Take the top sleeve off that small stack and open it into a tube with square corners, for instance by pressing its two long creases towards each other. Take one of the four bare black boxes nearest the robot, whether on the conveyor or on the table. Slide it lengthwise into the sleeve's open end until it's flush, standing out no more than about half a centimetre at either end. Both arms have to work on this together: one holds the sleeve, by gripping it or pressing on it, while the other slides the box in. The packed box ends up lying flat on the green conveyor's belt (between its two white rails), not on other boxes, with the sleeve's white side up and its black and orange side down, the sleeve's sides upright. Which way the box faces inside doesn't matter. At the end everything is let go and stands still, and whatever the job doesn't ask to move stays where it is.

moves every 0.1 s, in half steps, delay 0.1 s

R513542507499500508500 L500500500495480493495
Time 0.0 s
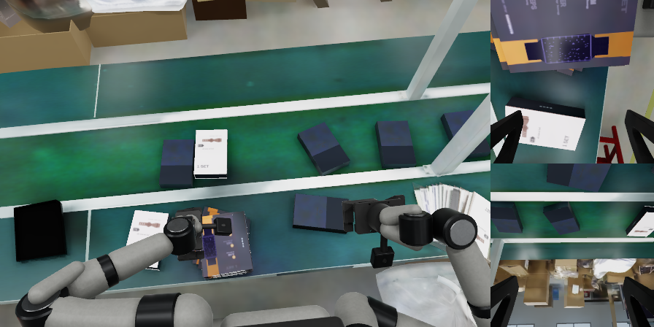C563 R564727339491583555401497488089e615724259 L459779334500600500510500401089e409693276

R526584517496500516500 L500502500487460485495
R537606516494502520500 L500504502488452483492
R533598515498502520500 L499510494484452482495e497514506
R532594517498502520495e465584484 L499510494484452482493e498508504
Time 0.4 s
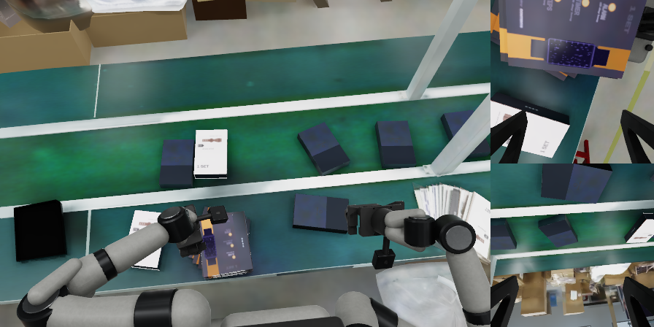C563 R569745342482583552402486487089e612733253 L460778334511599494535490407081e408696278

R532592519498502520495e458590498 L496502502487452485495
R527582527502500518495 L497500506490452483492
R523582526500498516500 L497512494484452482495
R505576529499494510500 L491522491481452484493
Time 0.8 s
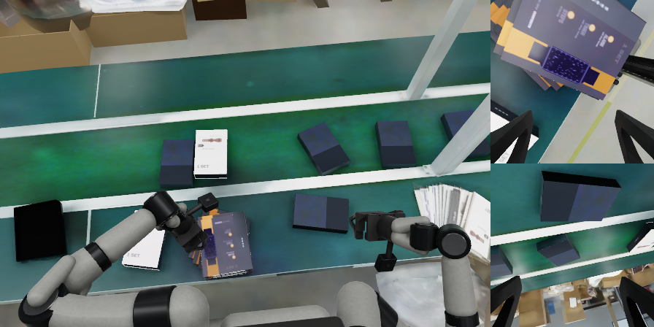C563 R574766345471583549404475487083e604749253 L461778335528596492562475425071e407698278

R491568533497490506500e471540529 L492522499485452484495e499502494
R464558535496480500500 L494532501485450484495e499502494
R450554535495474491500 L492538499485452484500
R430542541494468483494e564438565 L493544505487452485500
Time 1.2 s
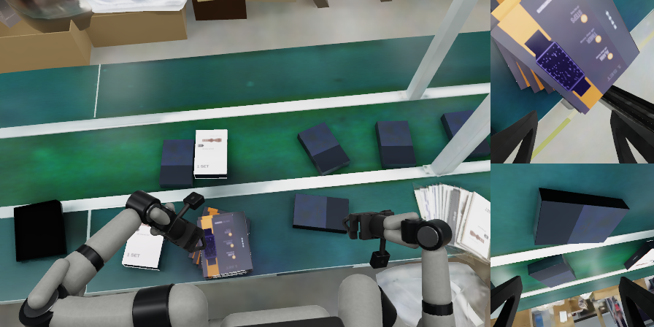C563 R571783350465584541406472478083e599756260 L461783335543590493579459454063e407700277

R421538542492464477494e585398593 L492556497483452484500
R421534542491460471495 L493562493484452482495
R427532549493460469500 L496560496486452482495
R426524559497460470500e469448648 L494560495483450484495
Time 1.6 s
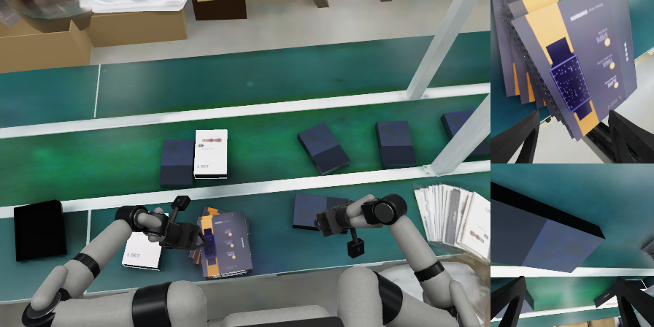C563 R552794355467592523413481455076e608743279 L461792336556583502582445486059e406705276

R413522566497458470500e431476646 L492562495483450484500
R401520564495454471500e405482643 L493540493489472491500
R393512566496456478500 L495518489494492497500
R399514564496460478495 L498502496
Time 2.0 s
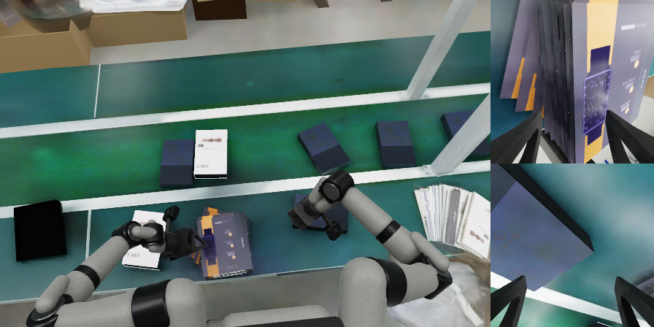C563 R535803363483598509428493431075e595737305 L460802336561578510577438512055e406709274

R400522556494460475495
R433502544501476488500
R474474538508492497500e467454529
R502486516e497480506
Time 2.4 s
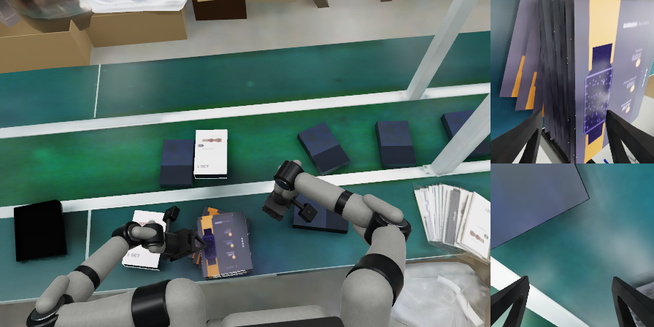C563 R520807370493600503444499417070e575725324 L460802335562578510577438512055e406709274

R508502503
R504504498
R504502500
hold
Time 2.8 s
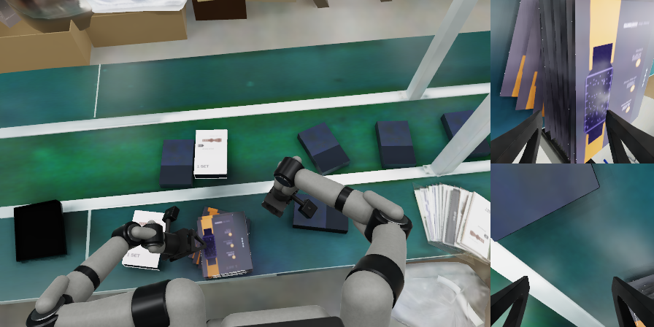C563 R520806372494600504444500417070e575723324 L460802335561578510577438512055e406709274

hold
hold
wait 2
R512518505 L500512500
R521536510 L500522500
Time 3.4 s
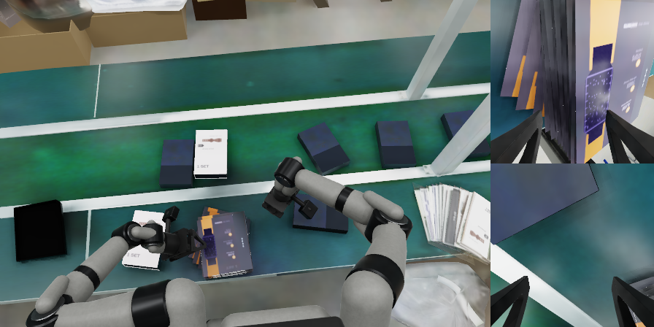C563 R520807372494600504444499417070e575723324 L460802335561578510577438512055e406709274

R518546506 L500526500
R506546505 L504526500
R507528509 L504516502
R521512508 L502508502
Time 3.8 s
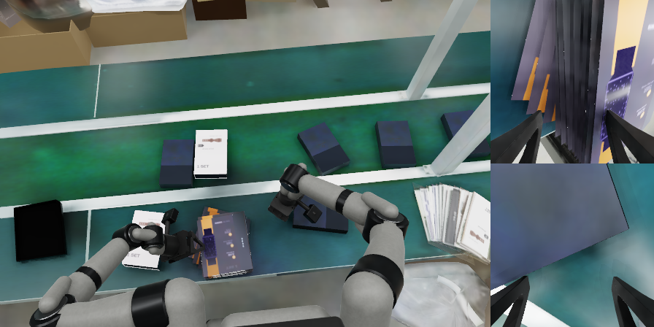C563 R525817372494600503443499418070e574722325 L459806335560579510578439513055e407712275

R543498516 L494504499
R555496518e508464503 L488506497
R563500514e508464501 L482506496
R559496512 L479508494
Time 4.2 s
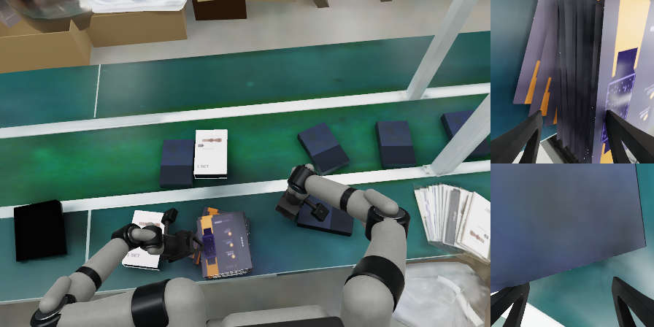C563 R532819374494600504444500417070e574719325 L458806336561578511577438512055e407712275

R553494509 L477508492
R556496506 L479508490
R562500502e508474497 L481500492
R564500500e506470497 L483492492
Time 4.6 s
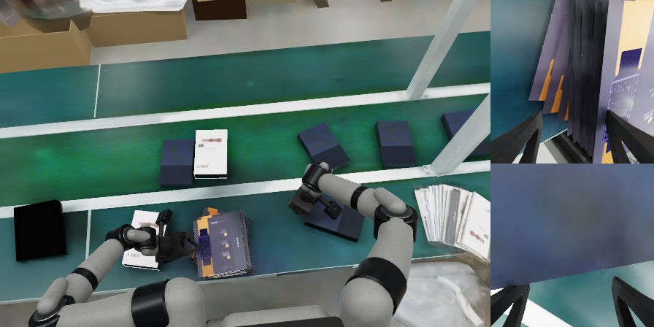C563 R542818375493600504444499417070e577715324 L454807335561578511577438512055e406711274

R558496500 L488480495
R550494499 L492472497
R555496491498504500500 L500478500
R557498490498510500500e502472496 L504490500
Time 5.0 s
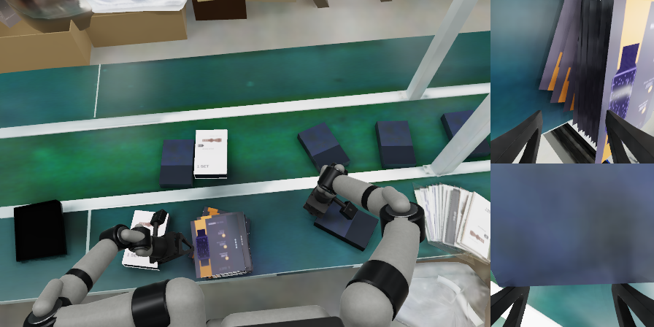C563 R553819375494600504444500417070e579710323 L451804334560579510578439513055e406708273

R555496491498518500500e509478495 L506496497
R553496491500522500500 L508498497
R552498487500526500500 L506498497
R554498483500528500500 L506500497
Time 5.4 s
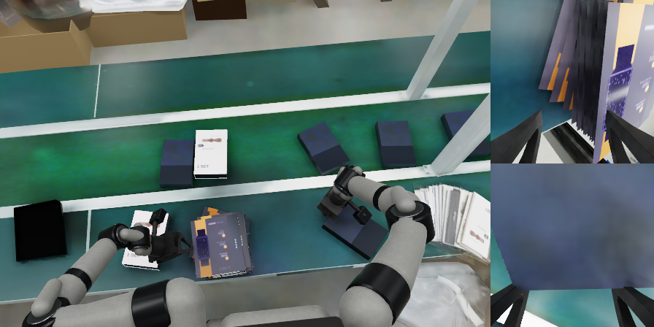C563 R564818373494600505434499425070e582706321 L450804334560579510578439513055e406707273

R550500479498526500500 L506500497
R551500475498526498500 L504500498
R549500473498528498500
R549502469498528500500
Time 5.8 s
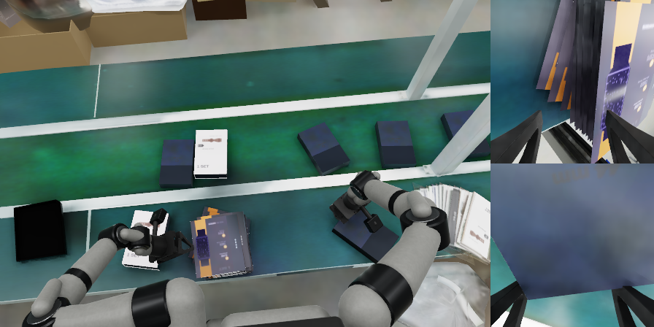C563 R575818370495600506421500439070e588704318 L451803334561579510578438512055e406707273

R548502467498526500500
R546502466498526500500
R539500468500524500500
R535500469500522500500
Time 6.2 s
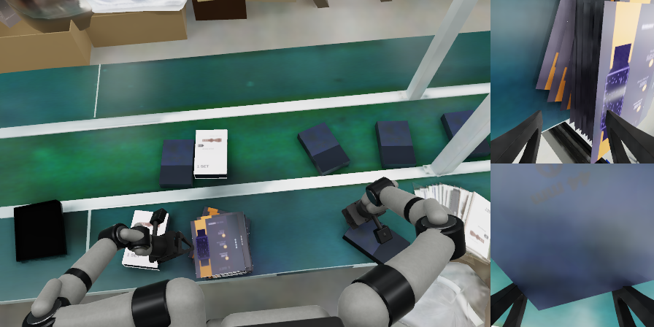C563 R584818363497600506410500456070e594702313 L451803334561579510578438512055e406707273

R525500474500514500500
R517502476498506500500
R504498484e516502485
R496494496e511502491
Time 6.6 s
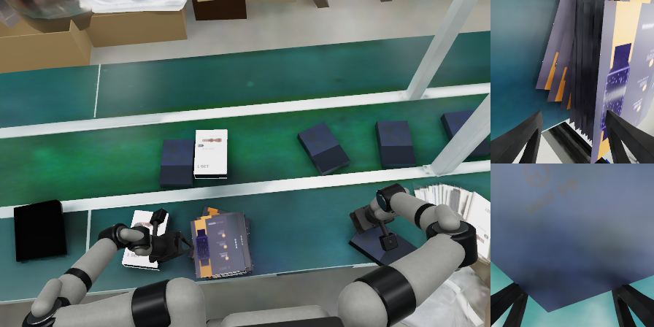C563 R588817359497600507407500464070e598700310 L451803334561579510578438512055e406707273

R493480507
R492464515
R492468517
R495468514502500500485
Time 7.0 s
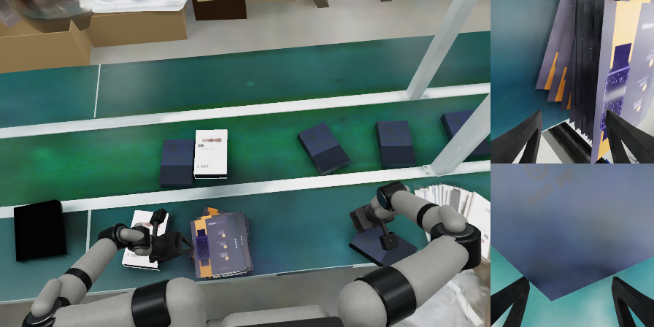C563 R588814360497600505407499464070e599699308 L451803334561579510578438512055e406707273

R496468502500500502485
R498468500500500500493
R500470504
R498480500
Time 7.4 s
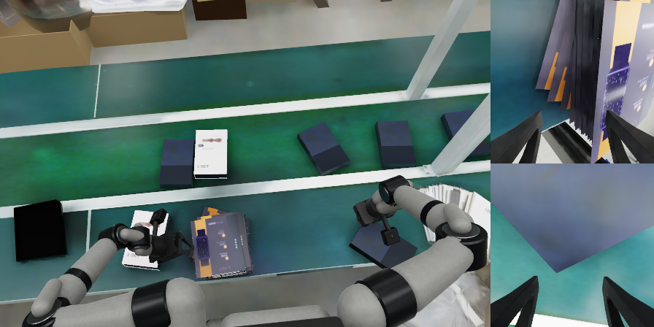C563 R588808361497600507407500464054e599696307 L451803334561579510578438512055e406707273

R496486498
R496486496
R496486498e509498491
R498486498e511500491
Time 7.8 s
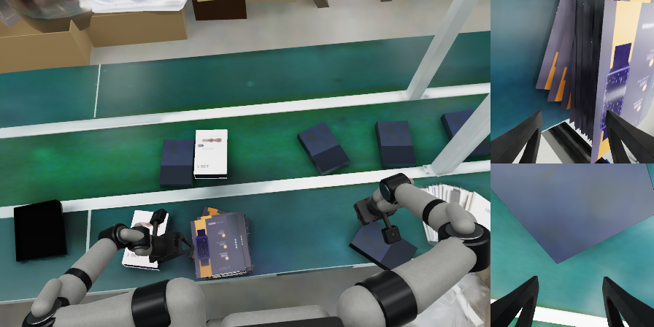C563 R587805361497600506406500465054e600694306 L451803334561579510578438512055e406707273

R500488500
R502494496
R500496498
hold
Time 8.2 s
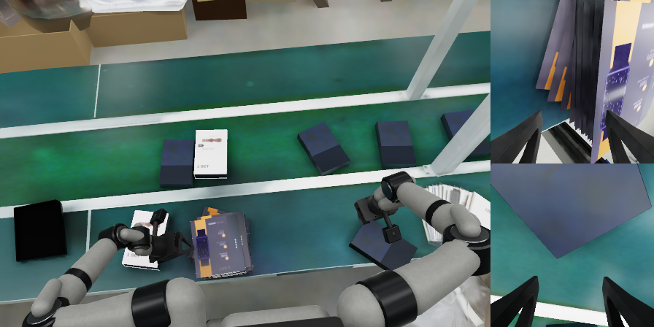C563 R587803361497600506406499466054e601693305 L451803334561579510578438512055e406707273

hold
hold
hold
hold
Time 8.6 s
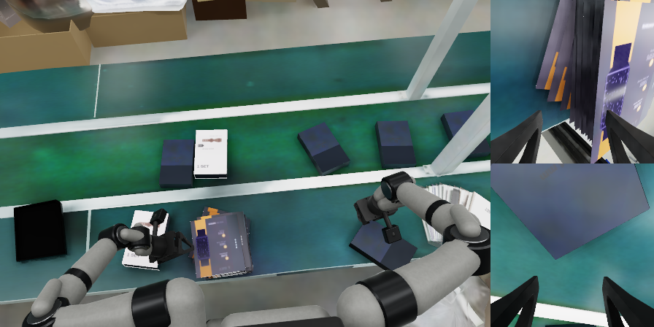C563 R587803361497600506406499465054e601693305 L451803334561579510578438512055e406707273

hold
hold
R512498497501526506496 L506498501504500478493
R525498494501554510500 L510496501506500456493
R535498487499566510492 L500504500507500450490
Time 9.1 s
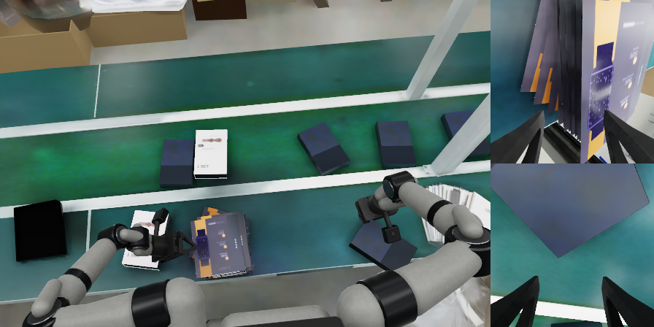C563 R588802361496600507403498475052e602693304 L454802335570570512569429510050e406709273

R536500485499562510495 L502506498507500450494
R535498491501562512492 L514502499507500450490
R537496492501564510495 L514502501507500454493
R537498490501564510492e524498462 L516506504506500462492
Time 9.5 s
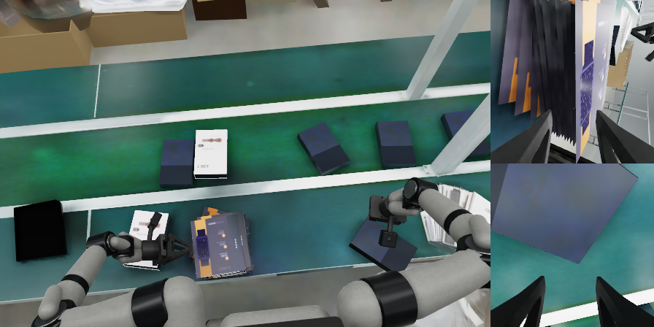C563 R594802359491599509403490520042e606691298 L454801334590540514540409505036e406716273

R535498489501562510495e524498462 L520506504503500470495
R534502481499564512493 L522504504502500478491
R536504480497564512495 L520502506504498484494
R536500485499562510492 L509496507503498490485
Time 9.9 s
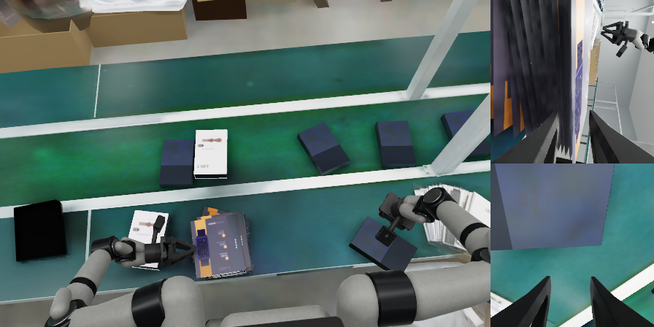C563 R601800358489598515422482560032e610690292 L458802334597521514521402504025e408724274

R534502483497562510495 L503492506502500496488
R532508479495562514493 L497488508502500500483
R534510479494560516495 L495486506502500500489
R534514477492560515493 L498482504
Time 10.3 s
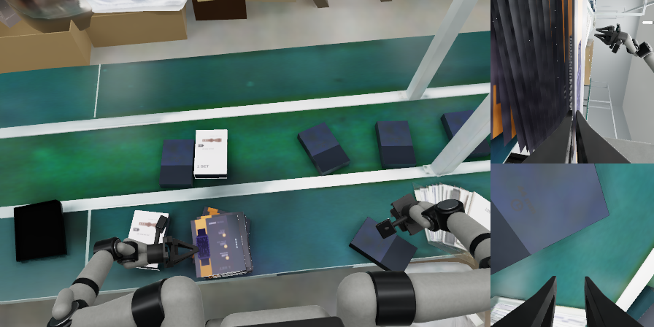C563 R607800356487597519457478588022e611688288 L460801335597517514517401503002e408725274

R536516478490562517500 L494480503
R536516478490562517493 L494480503
R540516478490562515500 L496482502
R540514482492560517495 L502450502509512515499
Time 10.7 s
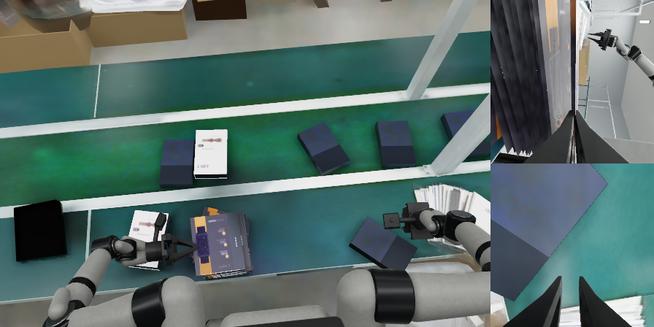C563 R613803353482596519501481598013e612689286 L460796335598516515515401502001e407721274

R538514484492560517500e511508489 L506418505518524526499
R540514482492560515500e511508489 L519402528527530531499
R535520469490560517500 L532418537529532535499
R531532467488554515491 L553430537527534535499
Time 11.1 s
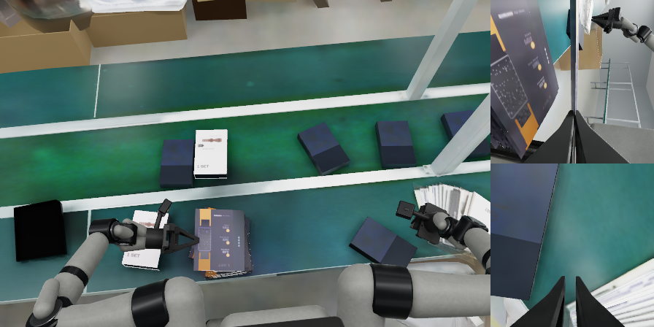C563 R620804351479595524543487589009e613690284 L464781336595530501530406487001e406710274

R526530482493546513491 L564434543527536535499
R519540492495536510500 L569436549531536535499
R508550497495528506500 L575432556533536533499
R498556500497522506500 L577442552531538533499
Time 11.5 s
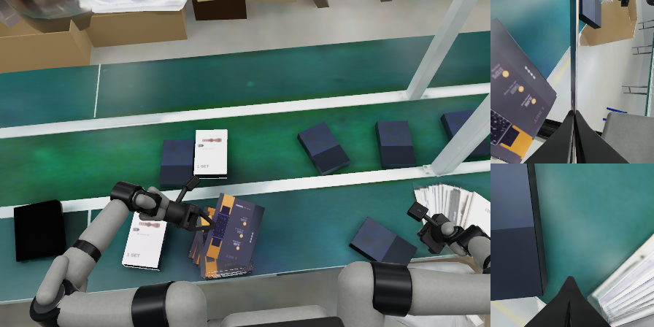C563 R625810348478594525568497573000e614694285 L476769343583554485545419462001e409707283

R498558498497518506500 L577452554531538533499
R492538483498510504500 L577462552531538533499
R481516468 L576474548531538533499e568462583
R482504460 L574486546529538533499e575448576
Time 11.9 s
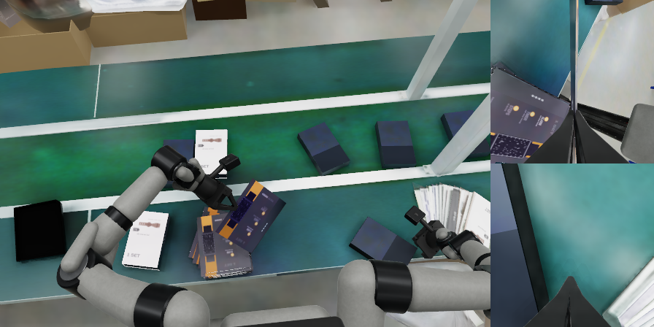C563 R623819346477594525574500567000e614700287 L491762352561576478548442435001e419706299

R494500457 L571488549529538531499
R494500457 L573492550529538531499
R488502455 L574502542529538531499
R484502458 L572506539527538531499
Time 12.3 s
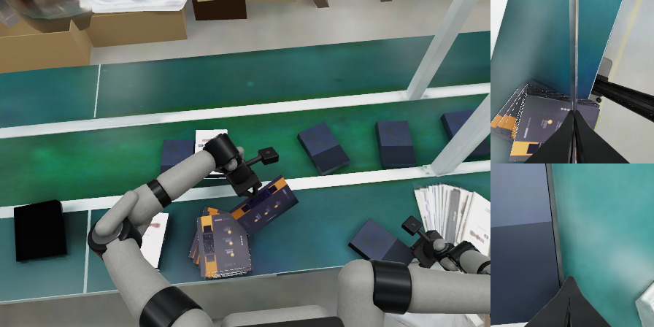C563 R621818338477594526574500567000e614696285 L503762361535592481540467414001e435697312

R484502460 L570506543527536529499e603450536
R483502466 L560514538523532526499e594462527
R487502471 L555518534522528522499
R498498480 L542530524516522518499
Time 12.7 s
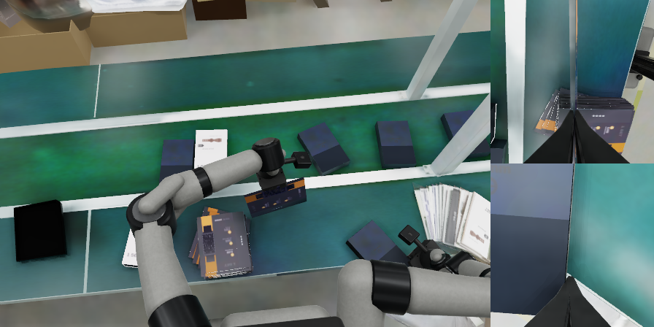C563 R617818332477594526575500567000e614694282 L515766368511599492522489403001e453690319

R507494487 L533542515513518513499
R515478487500502498514 L519554510509512509499
R518464486500502500509 L511562507506508505499
R516446485500502500528 L503568506506506503499
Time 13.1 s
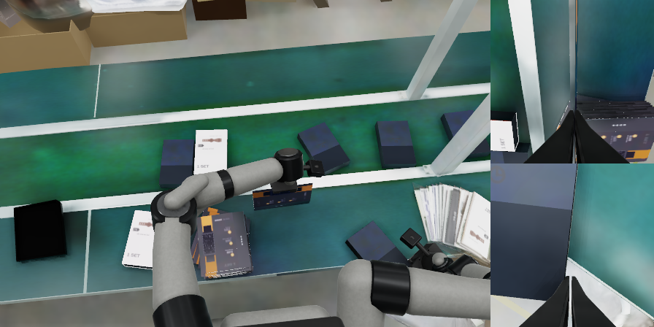C563 R618816329477594526575500566006e614691281 L520775370502600498512497401001e462693322

R511434487500502498521 L503568506506504503499
R505458490500502498512 L504542504
R507486493 L506514503
R503504492 L505496509
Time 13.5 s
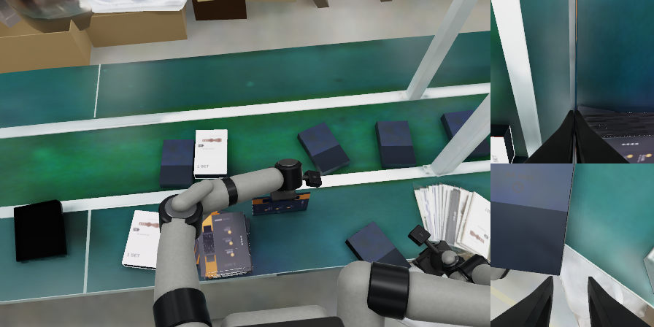C563 R619805328477593528575499566029e613683276 L520786370500600498510498401001e464700323

R503506492 L505494511
R503504492 L505494509
R503504494 L505494509
R503504494 L503496508
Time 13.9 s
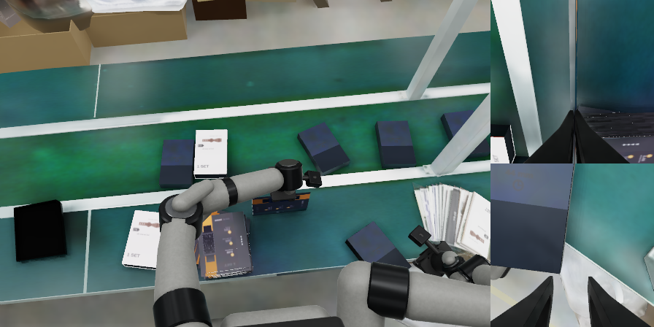C563 R620805327477594527576499565029e613682276 L520786370499600498510499401001e464700323

L504498504
hold
hold
hold
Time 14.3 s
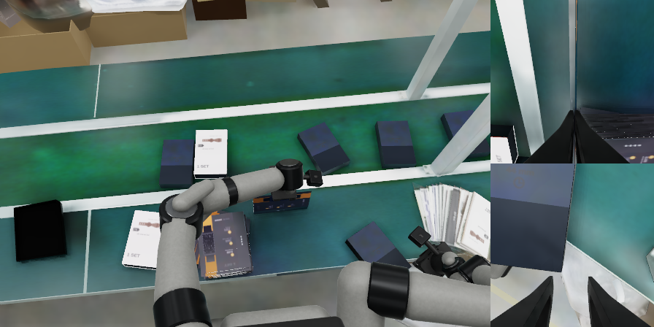C563 R619806327477594527576499565029e613683276 L520786370500600500510500400001e464700323

hold
R499502494492512519509 L500512502
R495502487486522539509 L500522500
R497502490485528547513 L500524498500500498514
R492500495485528547509 L503520494498500496509
R491504493485528547513 L510516497500500484506
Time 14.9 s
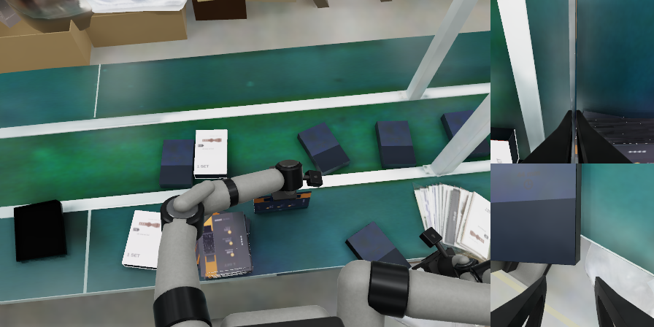C563 R619807323458588521581526552043e614686278 L521788371501600501510501400007e463702323

R491504491485528547509 L518514500501500470500
R493504489483528547513 L516518498502500464500
R493504489483528549510 L515522493500498462500
R493506491483528547514 L519520492500498460500
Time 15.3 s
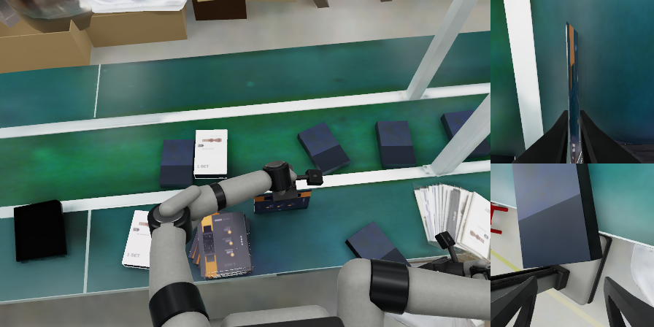C563 R618807320435572522575559531059e615693281 L526790372522597504508502400010e456708321

R491512491483526547509 L519518492500498460500
R490518495485526545510 L519520492500498462500
R492522497486526543506 L521520492500498462500
R492530497486524543500 L517520492499500470500
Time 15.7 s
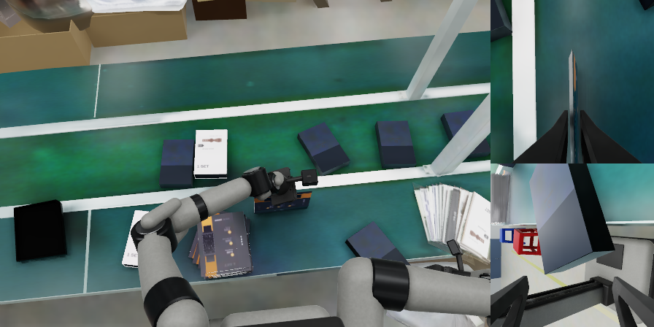C563 R617809318419552528556582509073e615706284 L532792373549587506509502400010e447717317

R494536501486524541500 L509520491498500478500
R490542503486524541500e486608497 L505518494499500490500
R488548501488522539500e496614457 L496520496
R475536493490514523500 L497520494498498500512
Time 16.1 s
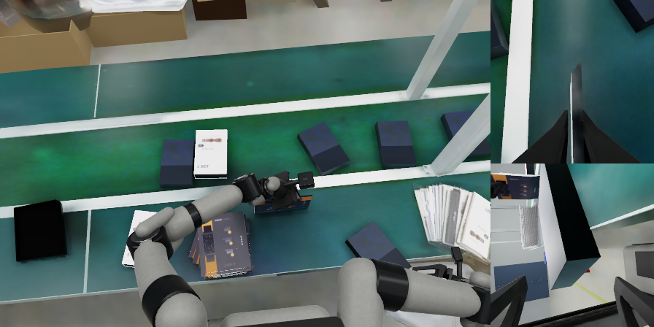C563 R618815321413531539531595494074e613723285 L535794371560580506508501400010e444723315

R461526486491506511500e509514469 L495526489498498500512
R455506512e512486479 L495530487498500502516
R461492526 L494534483496500502511
R474492521 L494532483496500502513
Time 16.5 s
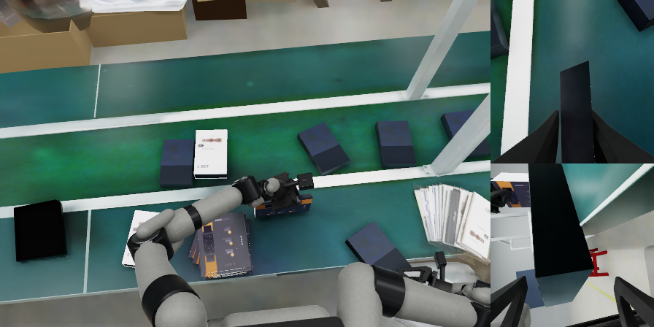C563 R608820321412524541522597489074e614729280 L534797371561579507509501400028e444724314

R470492523 L497528486498500502508
R478480524504500498488 L497528488498500502508
R494472516502500498488 L499526488498500500505
R507466511502500496483 L501522488
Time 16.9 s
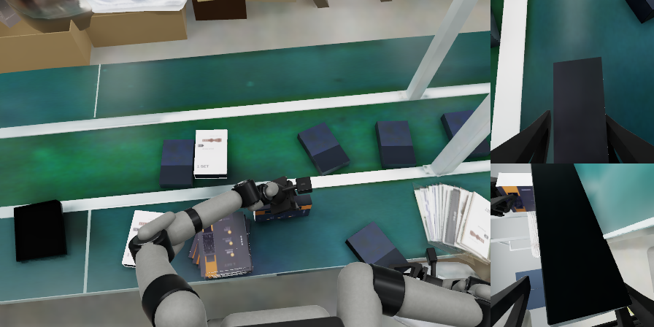C563 R602818323412525541522597488065e615724281 L534801370560580506510501400041e444726314

R507466511502500496490 L501520490
R505470511502502498479 L499516492500500502495
R505472511504502498484 L499512492500500502495
R505476509504500498476 L501510490498502502486
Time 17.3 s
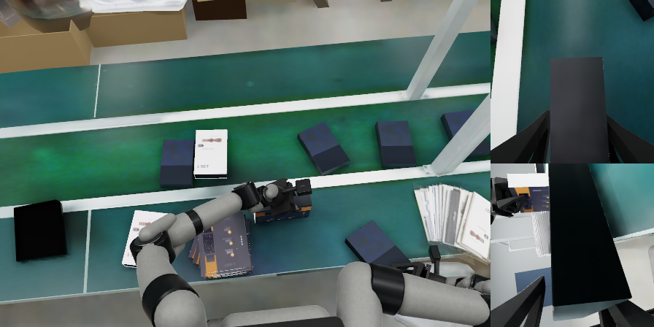C563 R602813323412526541523597487039e616718281 L534803370560580507510501401039e445727313

R505478509502500498484 L501510490498502500489
R505478511502502498475 L499510490498502500493
R505480509502502498476 L497510490498502502493
R505480507504500498470 L499510490496502502493
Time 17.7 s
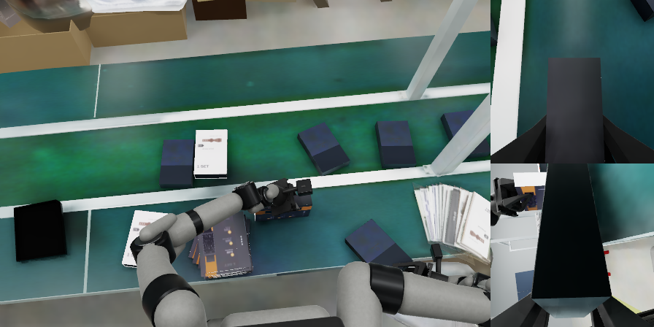C563 R602810323412526541523596487031e617714282 L534803370560579507510502401034e445727313

R505478511504500498470 L499508492
R513466507504502500470 L497510492
R522456502 L497510492e496510496
R531448495 L497510492
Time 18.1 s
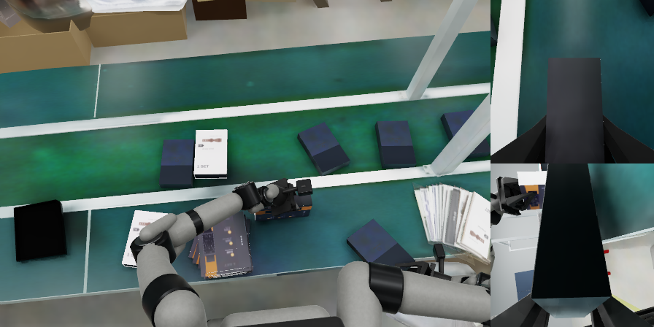C563 R603806322413527540523596487031e617711282 L534803370560579507510502400034e445727313

R533444495 L497510492498500500504
R522460504 L497508492
R509480511 L499506492496500500490
R499490514 L499508492
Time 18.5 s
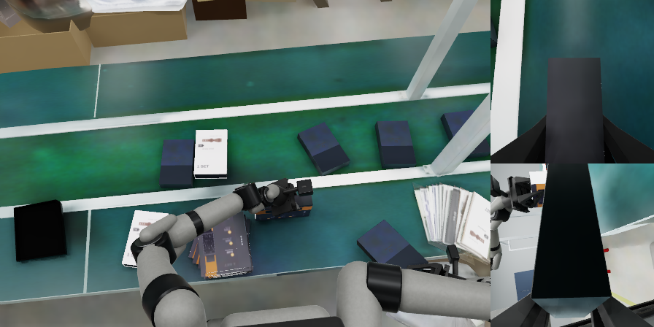C563 R609799319413528540524596486031e617704282 L535803370560579507509502400034e445728313

R499492512 L499508492496500500504
R499492512 L499508492
R499492510 L499506492
R499494508 L499508492
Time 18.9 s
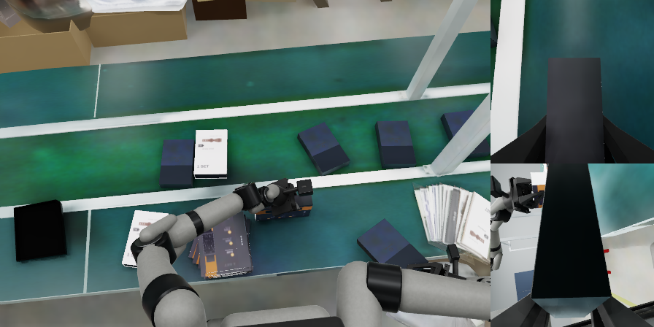C563 R609799320413527541524596487031e617704282 L535803370560579507509502400034e445728313

R499494506 L499508492
R500496504 L499508492496500500490
L499508492
L499508492496500500504
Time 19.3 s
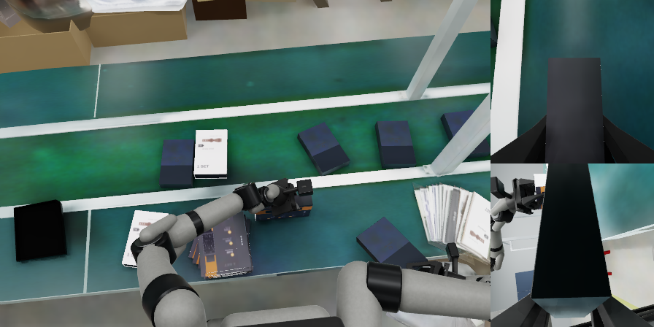C563 R608798321413526541523597488031e617704282 L535803370560579507509502400034e445728313

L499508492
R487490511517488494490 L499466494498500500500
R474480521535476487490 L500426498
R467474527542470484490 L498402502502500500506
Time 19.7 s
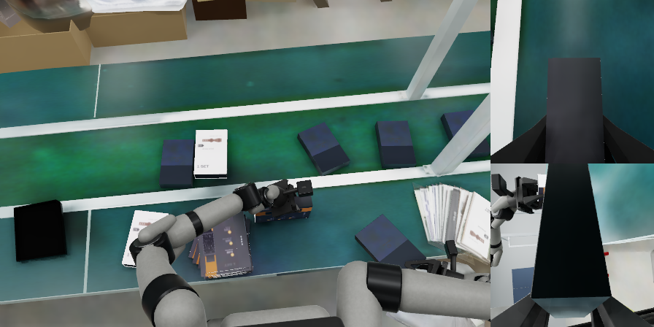C563 R606797323411524540525597499031e617703282 L534800368560580506510500400034e444727313

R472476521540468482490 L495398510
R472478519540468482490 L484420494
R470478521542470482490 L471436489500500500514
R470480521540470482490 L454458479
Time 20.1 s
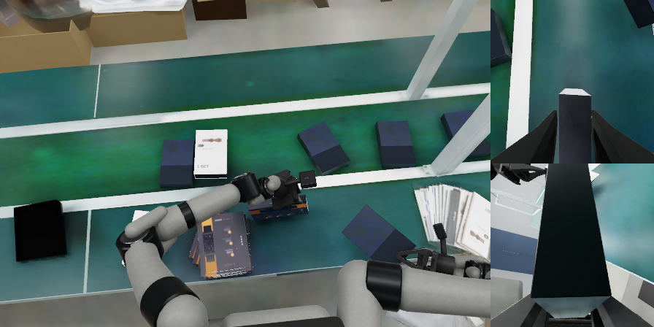C563 R599791329406523527531588535031e617699283 L534783367560580506508501400033e438718313

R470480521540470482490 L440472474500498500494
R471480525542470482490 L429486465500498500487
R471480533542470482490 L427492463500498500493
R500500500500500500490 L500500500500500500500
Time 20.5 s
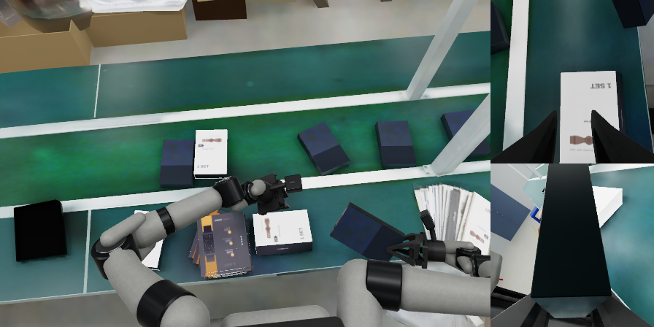C563 R592786333405527514530569566031e616697283 L523778360561579506508501400029e429712307

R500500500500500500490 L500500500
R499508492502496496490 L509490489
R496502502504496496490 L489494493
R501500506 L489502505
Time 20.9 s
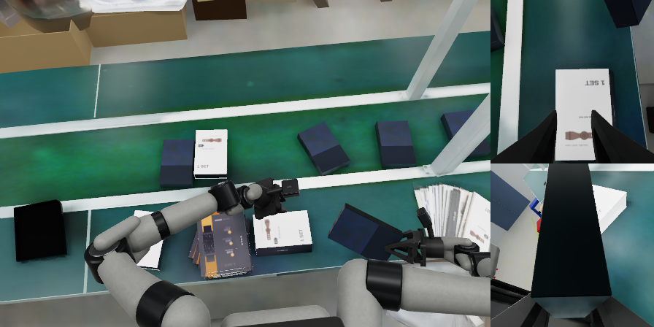C563 R591786333405528512528567568031e616696283 L522777359561579506507502400030e427711305

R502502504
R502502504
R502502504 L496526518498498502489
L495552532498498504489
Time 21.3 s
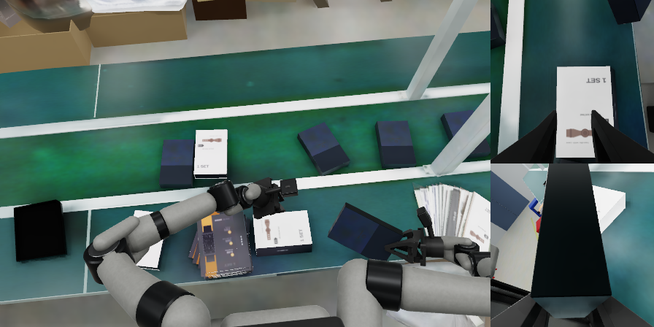C563 R592786333405528512528567569031e616696283 L521778360561579506509502400027e427712305

L498564536498500504494
L511536511
L511534515498502500490
L508548525498502500490
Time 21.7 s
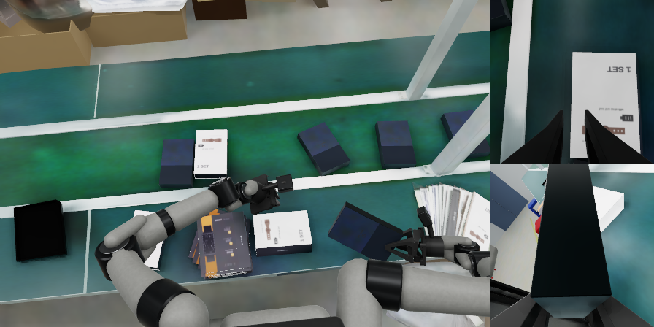C563 R592786334405528512529567569031e616696283 L519788367558581508511502401015e431717308

L503562532496500502500
L506538517
L512532517498502498494
L512546523500502498494
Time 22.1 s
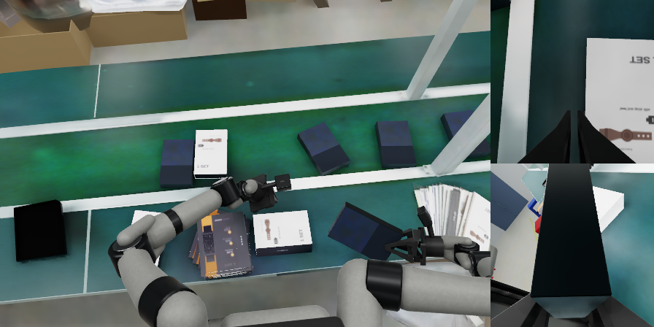C563 R592786334405528512529567569031e616696283 L518799372556582507511500401003e436722310

L504548522
L506548499
L511546493
L511550493
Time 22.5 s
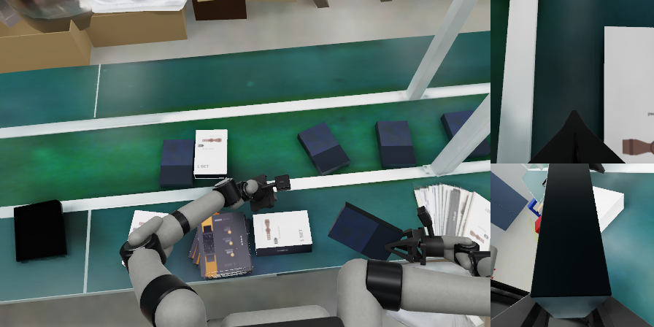C563 R592786334405528512529567569031e616696283 L518809375556583507512501401000e440727311

L507554493
L510536483
L511520471
L512506461
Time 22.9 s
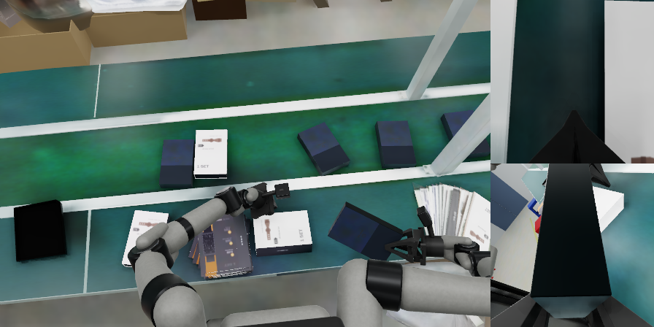C563 R592786334405528512529567569031e616696283 L519818372556582506511500401000e442732310

L507500454
L499502452
L501502452
L503502452
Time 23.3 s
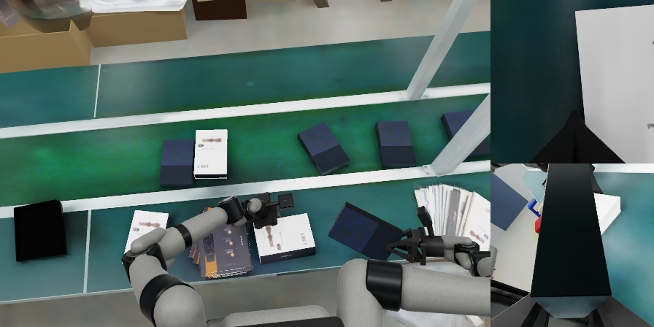C563 R592786334405528512529567569031e616696283 L521818364557582507510501401000e439733307

L503502450
L503502450
L503502452
L502500456
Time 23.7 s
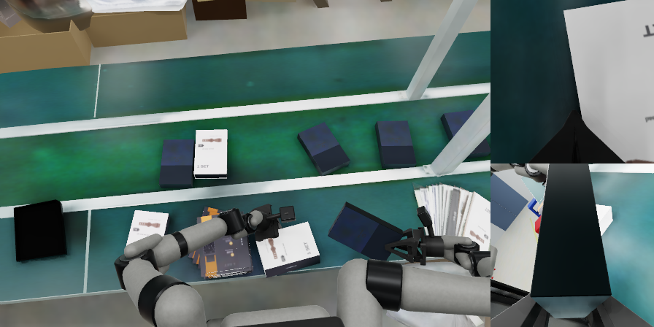C563 R592786334405528512529567569031e616696283 L522818354557582507510501401000e435733304

L502500458
L500496478e489508487
L501494492e495506493
L493476505
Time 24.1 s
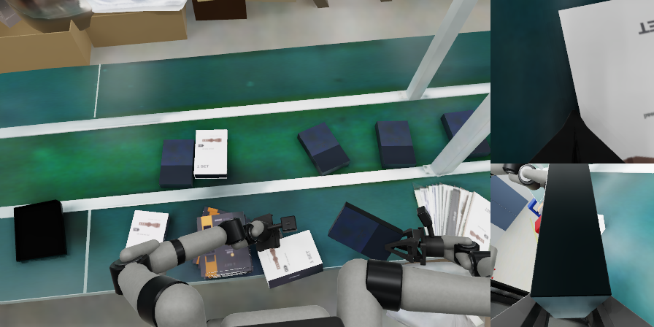C563 R592786334405528512529567569031e616696283 L522818348557582506511500401000e432732302

L485458505
L472434495
L461422484
L454418479500500498500
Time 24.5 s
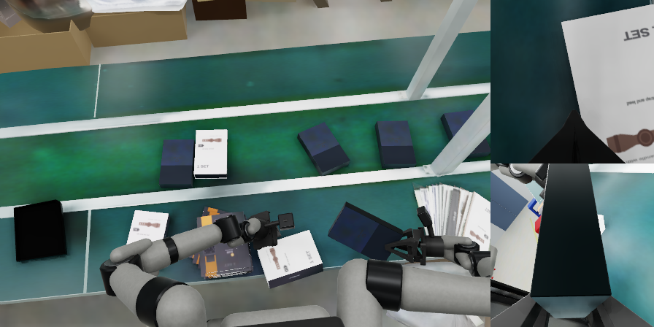C563 R592786334405528512529567569031e616696283 L519809347558581507511501401000e428727300

L452422475
L452422473498500498500
L454420473
L469452485
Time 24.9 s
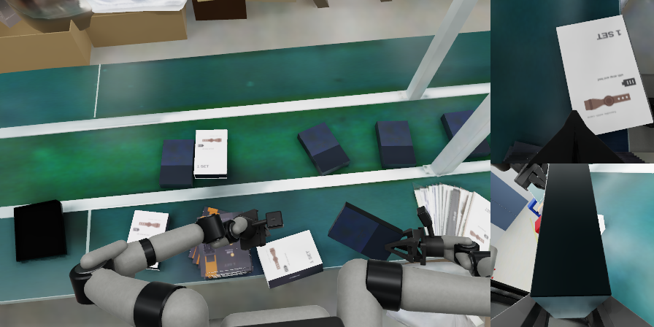C563 R592786334405528512529567569031e616696283 L511792342559580507511501401000e419715295

L488484495
L503500494e498510496
L505500492e498510496
L504500496
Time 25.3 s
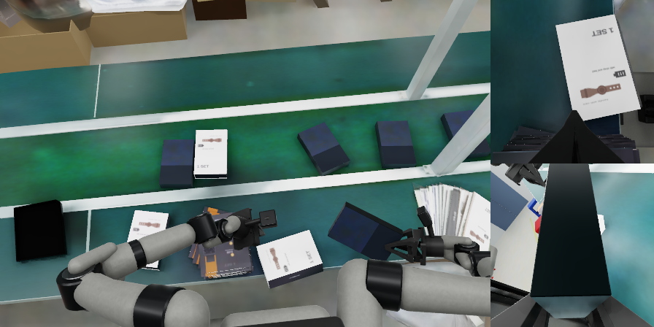C563 R592786334405528512529567569031e616696283 L508788341559580507511500401000e416710292

hold
hold
L503502486522502498514
L511504469543504494509
L513510449547504491513
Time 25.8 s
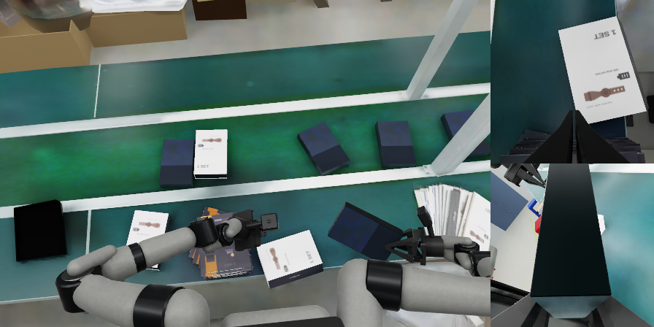C563 R592786334405528512529567569031e616696283 L509788340560579514509511401006e415711290

L508510457549502493505
L510504465551502493511
L514502461549504493508
L512504459549504493512
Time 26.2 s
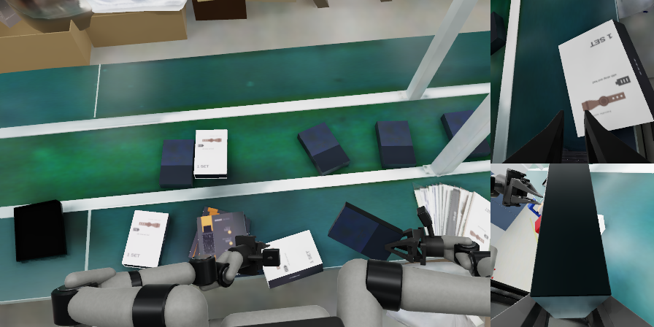C563 R592786334405528512529567569031e616696283 L512790331565566538507545411019e413714283

L512504461551504491509
L512508461549504493513
L516504457549504491509
L518508458547504491512e496600399
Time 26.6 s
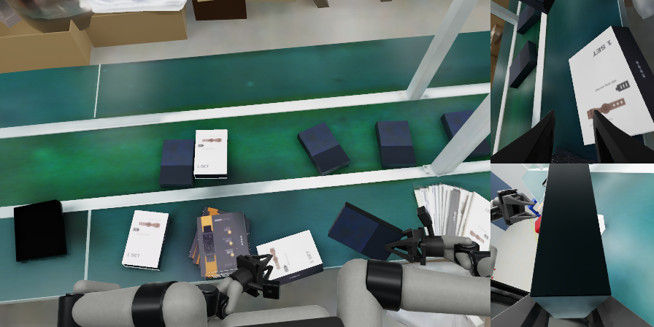C563 R592786334405528512529567569031e616696283 L514790323569544557506575434035e414722278

L509524447541500492508
L515554435527502495505
L520568440519502494500
L519576450515500493500
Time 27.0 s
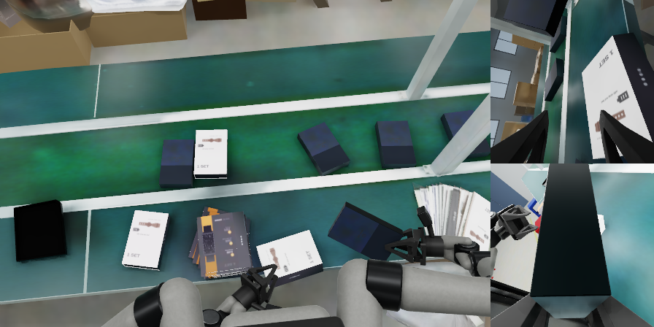C563 R592786334405528512529567569031e616696283 L516795317572523565507591460045e416741257

L521582450509500493500
L523580454503500492500
L517574470503498494500
L517552490
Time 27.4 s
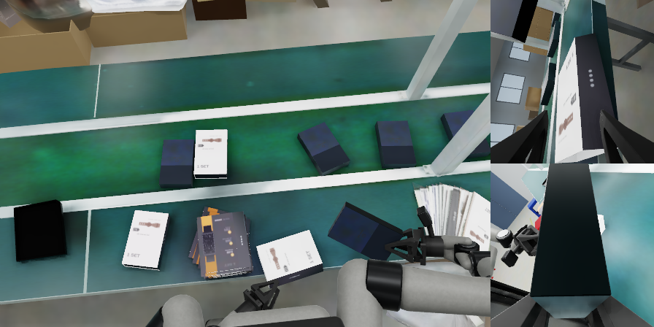C563 R592786334405528512529567569031e616696283 L518812310573517566507594467045e429756236

L514536505498496496500
L514512523
L504502541
L506496543
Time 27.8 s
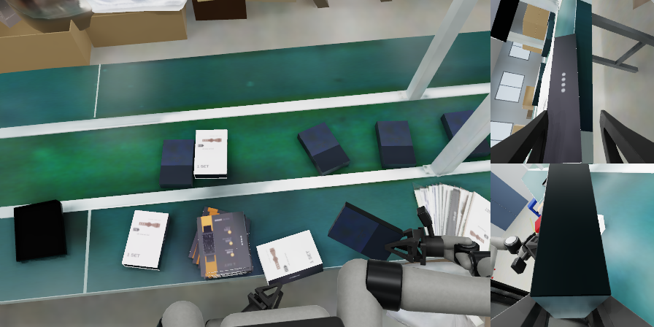C563 R592786334405528512529567569031e616696283 L521819312573516567510594467045e440763229

L510500537
L508496521500500498481
L505490507500500498481e511504491
L502490498498500498476e508500485
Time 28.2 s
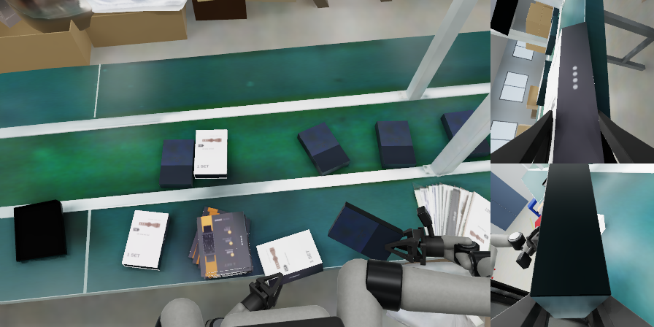C563 R592786334405528512529567569031e616696283 L522818318573515567510595469031e442765232

L500488498498500500486
L502480496498500500490
L498474500
L496470498500500500491
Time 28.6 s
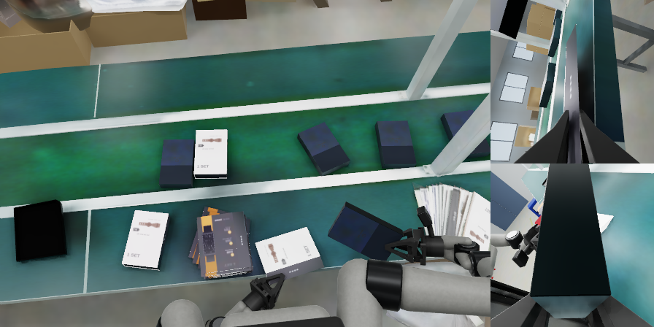C563 R592786334405528512529567569031e616696283 L523814318573515567510594469007e442764230

L496468496500500500494
L498458496
L498452496
L497426514478502496500e440466520
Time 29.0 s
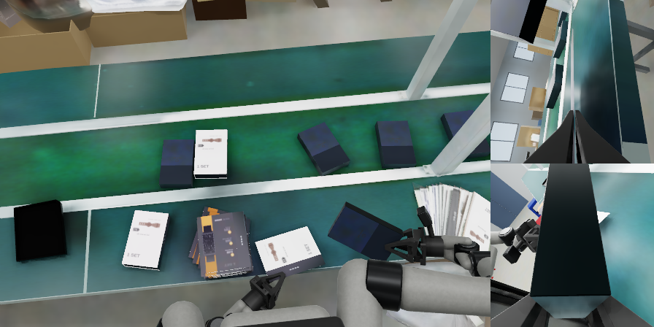C563 R592786334405528512529567569031e616696283 L523806318573514567510595469002e437761229

L493408529459506492499e417454546
L491402545455510489499
L485422553454508493499
L485440553452508493499e404410657
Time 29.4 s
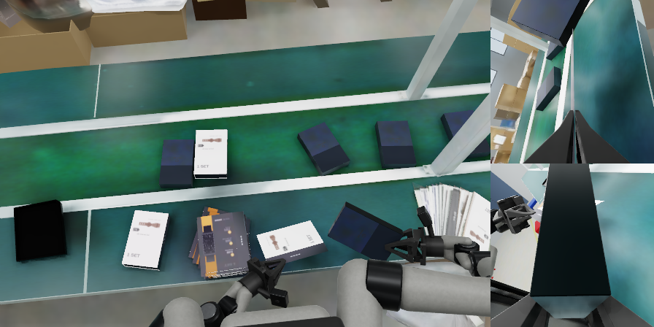C563 R592786334405528512529567569031e616696283 L522788324577527558515580443002e425753238

L473442566452510495499e423404647
L465448587456510498499e457428610
L474460578454510493499
L477480574452506493499
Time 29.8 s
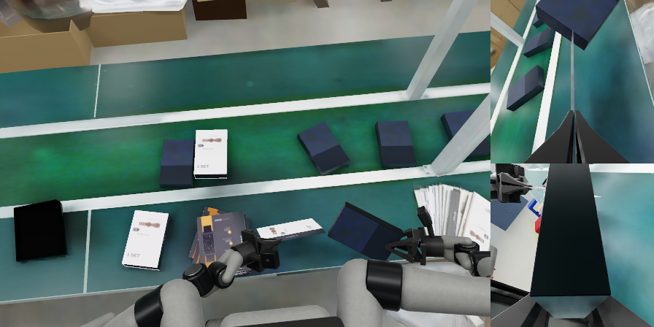C563 R592786334405528512529567569031e616696283 L518778336582540540514553416002e412739263

L480476578455506491499e503478571
L483478585459506490499e513484576
L480482595465506492499
L489494587471504493499
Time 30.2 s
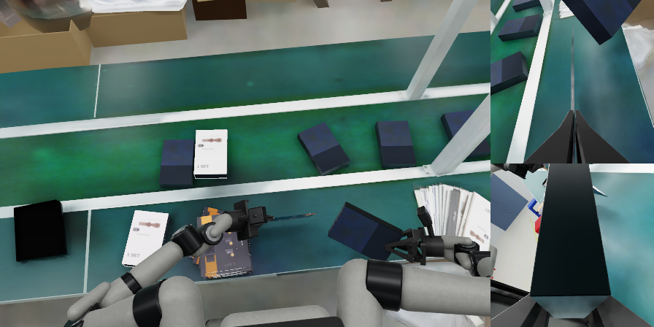C563 R592786334405528512529567569031e616696283 L513776352586546520512521403002e413735276

L494504578475504493499
L499516566480504494499
L498522564486502495499
L502534538492500495499
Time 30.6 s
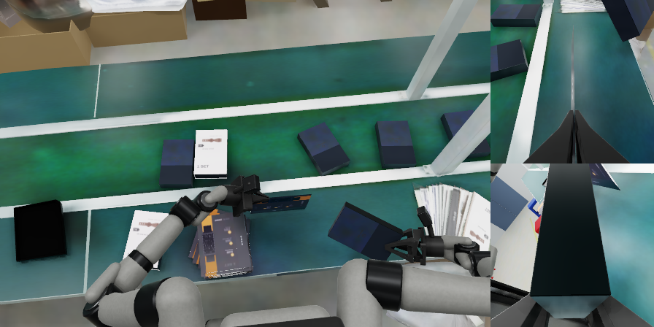C563 R592786334405528512529567569031e616696283 L511780366588547510509503400002e420740286

L504544519
L506528505
L504512498
hold
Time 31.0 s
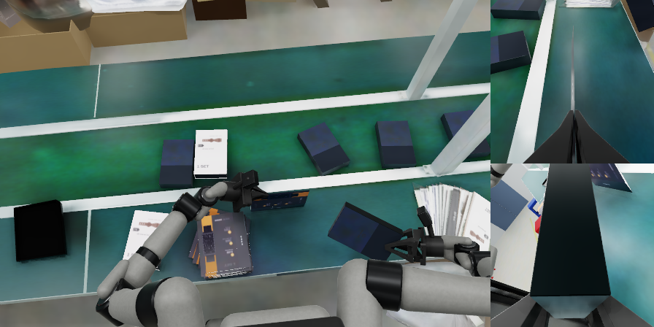C563 R592786334405528512529567569031e616696283 L511786370589546509510500401002e425743289

hold
hold
L502506500
L500516500
L500518500500500502514
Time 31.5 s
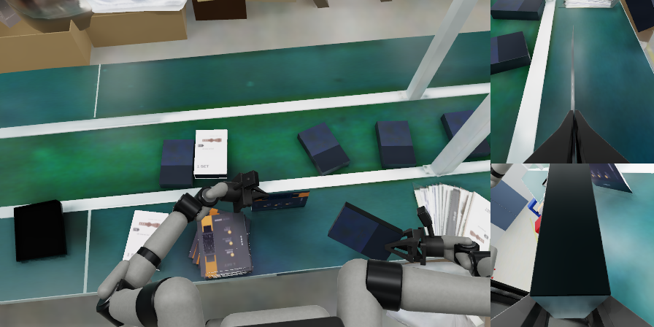C563 R592786334405528512529567569031e616696283 L511786371589545509510501400002e425744288

L498518500498500504508
L502514498498500516506
L502514498497500528500
L504504502499500534500
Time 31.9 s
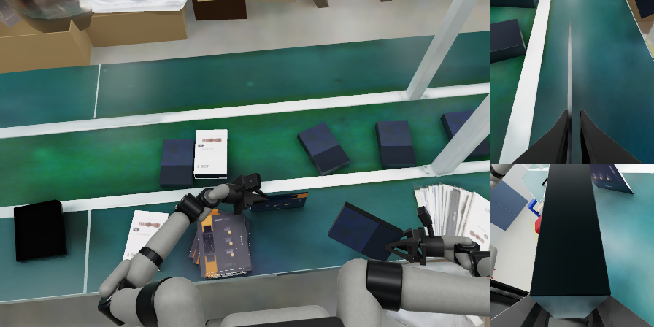C563 R592786334405528512529567569031e616696283 L512791369585552507509499400010e425743290

L497500512500498538500
L501502510500498538500
L505500509500498536500
L525498509501500526500
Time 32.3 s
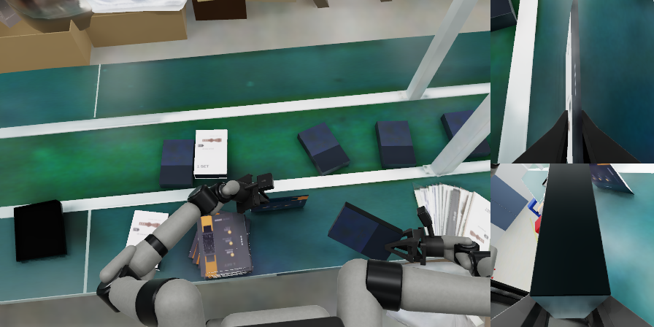C563 R592786334405528512529567569031e616696283 L511793369568573505509498400010e427737296

L543496510502500516500
L561498510501498506500
L565502511
L567504509
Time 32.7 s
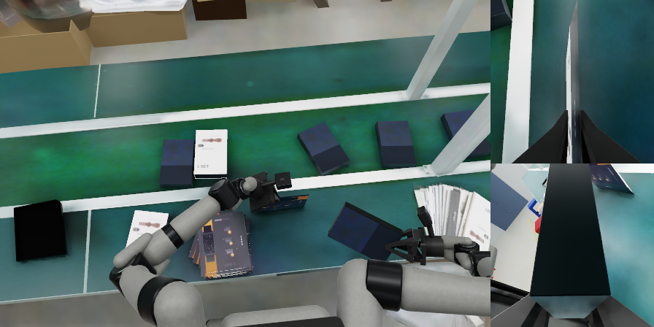C563 R592786334405528512529567569031e616696283 L521792370560580505509499400010e434736303

L563504508
L538504506
L518510506
L508518505
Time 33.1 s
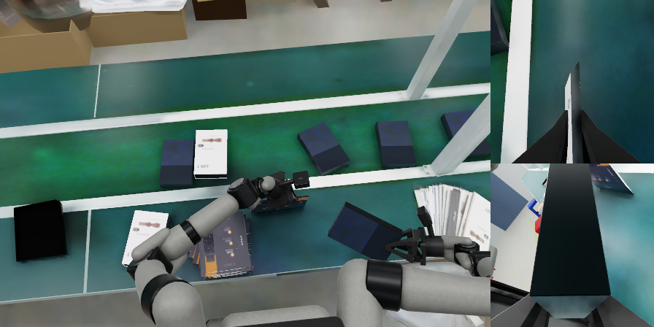C563 R592786334405528512529567569031e616696283 L532792371561579505508500400010e441739307

L502524502
L504518498
L502520496502500500515
L499526492500500500515
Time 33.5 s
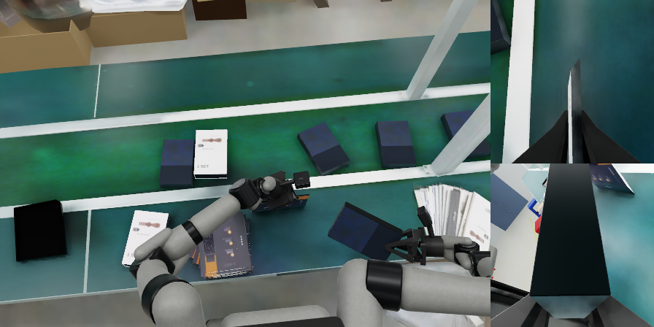C563 R592786334405528512529567569031e616696283 L532794372560580506509501400013e442740307

L499532488498498502516
L497534488498498502509
L497528492500498502511
L496522496502498500507
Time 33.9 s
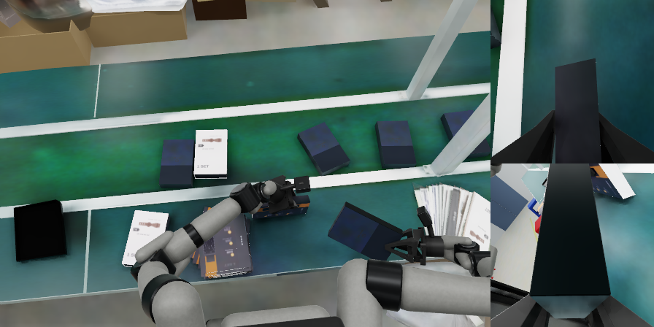C563 R592786334405528512529567569031e616696283 L532798370560580505508500400034e443741306

L496516498
L496516498500498502505
L496516500
L496518500
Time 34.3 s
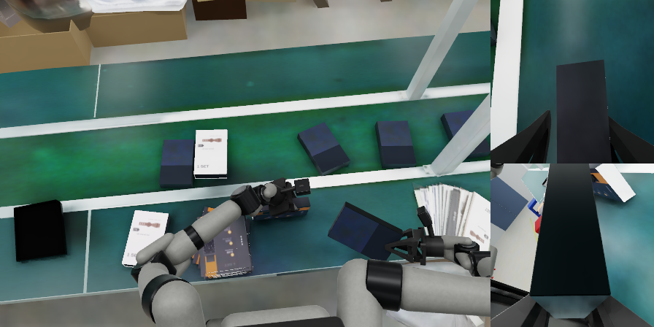C563 R592786334405528512529567569031e616696283 L533800369561579505508500400041e443742305

L496514500
L498514500
L500514502
L498512502502498500494
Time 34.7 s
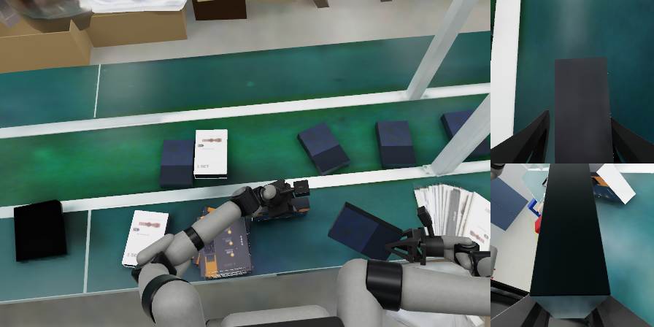C563 R592786334405528512529567569031e616696283 L532802369560580505509500400042e443743305

L500508502502498500494
L498508500500500500487
L498508500500500500490
L498508498500498500493
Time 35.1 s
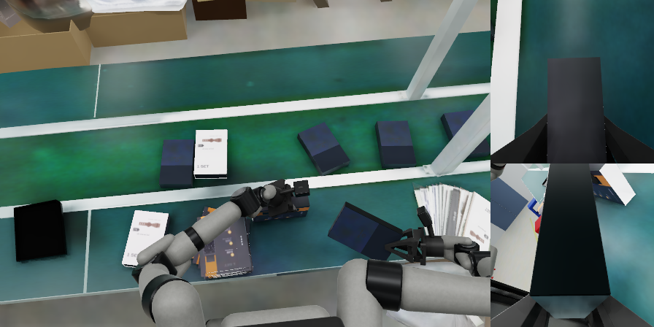C563 R592786334405528512529567569031e616696283 L532803369560580506509501400034e443743305

L498508498500498500493
L498508498498498500493
L498508498
L496508498
L496508498
L498508498
L498506498
L498508498
L498508498
L498508498
R490498503519488494490 L498468500500500500505
R479496508535476487490 L498428500
R471492511540470486490 L502402502
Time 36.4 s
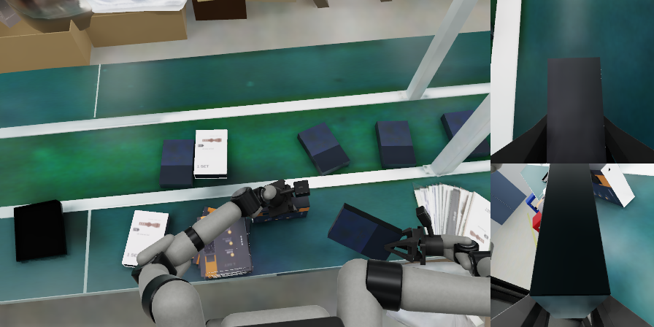C563 R591786334405531510527560575031e616696283 L532800368560580506509500400034e442742305

R471490513539472488490 L497400508
R472492521537474488490 L484420496502500500507
R471494531533476487490 L477434488
R469490547531476487490 L460458478
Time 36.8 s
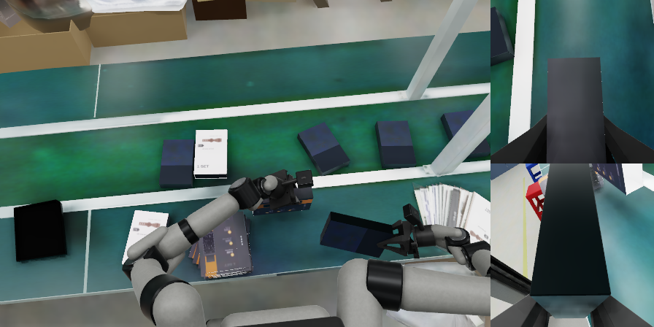C563 R586785337408539500515535592031e617697284 L532782367561579507509502400034e438736306

R470488555531478487490 L448470473
R471488569529480487490 L435488463
R470490575525482486490 L430494461
R470490575521486488490 L454502475
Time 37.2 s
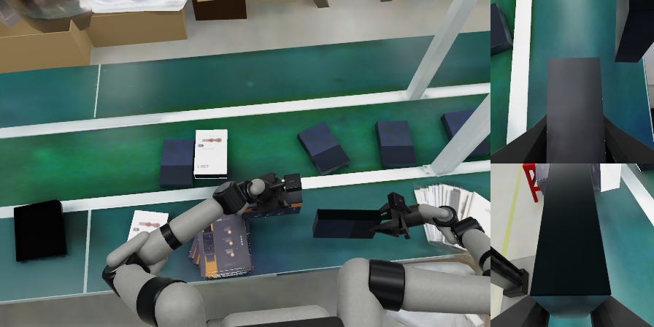C563 R580783349413549495502514599031e617701286 L522777361561579507508502400034e429732302

R471492567519488490490 L483502492
R470494557515488489490 L502494502
R469494551513490489490 L502492502
R465492529509494493490e500520502 L502492502
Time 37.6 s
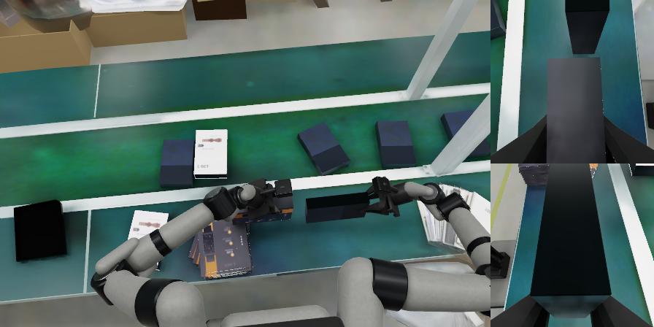C563 R574781362418557493493502600031e616707288 L518778358560580506509501400034e425731298

R463492510504498496490e502506496 L502494502
R477504494 L500494502
R497512490 L502496502
R504508496
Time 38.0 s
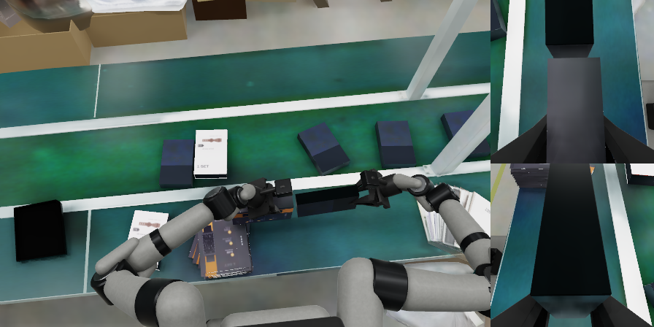C563 R568779365420559494490498600031e616709289 L518778359560580507509501400034e425731298

R504506498
R502506498
R502506496
R502504498
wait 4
R496498498
R492496497
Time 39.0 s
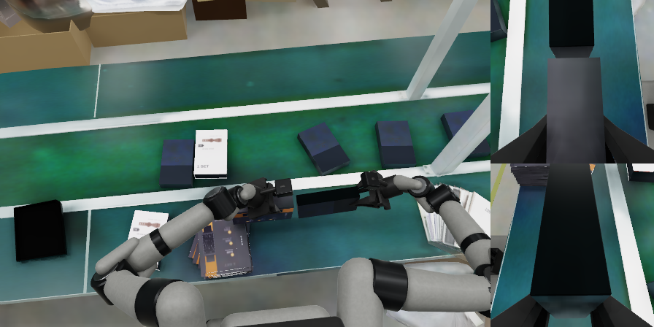C563 R569780364420560494491499600031e616709289 L518777359560580507509501400034e425731298

R488496497502500500490
R480496496
R480494496
R482494496
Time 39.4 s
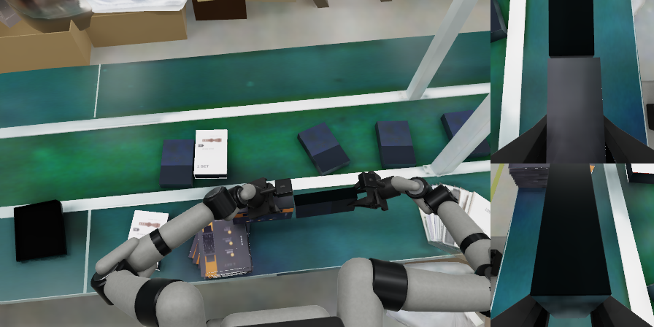C563 R567780364420559495492498600031e616708288 L518777359560580507509501400034e425731298

R482492498
R482490500
R482494500502500504490
R480502500501500508490
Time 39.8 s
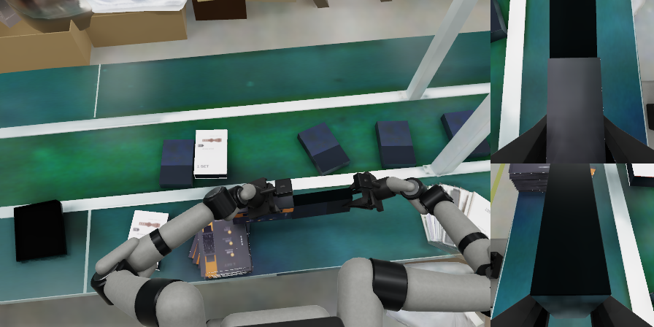C563 R563779363420559495492498600031e616707288 L518777359560580507509501400034e425731298

R478510498499500510490
R476512498499498512490
R480510498499498510490
R488504501501500506490
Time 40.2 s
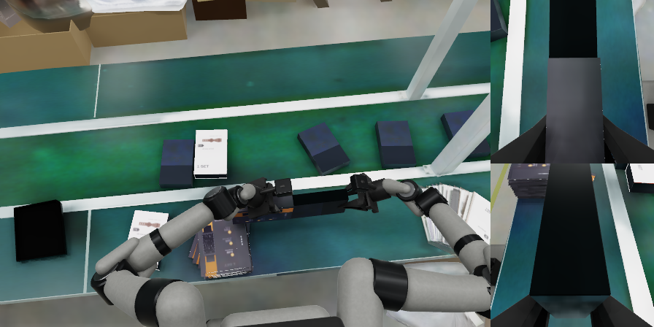C563 R560781363417555494492499600030e616711288 L518778359560580507509501400034e425731298

R490502499501500506490
R490504499501498506490
R488506499499498506490
R486504501499500508490
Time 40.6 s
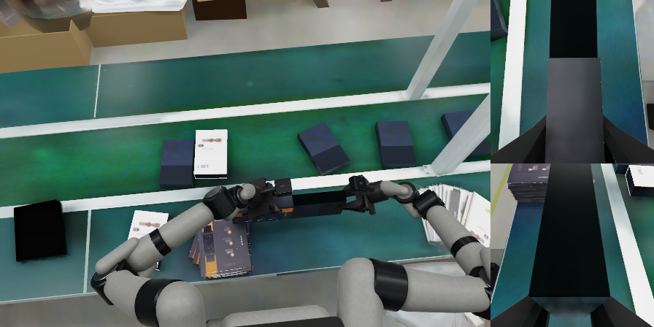C563 R559783363415553494492499600030e616713289 L518778359560580507509501400034e425731298

R488502501501500508490
R492502501
R494500499
R496496502
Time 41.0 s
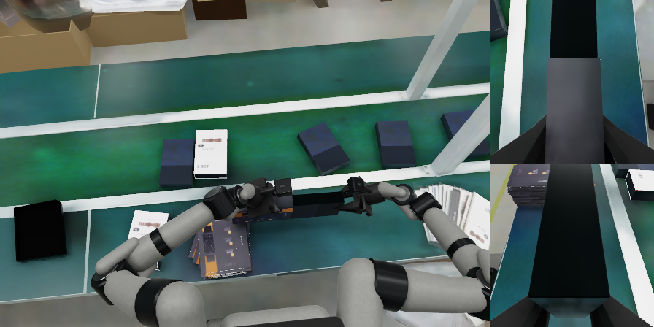C563 R557784363414550494492499600030e615716289 L518778359560580507509501400034e425731298

R498496502
R498496502
R498496502
R498496502
R498496502
hold
R476500498
R454502493
R439502492
R440500494
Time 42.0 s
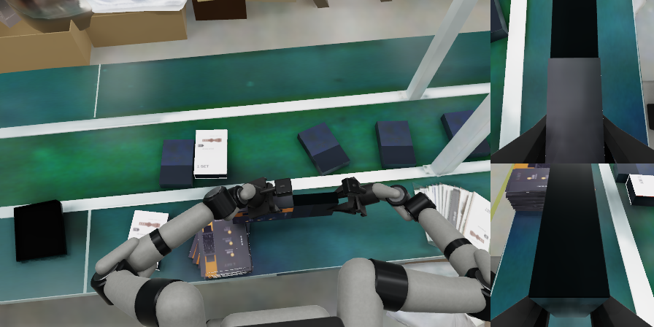C563 R552784362413549494492498600030e615717289 L518777359560580507509502400034e425731298

R442500496
R440500494
R442500494
R446500495
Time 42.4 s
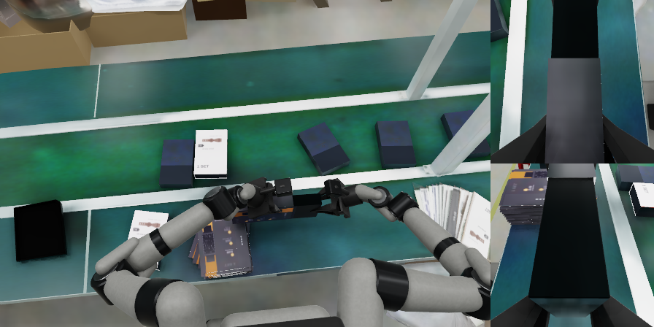C563 R540784361413549494492498600030e614719290 L518777359560580507509502400034e425731298

R452498495 L500498500500500500490
R458498496
R474498497500500500514e496518498 L500500500500500500504
R486500499500500500514e498514496
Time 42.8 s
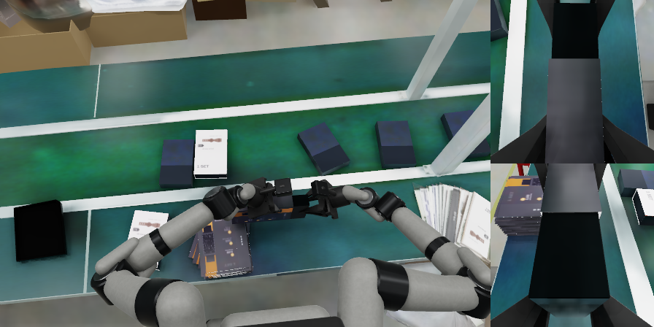C563 R532784360413549494492498600030e613722290 L518777359560580507509501400034e425731298

R496502498498500500512
R501508494
R501508494
R501506494
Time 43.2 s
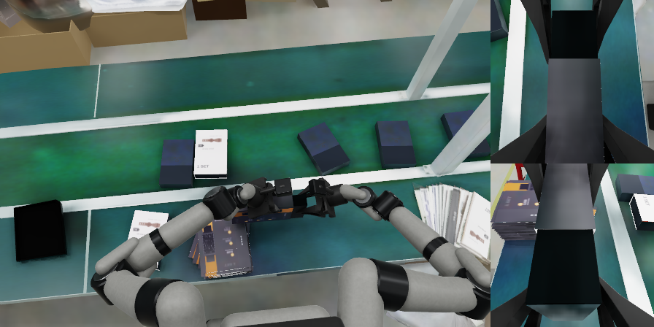C563 R531782361413549495492497600042e613723290 L518777359560580507509502400034e425731298

R500506496
R520506500
R540508502
R552508505
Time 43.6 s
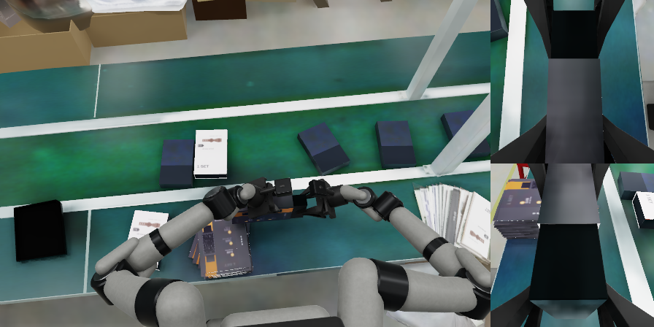C563 R532784361413549494491498600042e613723290 L518777359560580507509502400034e425731298

R554506505
R530502503502500502483
R512500501500500500483
R500496500500500500492
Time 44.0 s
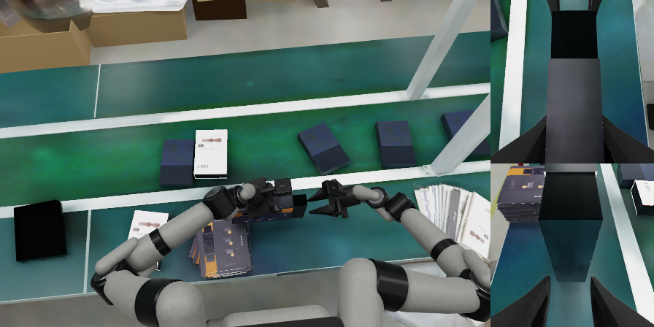C563 R540786361414550494492498600029e614721289 L518777359560580507509502400034e425731298

R500496502
hold
hold
R482496500
R464498498
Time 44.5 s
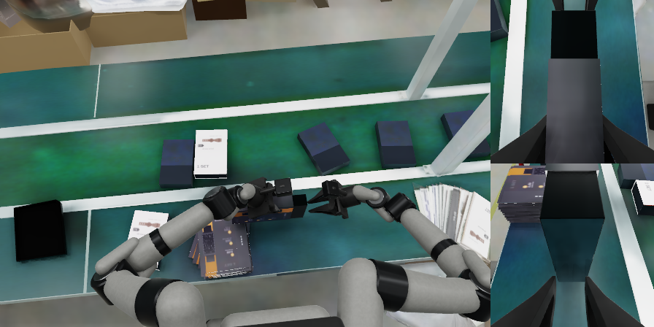C563 R540786361414550494492498600025e614722289 L518777359560580507509502400034e425731298

R454498497
R458502496
R468500497
R474500497e496520498 L500500500500502500490
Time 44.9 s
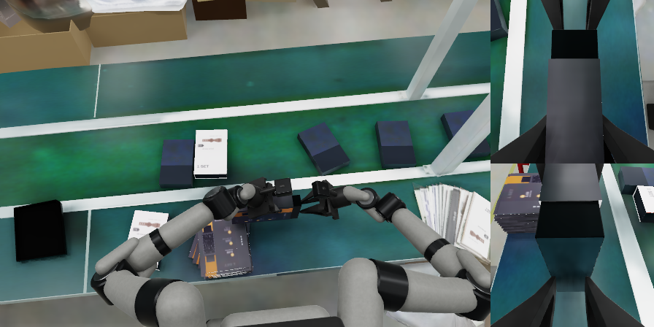C563 R533785360413549494492499600025e613724290 L518778359560580507510501400034e425731298

R478500498e496518498
R478500496 L500500500500500500504
R486504499
R488504497
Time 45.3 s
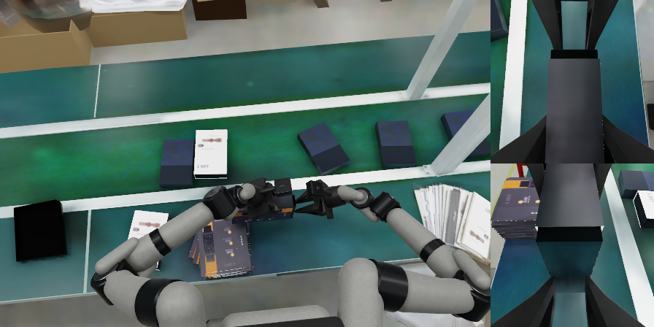C563 R530784360413550494492498600025e612726290 L518778359560580507509502400034e425731298

R486504497 L500498498500500500490
R486504497
R484504496 L502498498500500500504
R486502497
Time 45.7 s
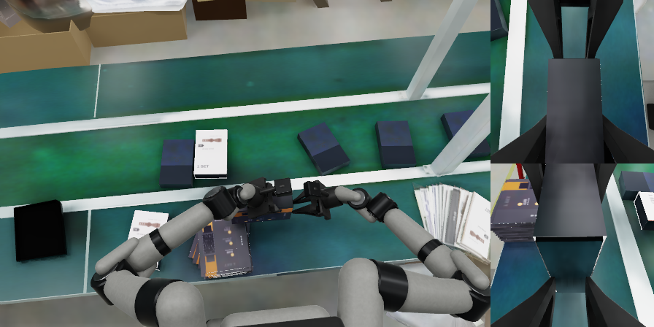C563 R528785360413549494492498600025e612727290 L517778359560580507510501400034e425731298

R488502497
R490502497 L502498500500502498490
R490502495 L504498500
R492500495 L504498498500502500504
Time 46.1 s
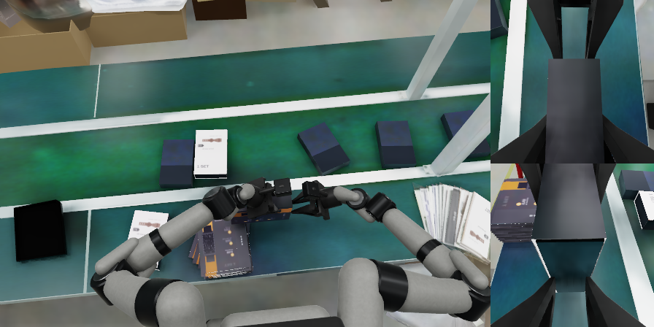C563 R527785360414550494492498600025e612727290 L517778359560580507510501400034e425731298

R492500495 L504498498
R492502495 L504498500
R492500495 L504498500500500498490
R492500495 L504496500
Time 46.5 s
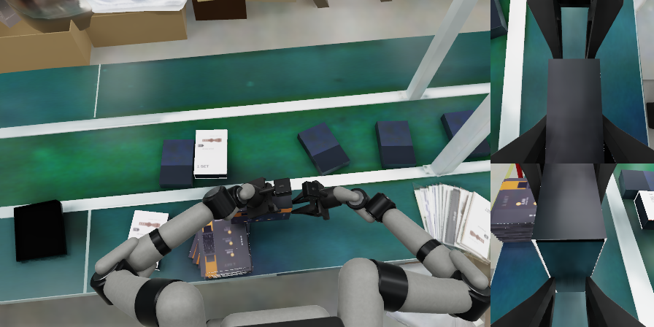C563 R527785360414550494492498600025e612727290 L517778359559580507510501400034e425731298

R492500495 L504498498500500500504
R522498498 L498496520506500501500
R552498501500500500500 L494496542512500501500
R546500503 L492496537510500501490
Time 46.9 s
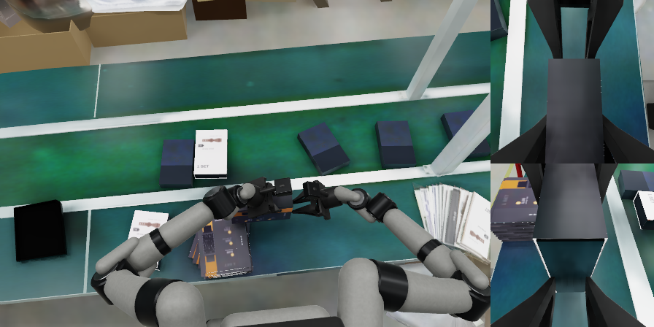C563 R529785361413550495492497600025e612726289 L518777360561579507508502400034e425731298

R553498495498502498507 L480502554514496505490
R563486492500500500507 L479506568518494506504
R563490496 L480504560514494505500
R563490496500502496510 L484506561518496506500
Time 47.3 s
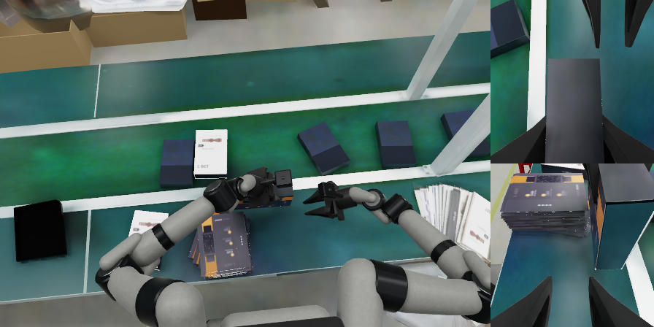C563 R539783359414550494492497600031e615719288 L518777369560579514508511401034e427731301

R567486489498500500510 L487512571523496506500
R567488493498500498505 L483516565520494506490
R567484495500502496510 L486522559522494504490
R569480489500500498510 L489528565526494505504
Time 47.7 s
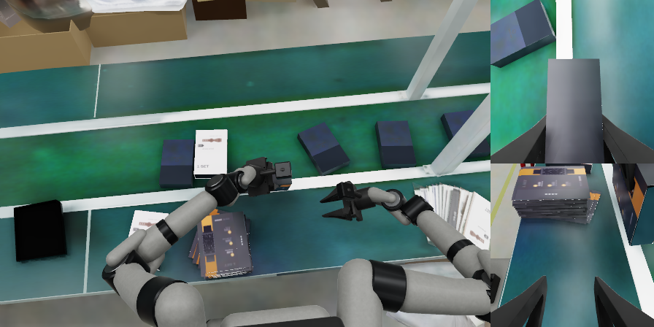C563 R550780358413550494492498600042e617711287 L518778380559577525508525403034e430732303

R567482491500500498506 L490530559524494504500
R541496494 L490536559524494504500
R515502495 L491538567527494507490
R504500498 L490532555521494506490
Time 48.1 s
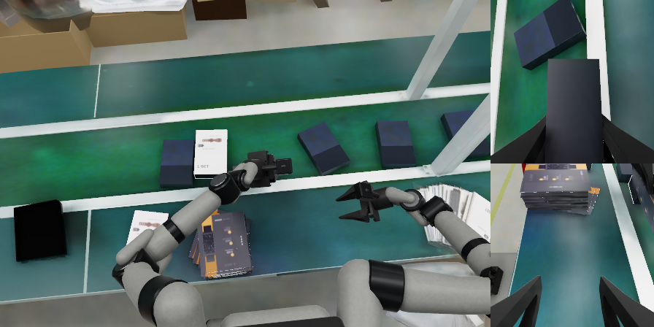C563 R560778356414551495492497600049e617704286 L519783392557572539508542410034e435736304

L490530555524496504504
L493530568530496505500
R504500498 L488530557522494504500
L489534551520494504490
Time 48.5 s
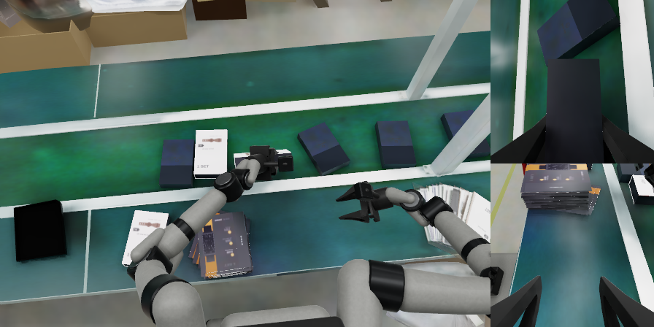C563 R560778356414551495492497600049e617704286 L519788404555566551507558419034e442740307

L490540559524494504490
L487536547516494504504
L490538541514496501500
L493542552520496502500
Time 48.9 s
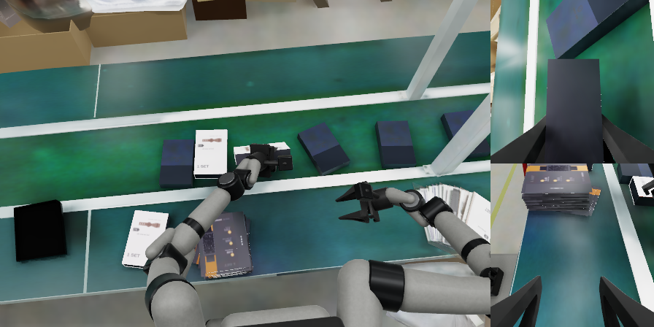C563 R560778356414550495492497600049e617704286 L519796412554559560507567426034e450742310

L487550545514494503490
L493548527508496503490
L498534516506498501504
L497526510
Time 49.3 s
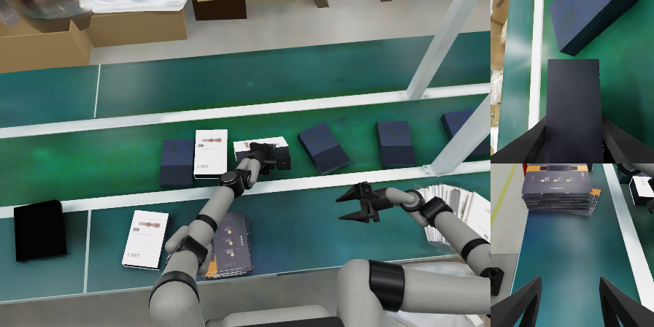C563 R560778356414550495492497600049e617704286 L519805420553555565507573432034e462742314

L494516499504498500514
L491512489502498502506
L488514483500496504514
L478522482500494504509
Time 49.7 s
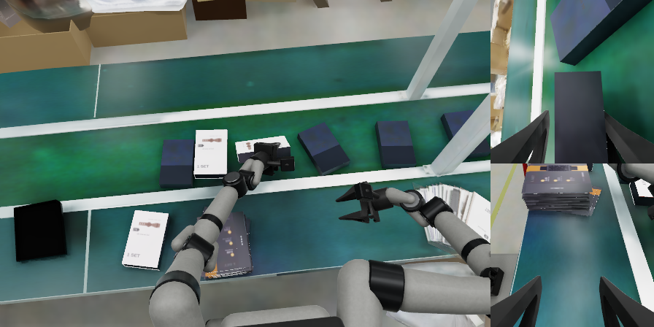C563 R560778356414550495492497600049e617704286 L522804420555552566507575435044e464742314

L475532471498496504512
L475532467498494504507
L477530466500494504509
L479530466500496504506
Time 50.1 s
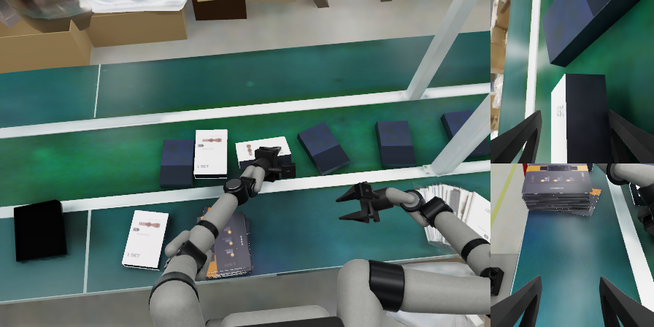C563 R560778356414550495492497600049e617704286 L523806414554552566508575434058e460745311

L478526464498496504508
L480518464498494504506
L478500462500496504500
L476490459500496504500
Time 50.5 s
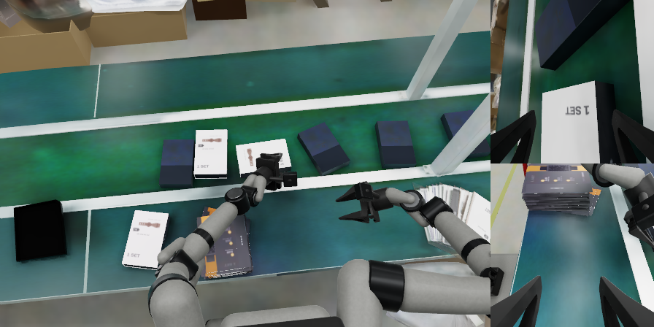C563 R560778356414550495492497600049e617704286 L524806407555552566508575434067e453748306

L463472466499494506500
L457462470497494506500
L460476480497496506500
L455474487497496506500
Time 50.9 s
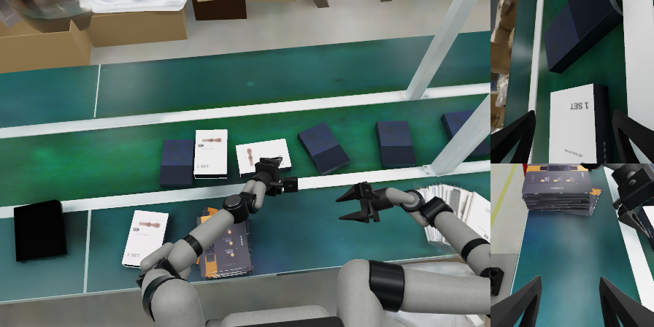C563 R560778356414550495492497600049e617704286 L523797400555551567509576435067e443747302

L453468483497496506500
L456462481497498506500
L461480492497496506500
L465490492497496508500
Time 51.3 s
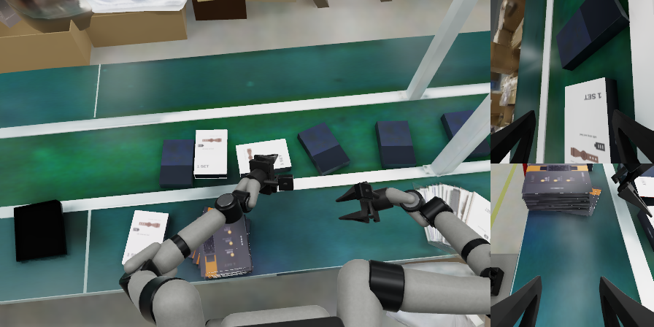C563 R560778356414550495492497600049e617704286 L519786397555550567509576435067e436742300

L469492491497496506500
L469492489497498506500
L468492497497496506500
L470498497497496506500
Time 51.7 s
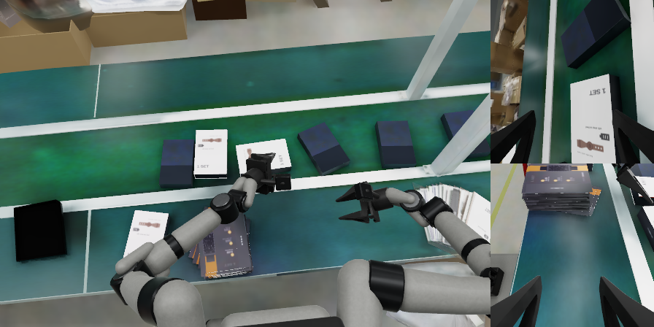C563 R560778356414550495492497600049e617704286 L516781395555551567509576435067e432740299

L472502497498496504500
L472506497497496506500
L474506499497496506500
L476504502498496504500
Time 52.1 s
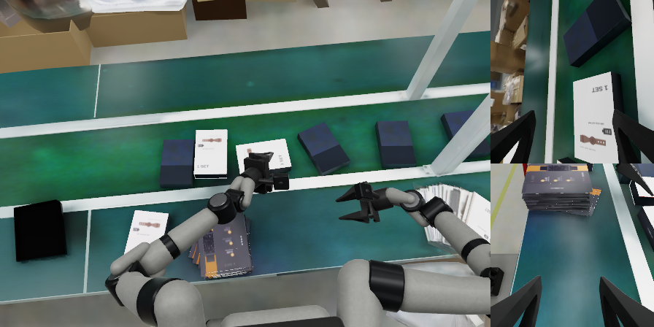C563 R560778356414550495492497600049e617704286 L515779394555551567508576435067e430738298

L476506500496496504500
L474506499497496506500
L476506504497494506500
L478510504497494506500
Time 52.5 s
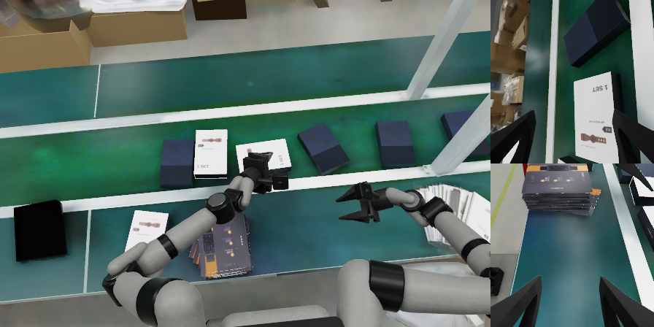C563 R560778356414550495492497600049e617704286 L514777393555551566508575435067e429737298

L480514502498496504500
L482514502
L480514502
L480514502
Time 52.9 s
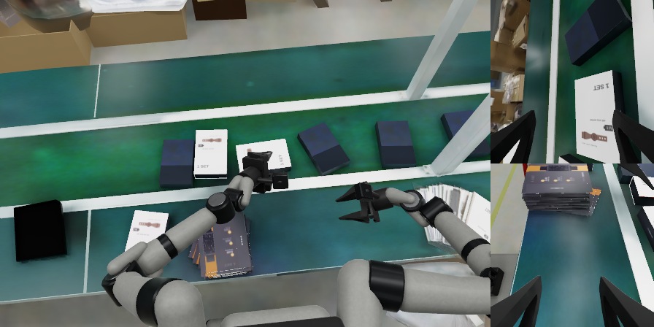C563 R560778356414550495492497600049e617704286 L514777393554552566508575435067e429737298

L484512502
L492508501
L494506501
L496504502
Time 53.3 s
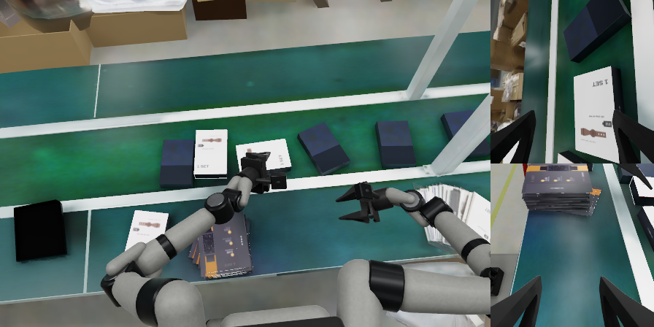C563 R560778356414550495492497600049e617704286 L513778393553552567508575434067e428736298

L496502502
hold
hold
hold
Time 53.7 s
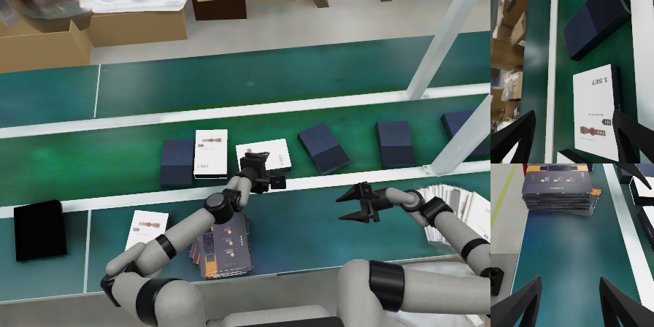C563 R560778356414550495492497600049e617704286 L512778393553553567508575434067e428736298

hold
hold
hold
hold
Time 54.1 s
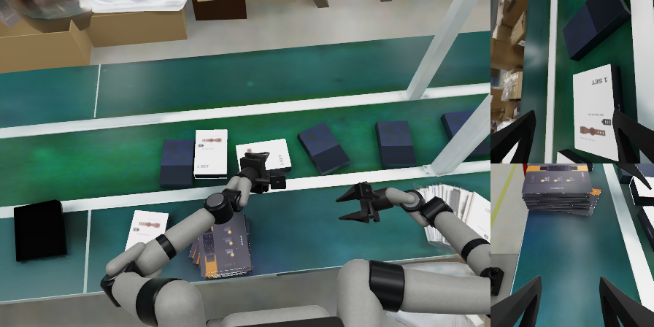C563 R560778356414550495492497600049e617704286 L512778393553553567508575434067e428736298

hold
hold
hold
hold
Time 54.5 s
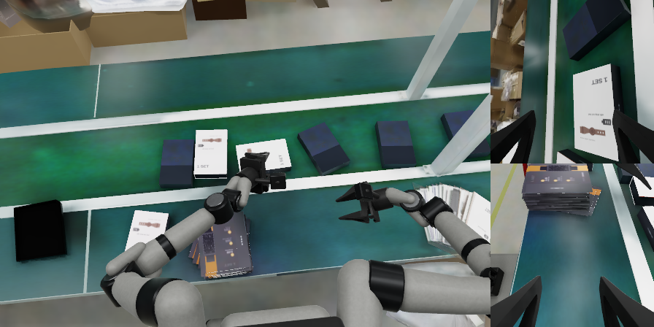C563 R560778356414550495492497600049e617704286 L512778393553553567508575434067e428736298

hold
hold
hold
hold
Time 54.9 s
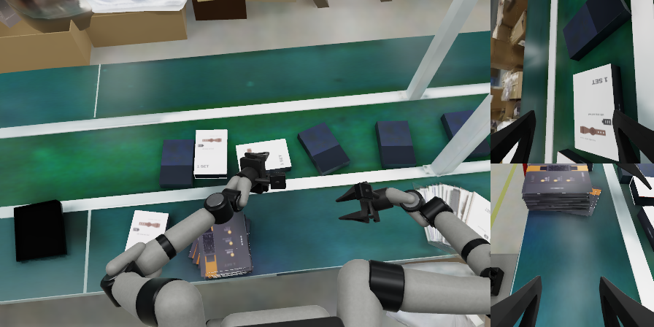C563 R560778356414550495492497600049e617704286 L512778394553553567508575434067e428736298

done
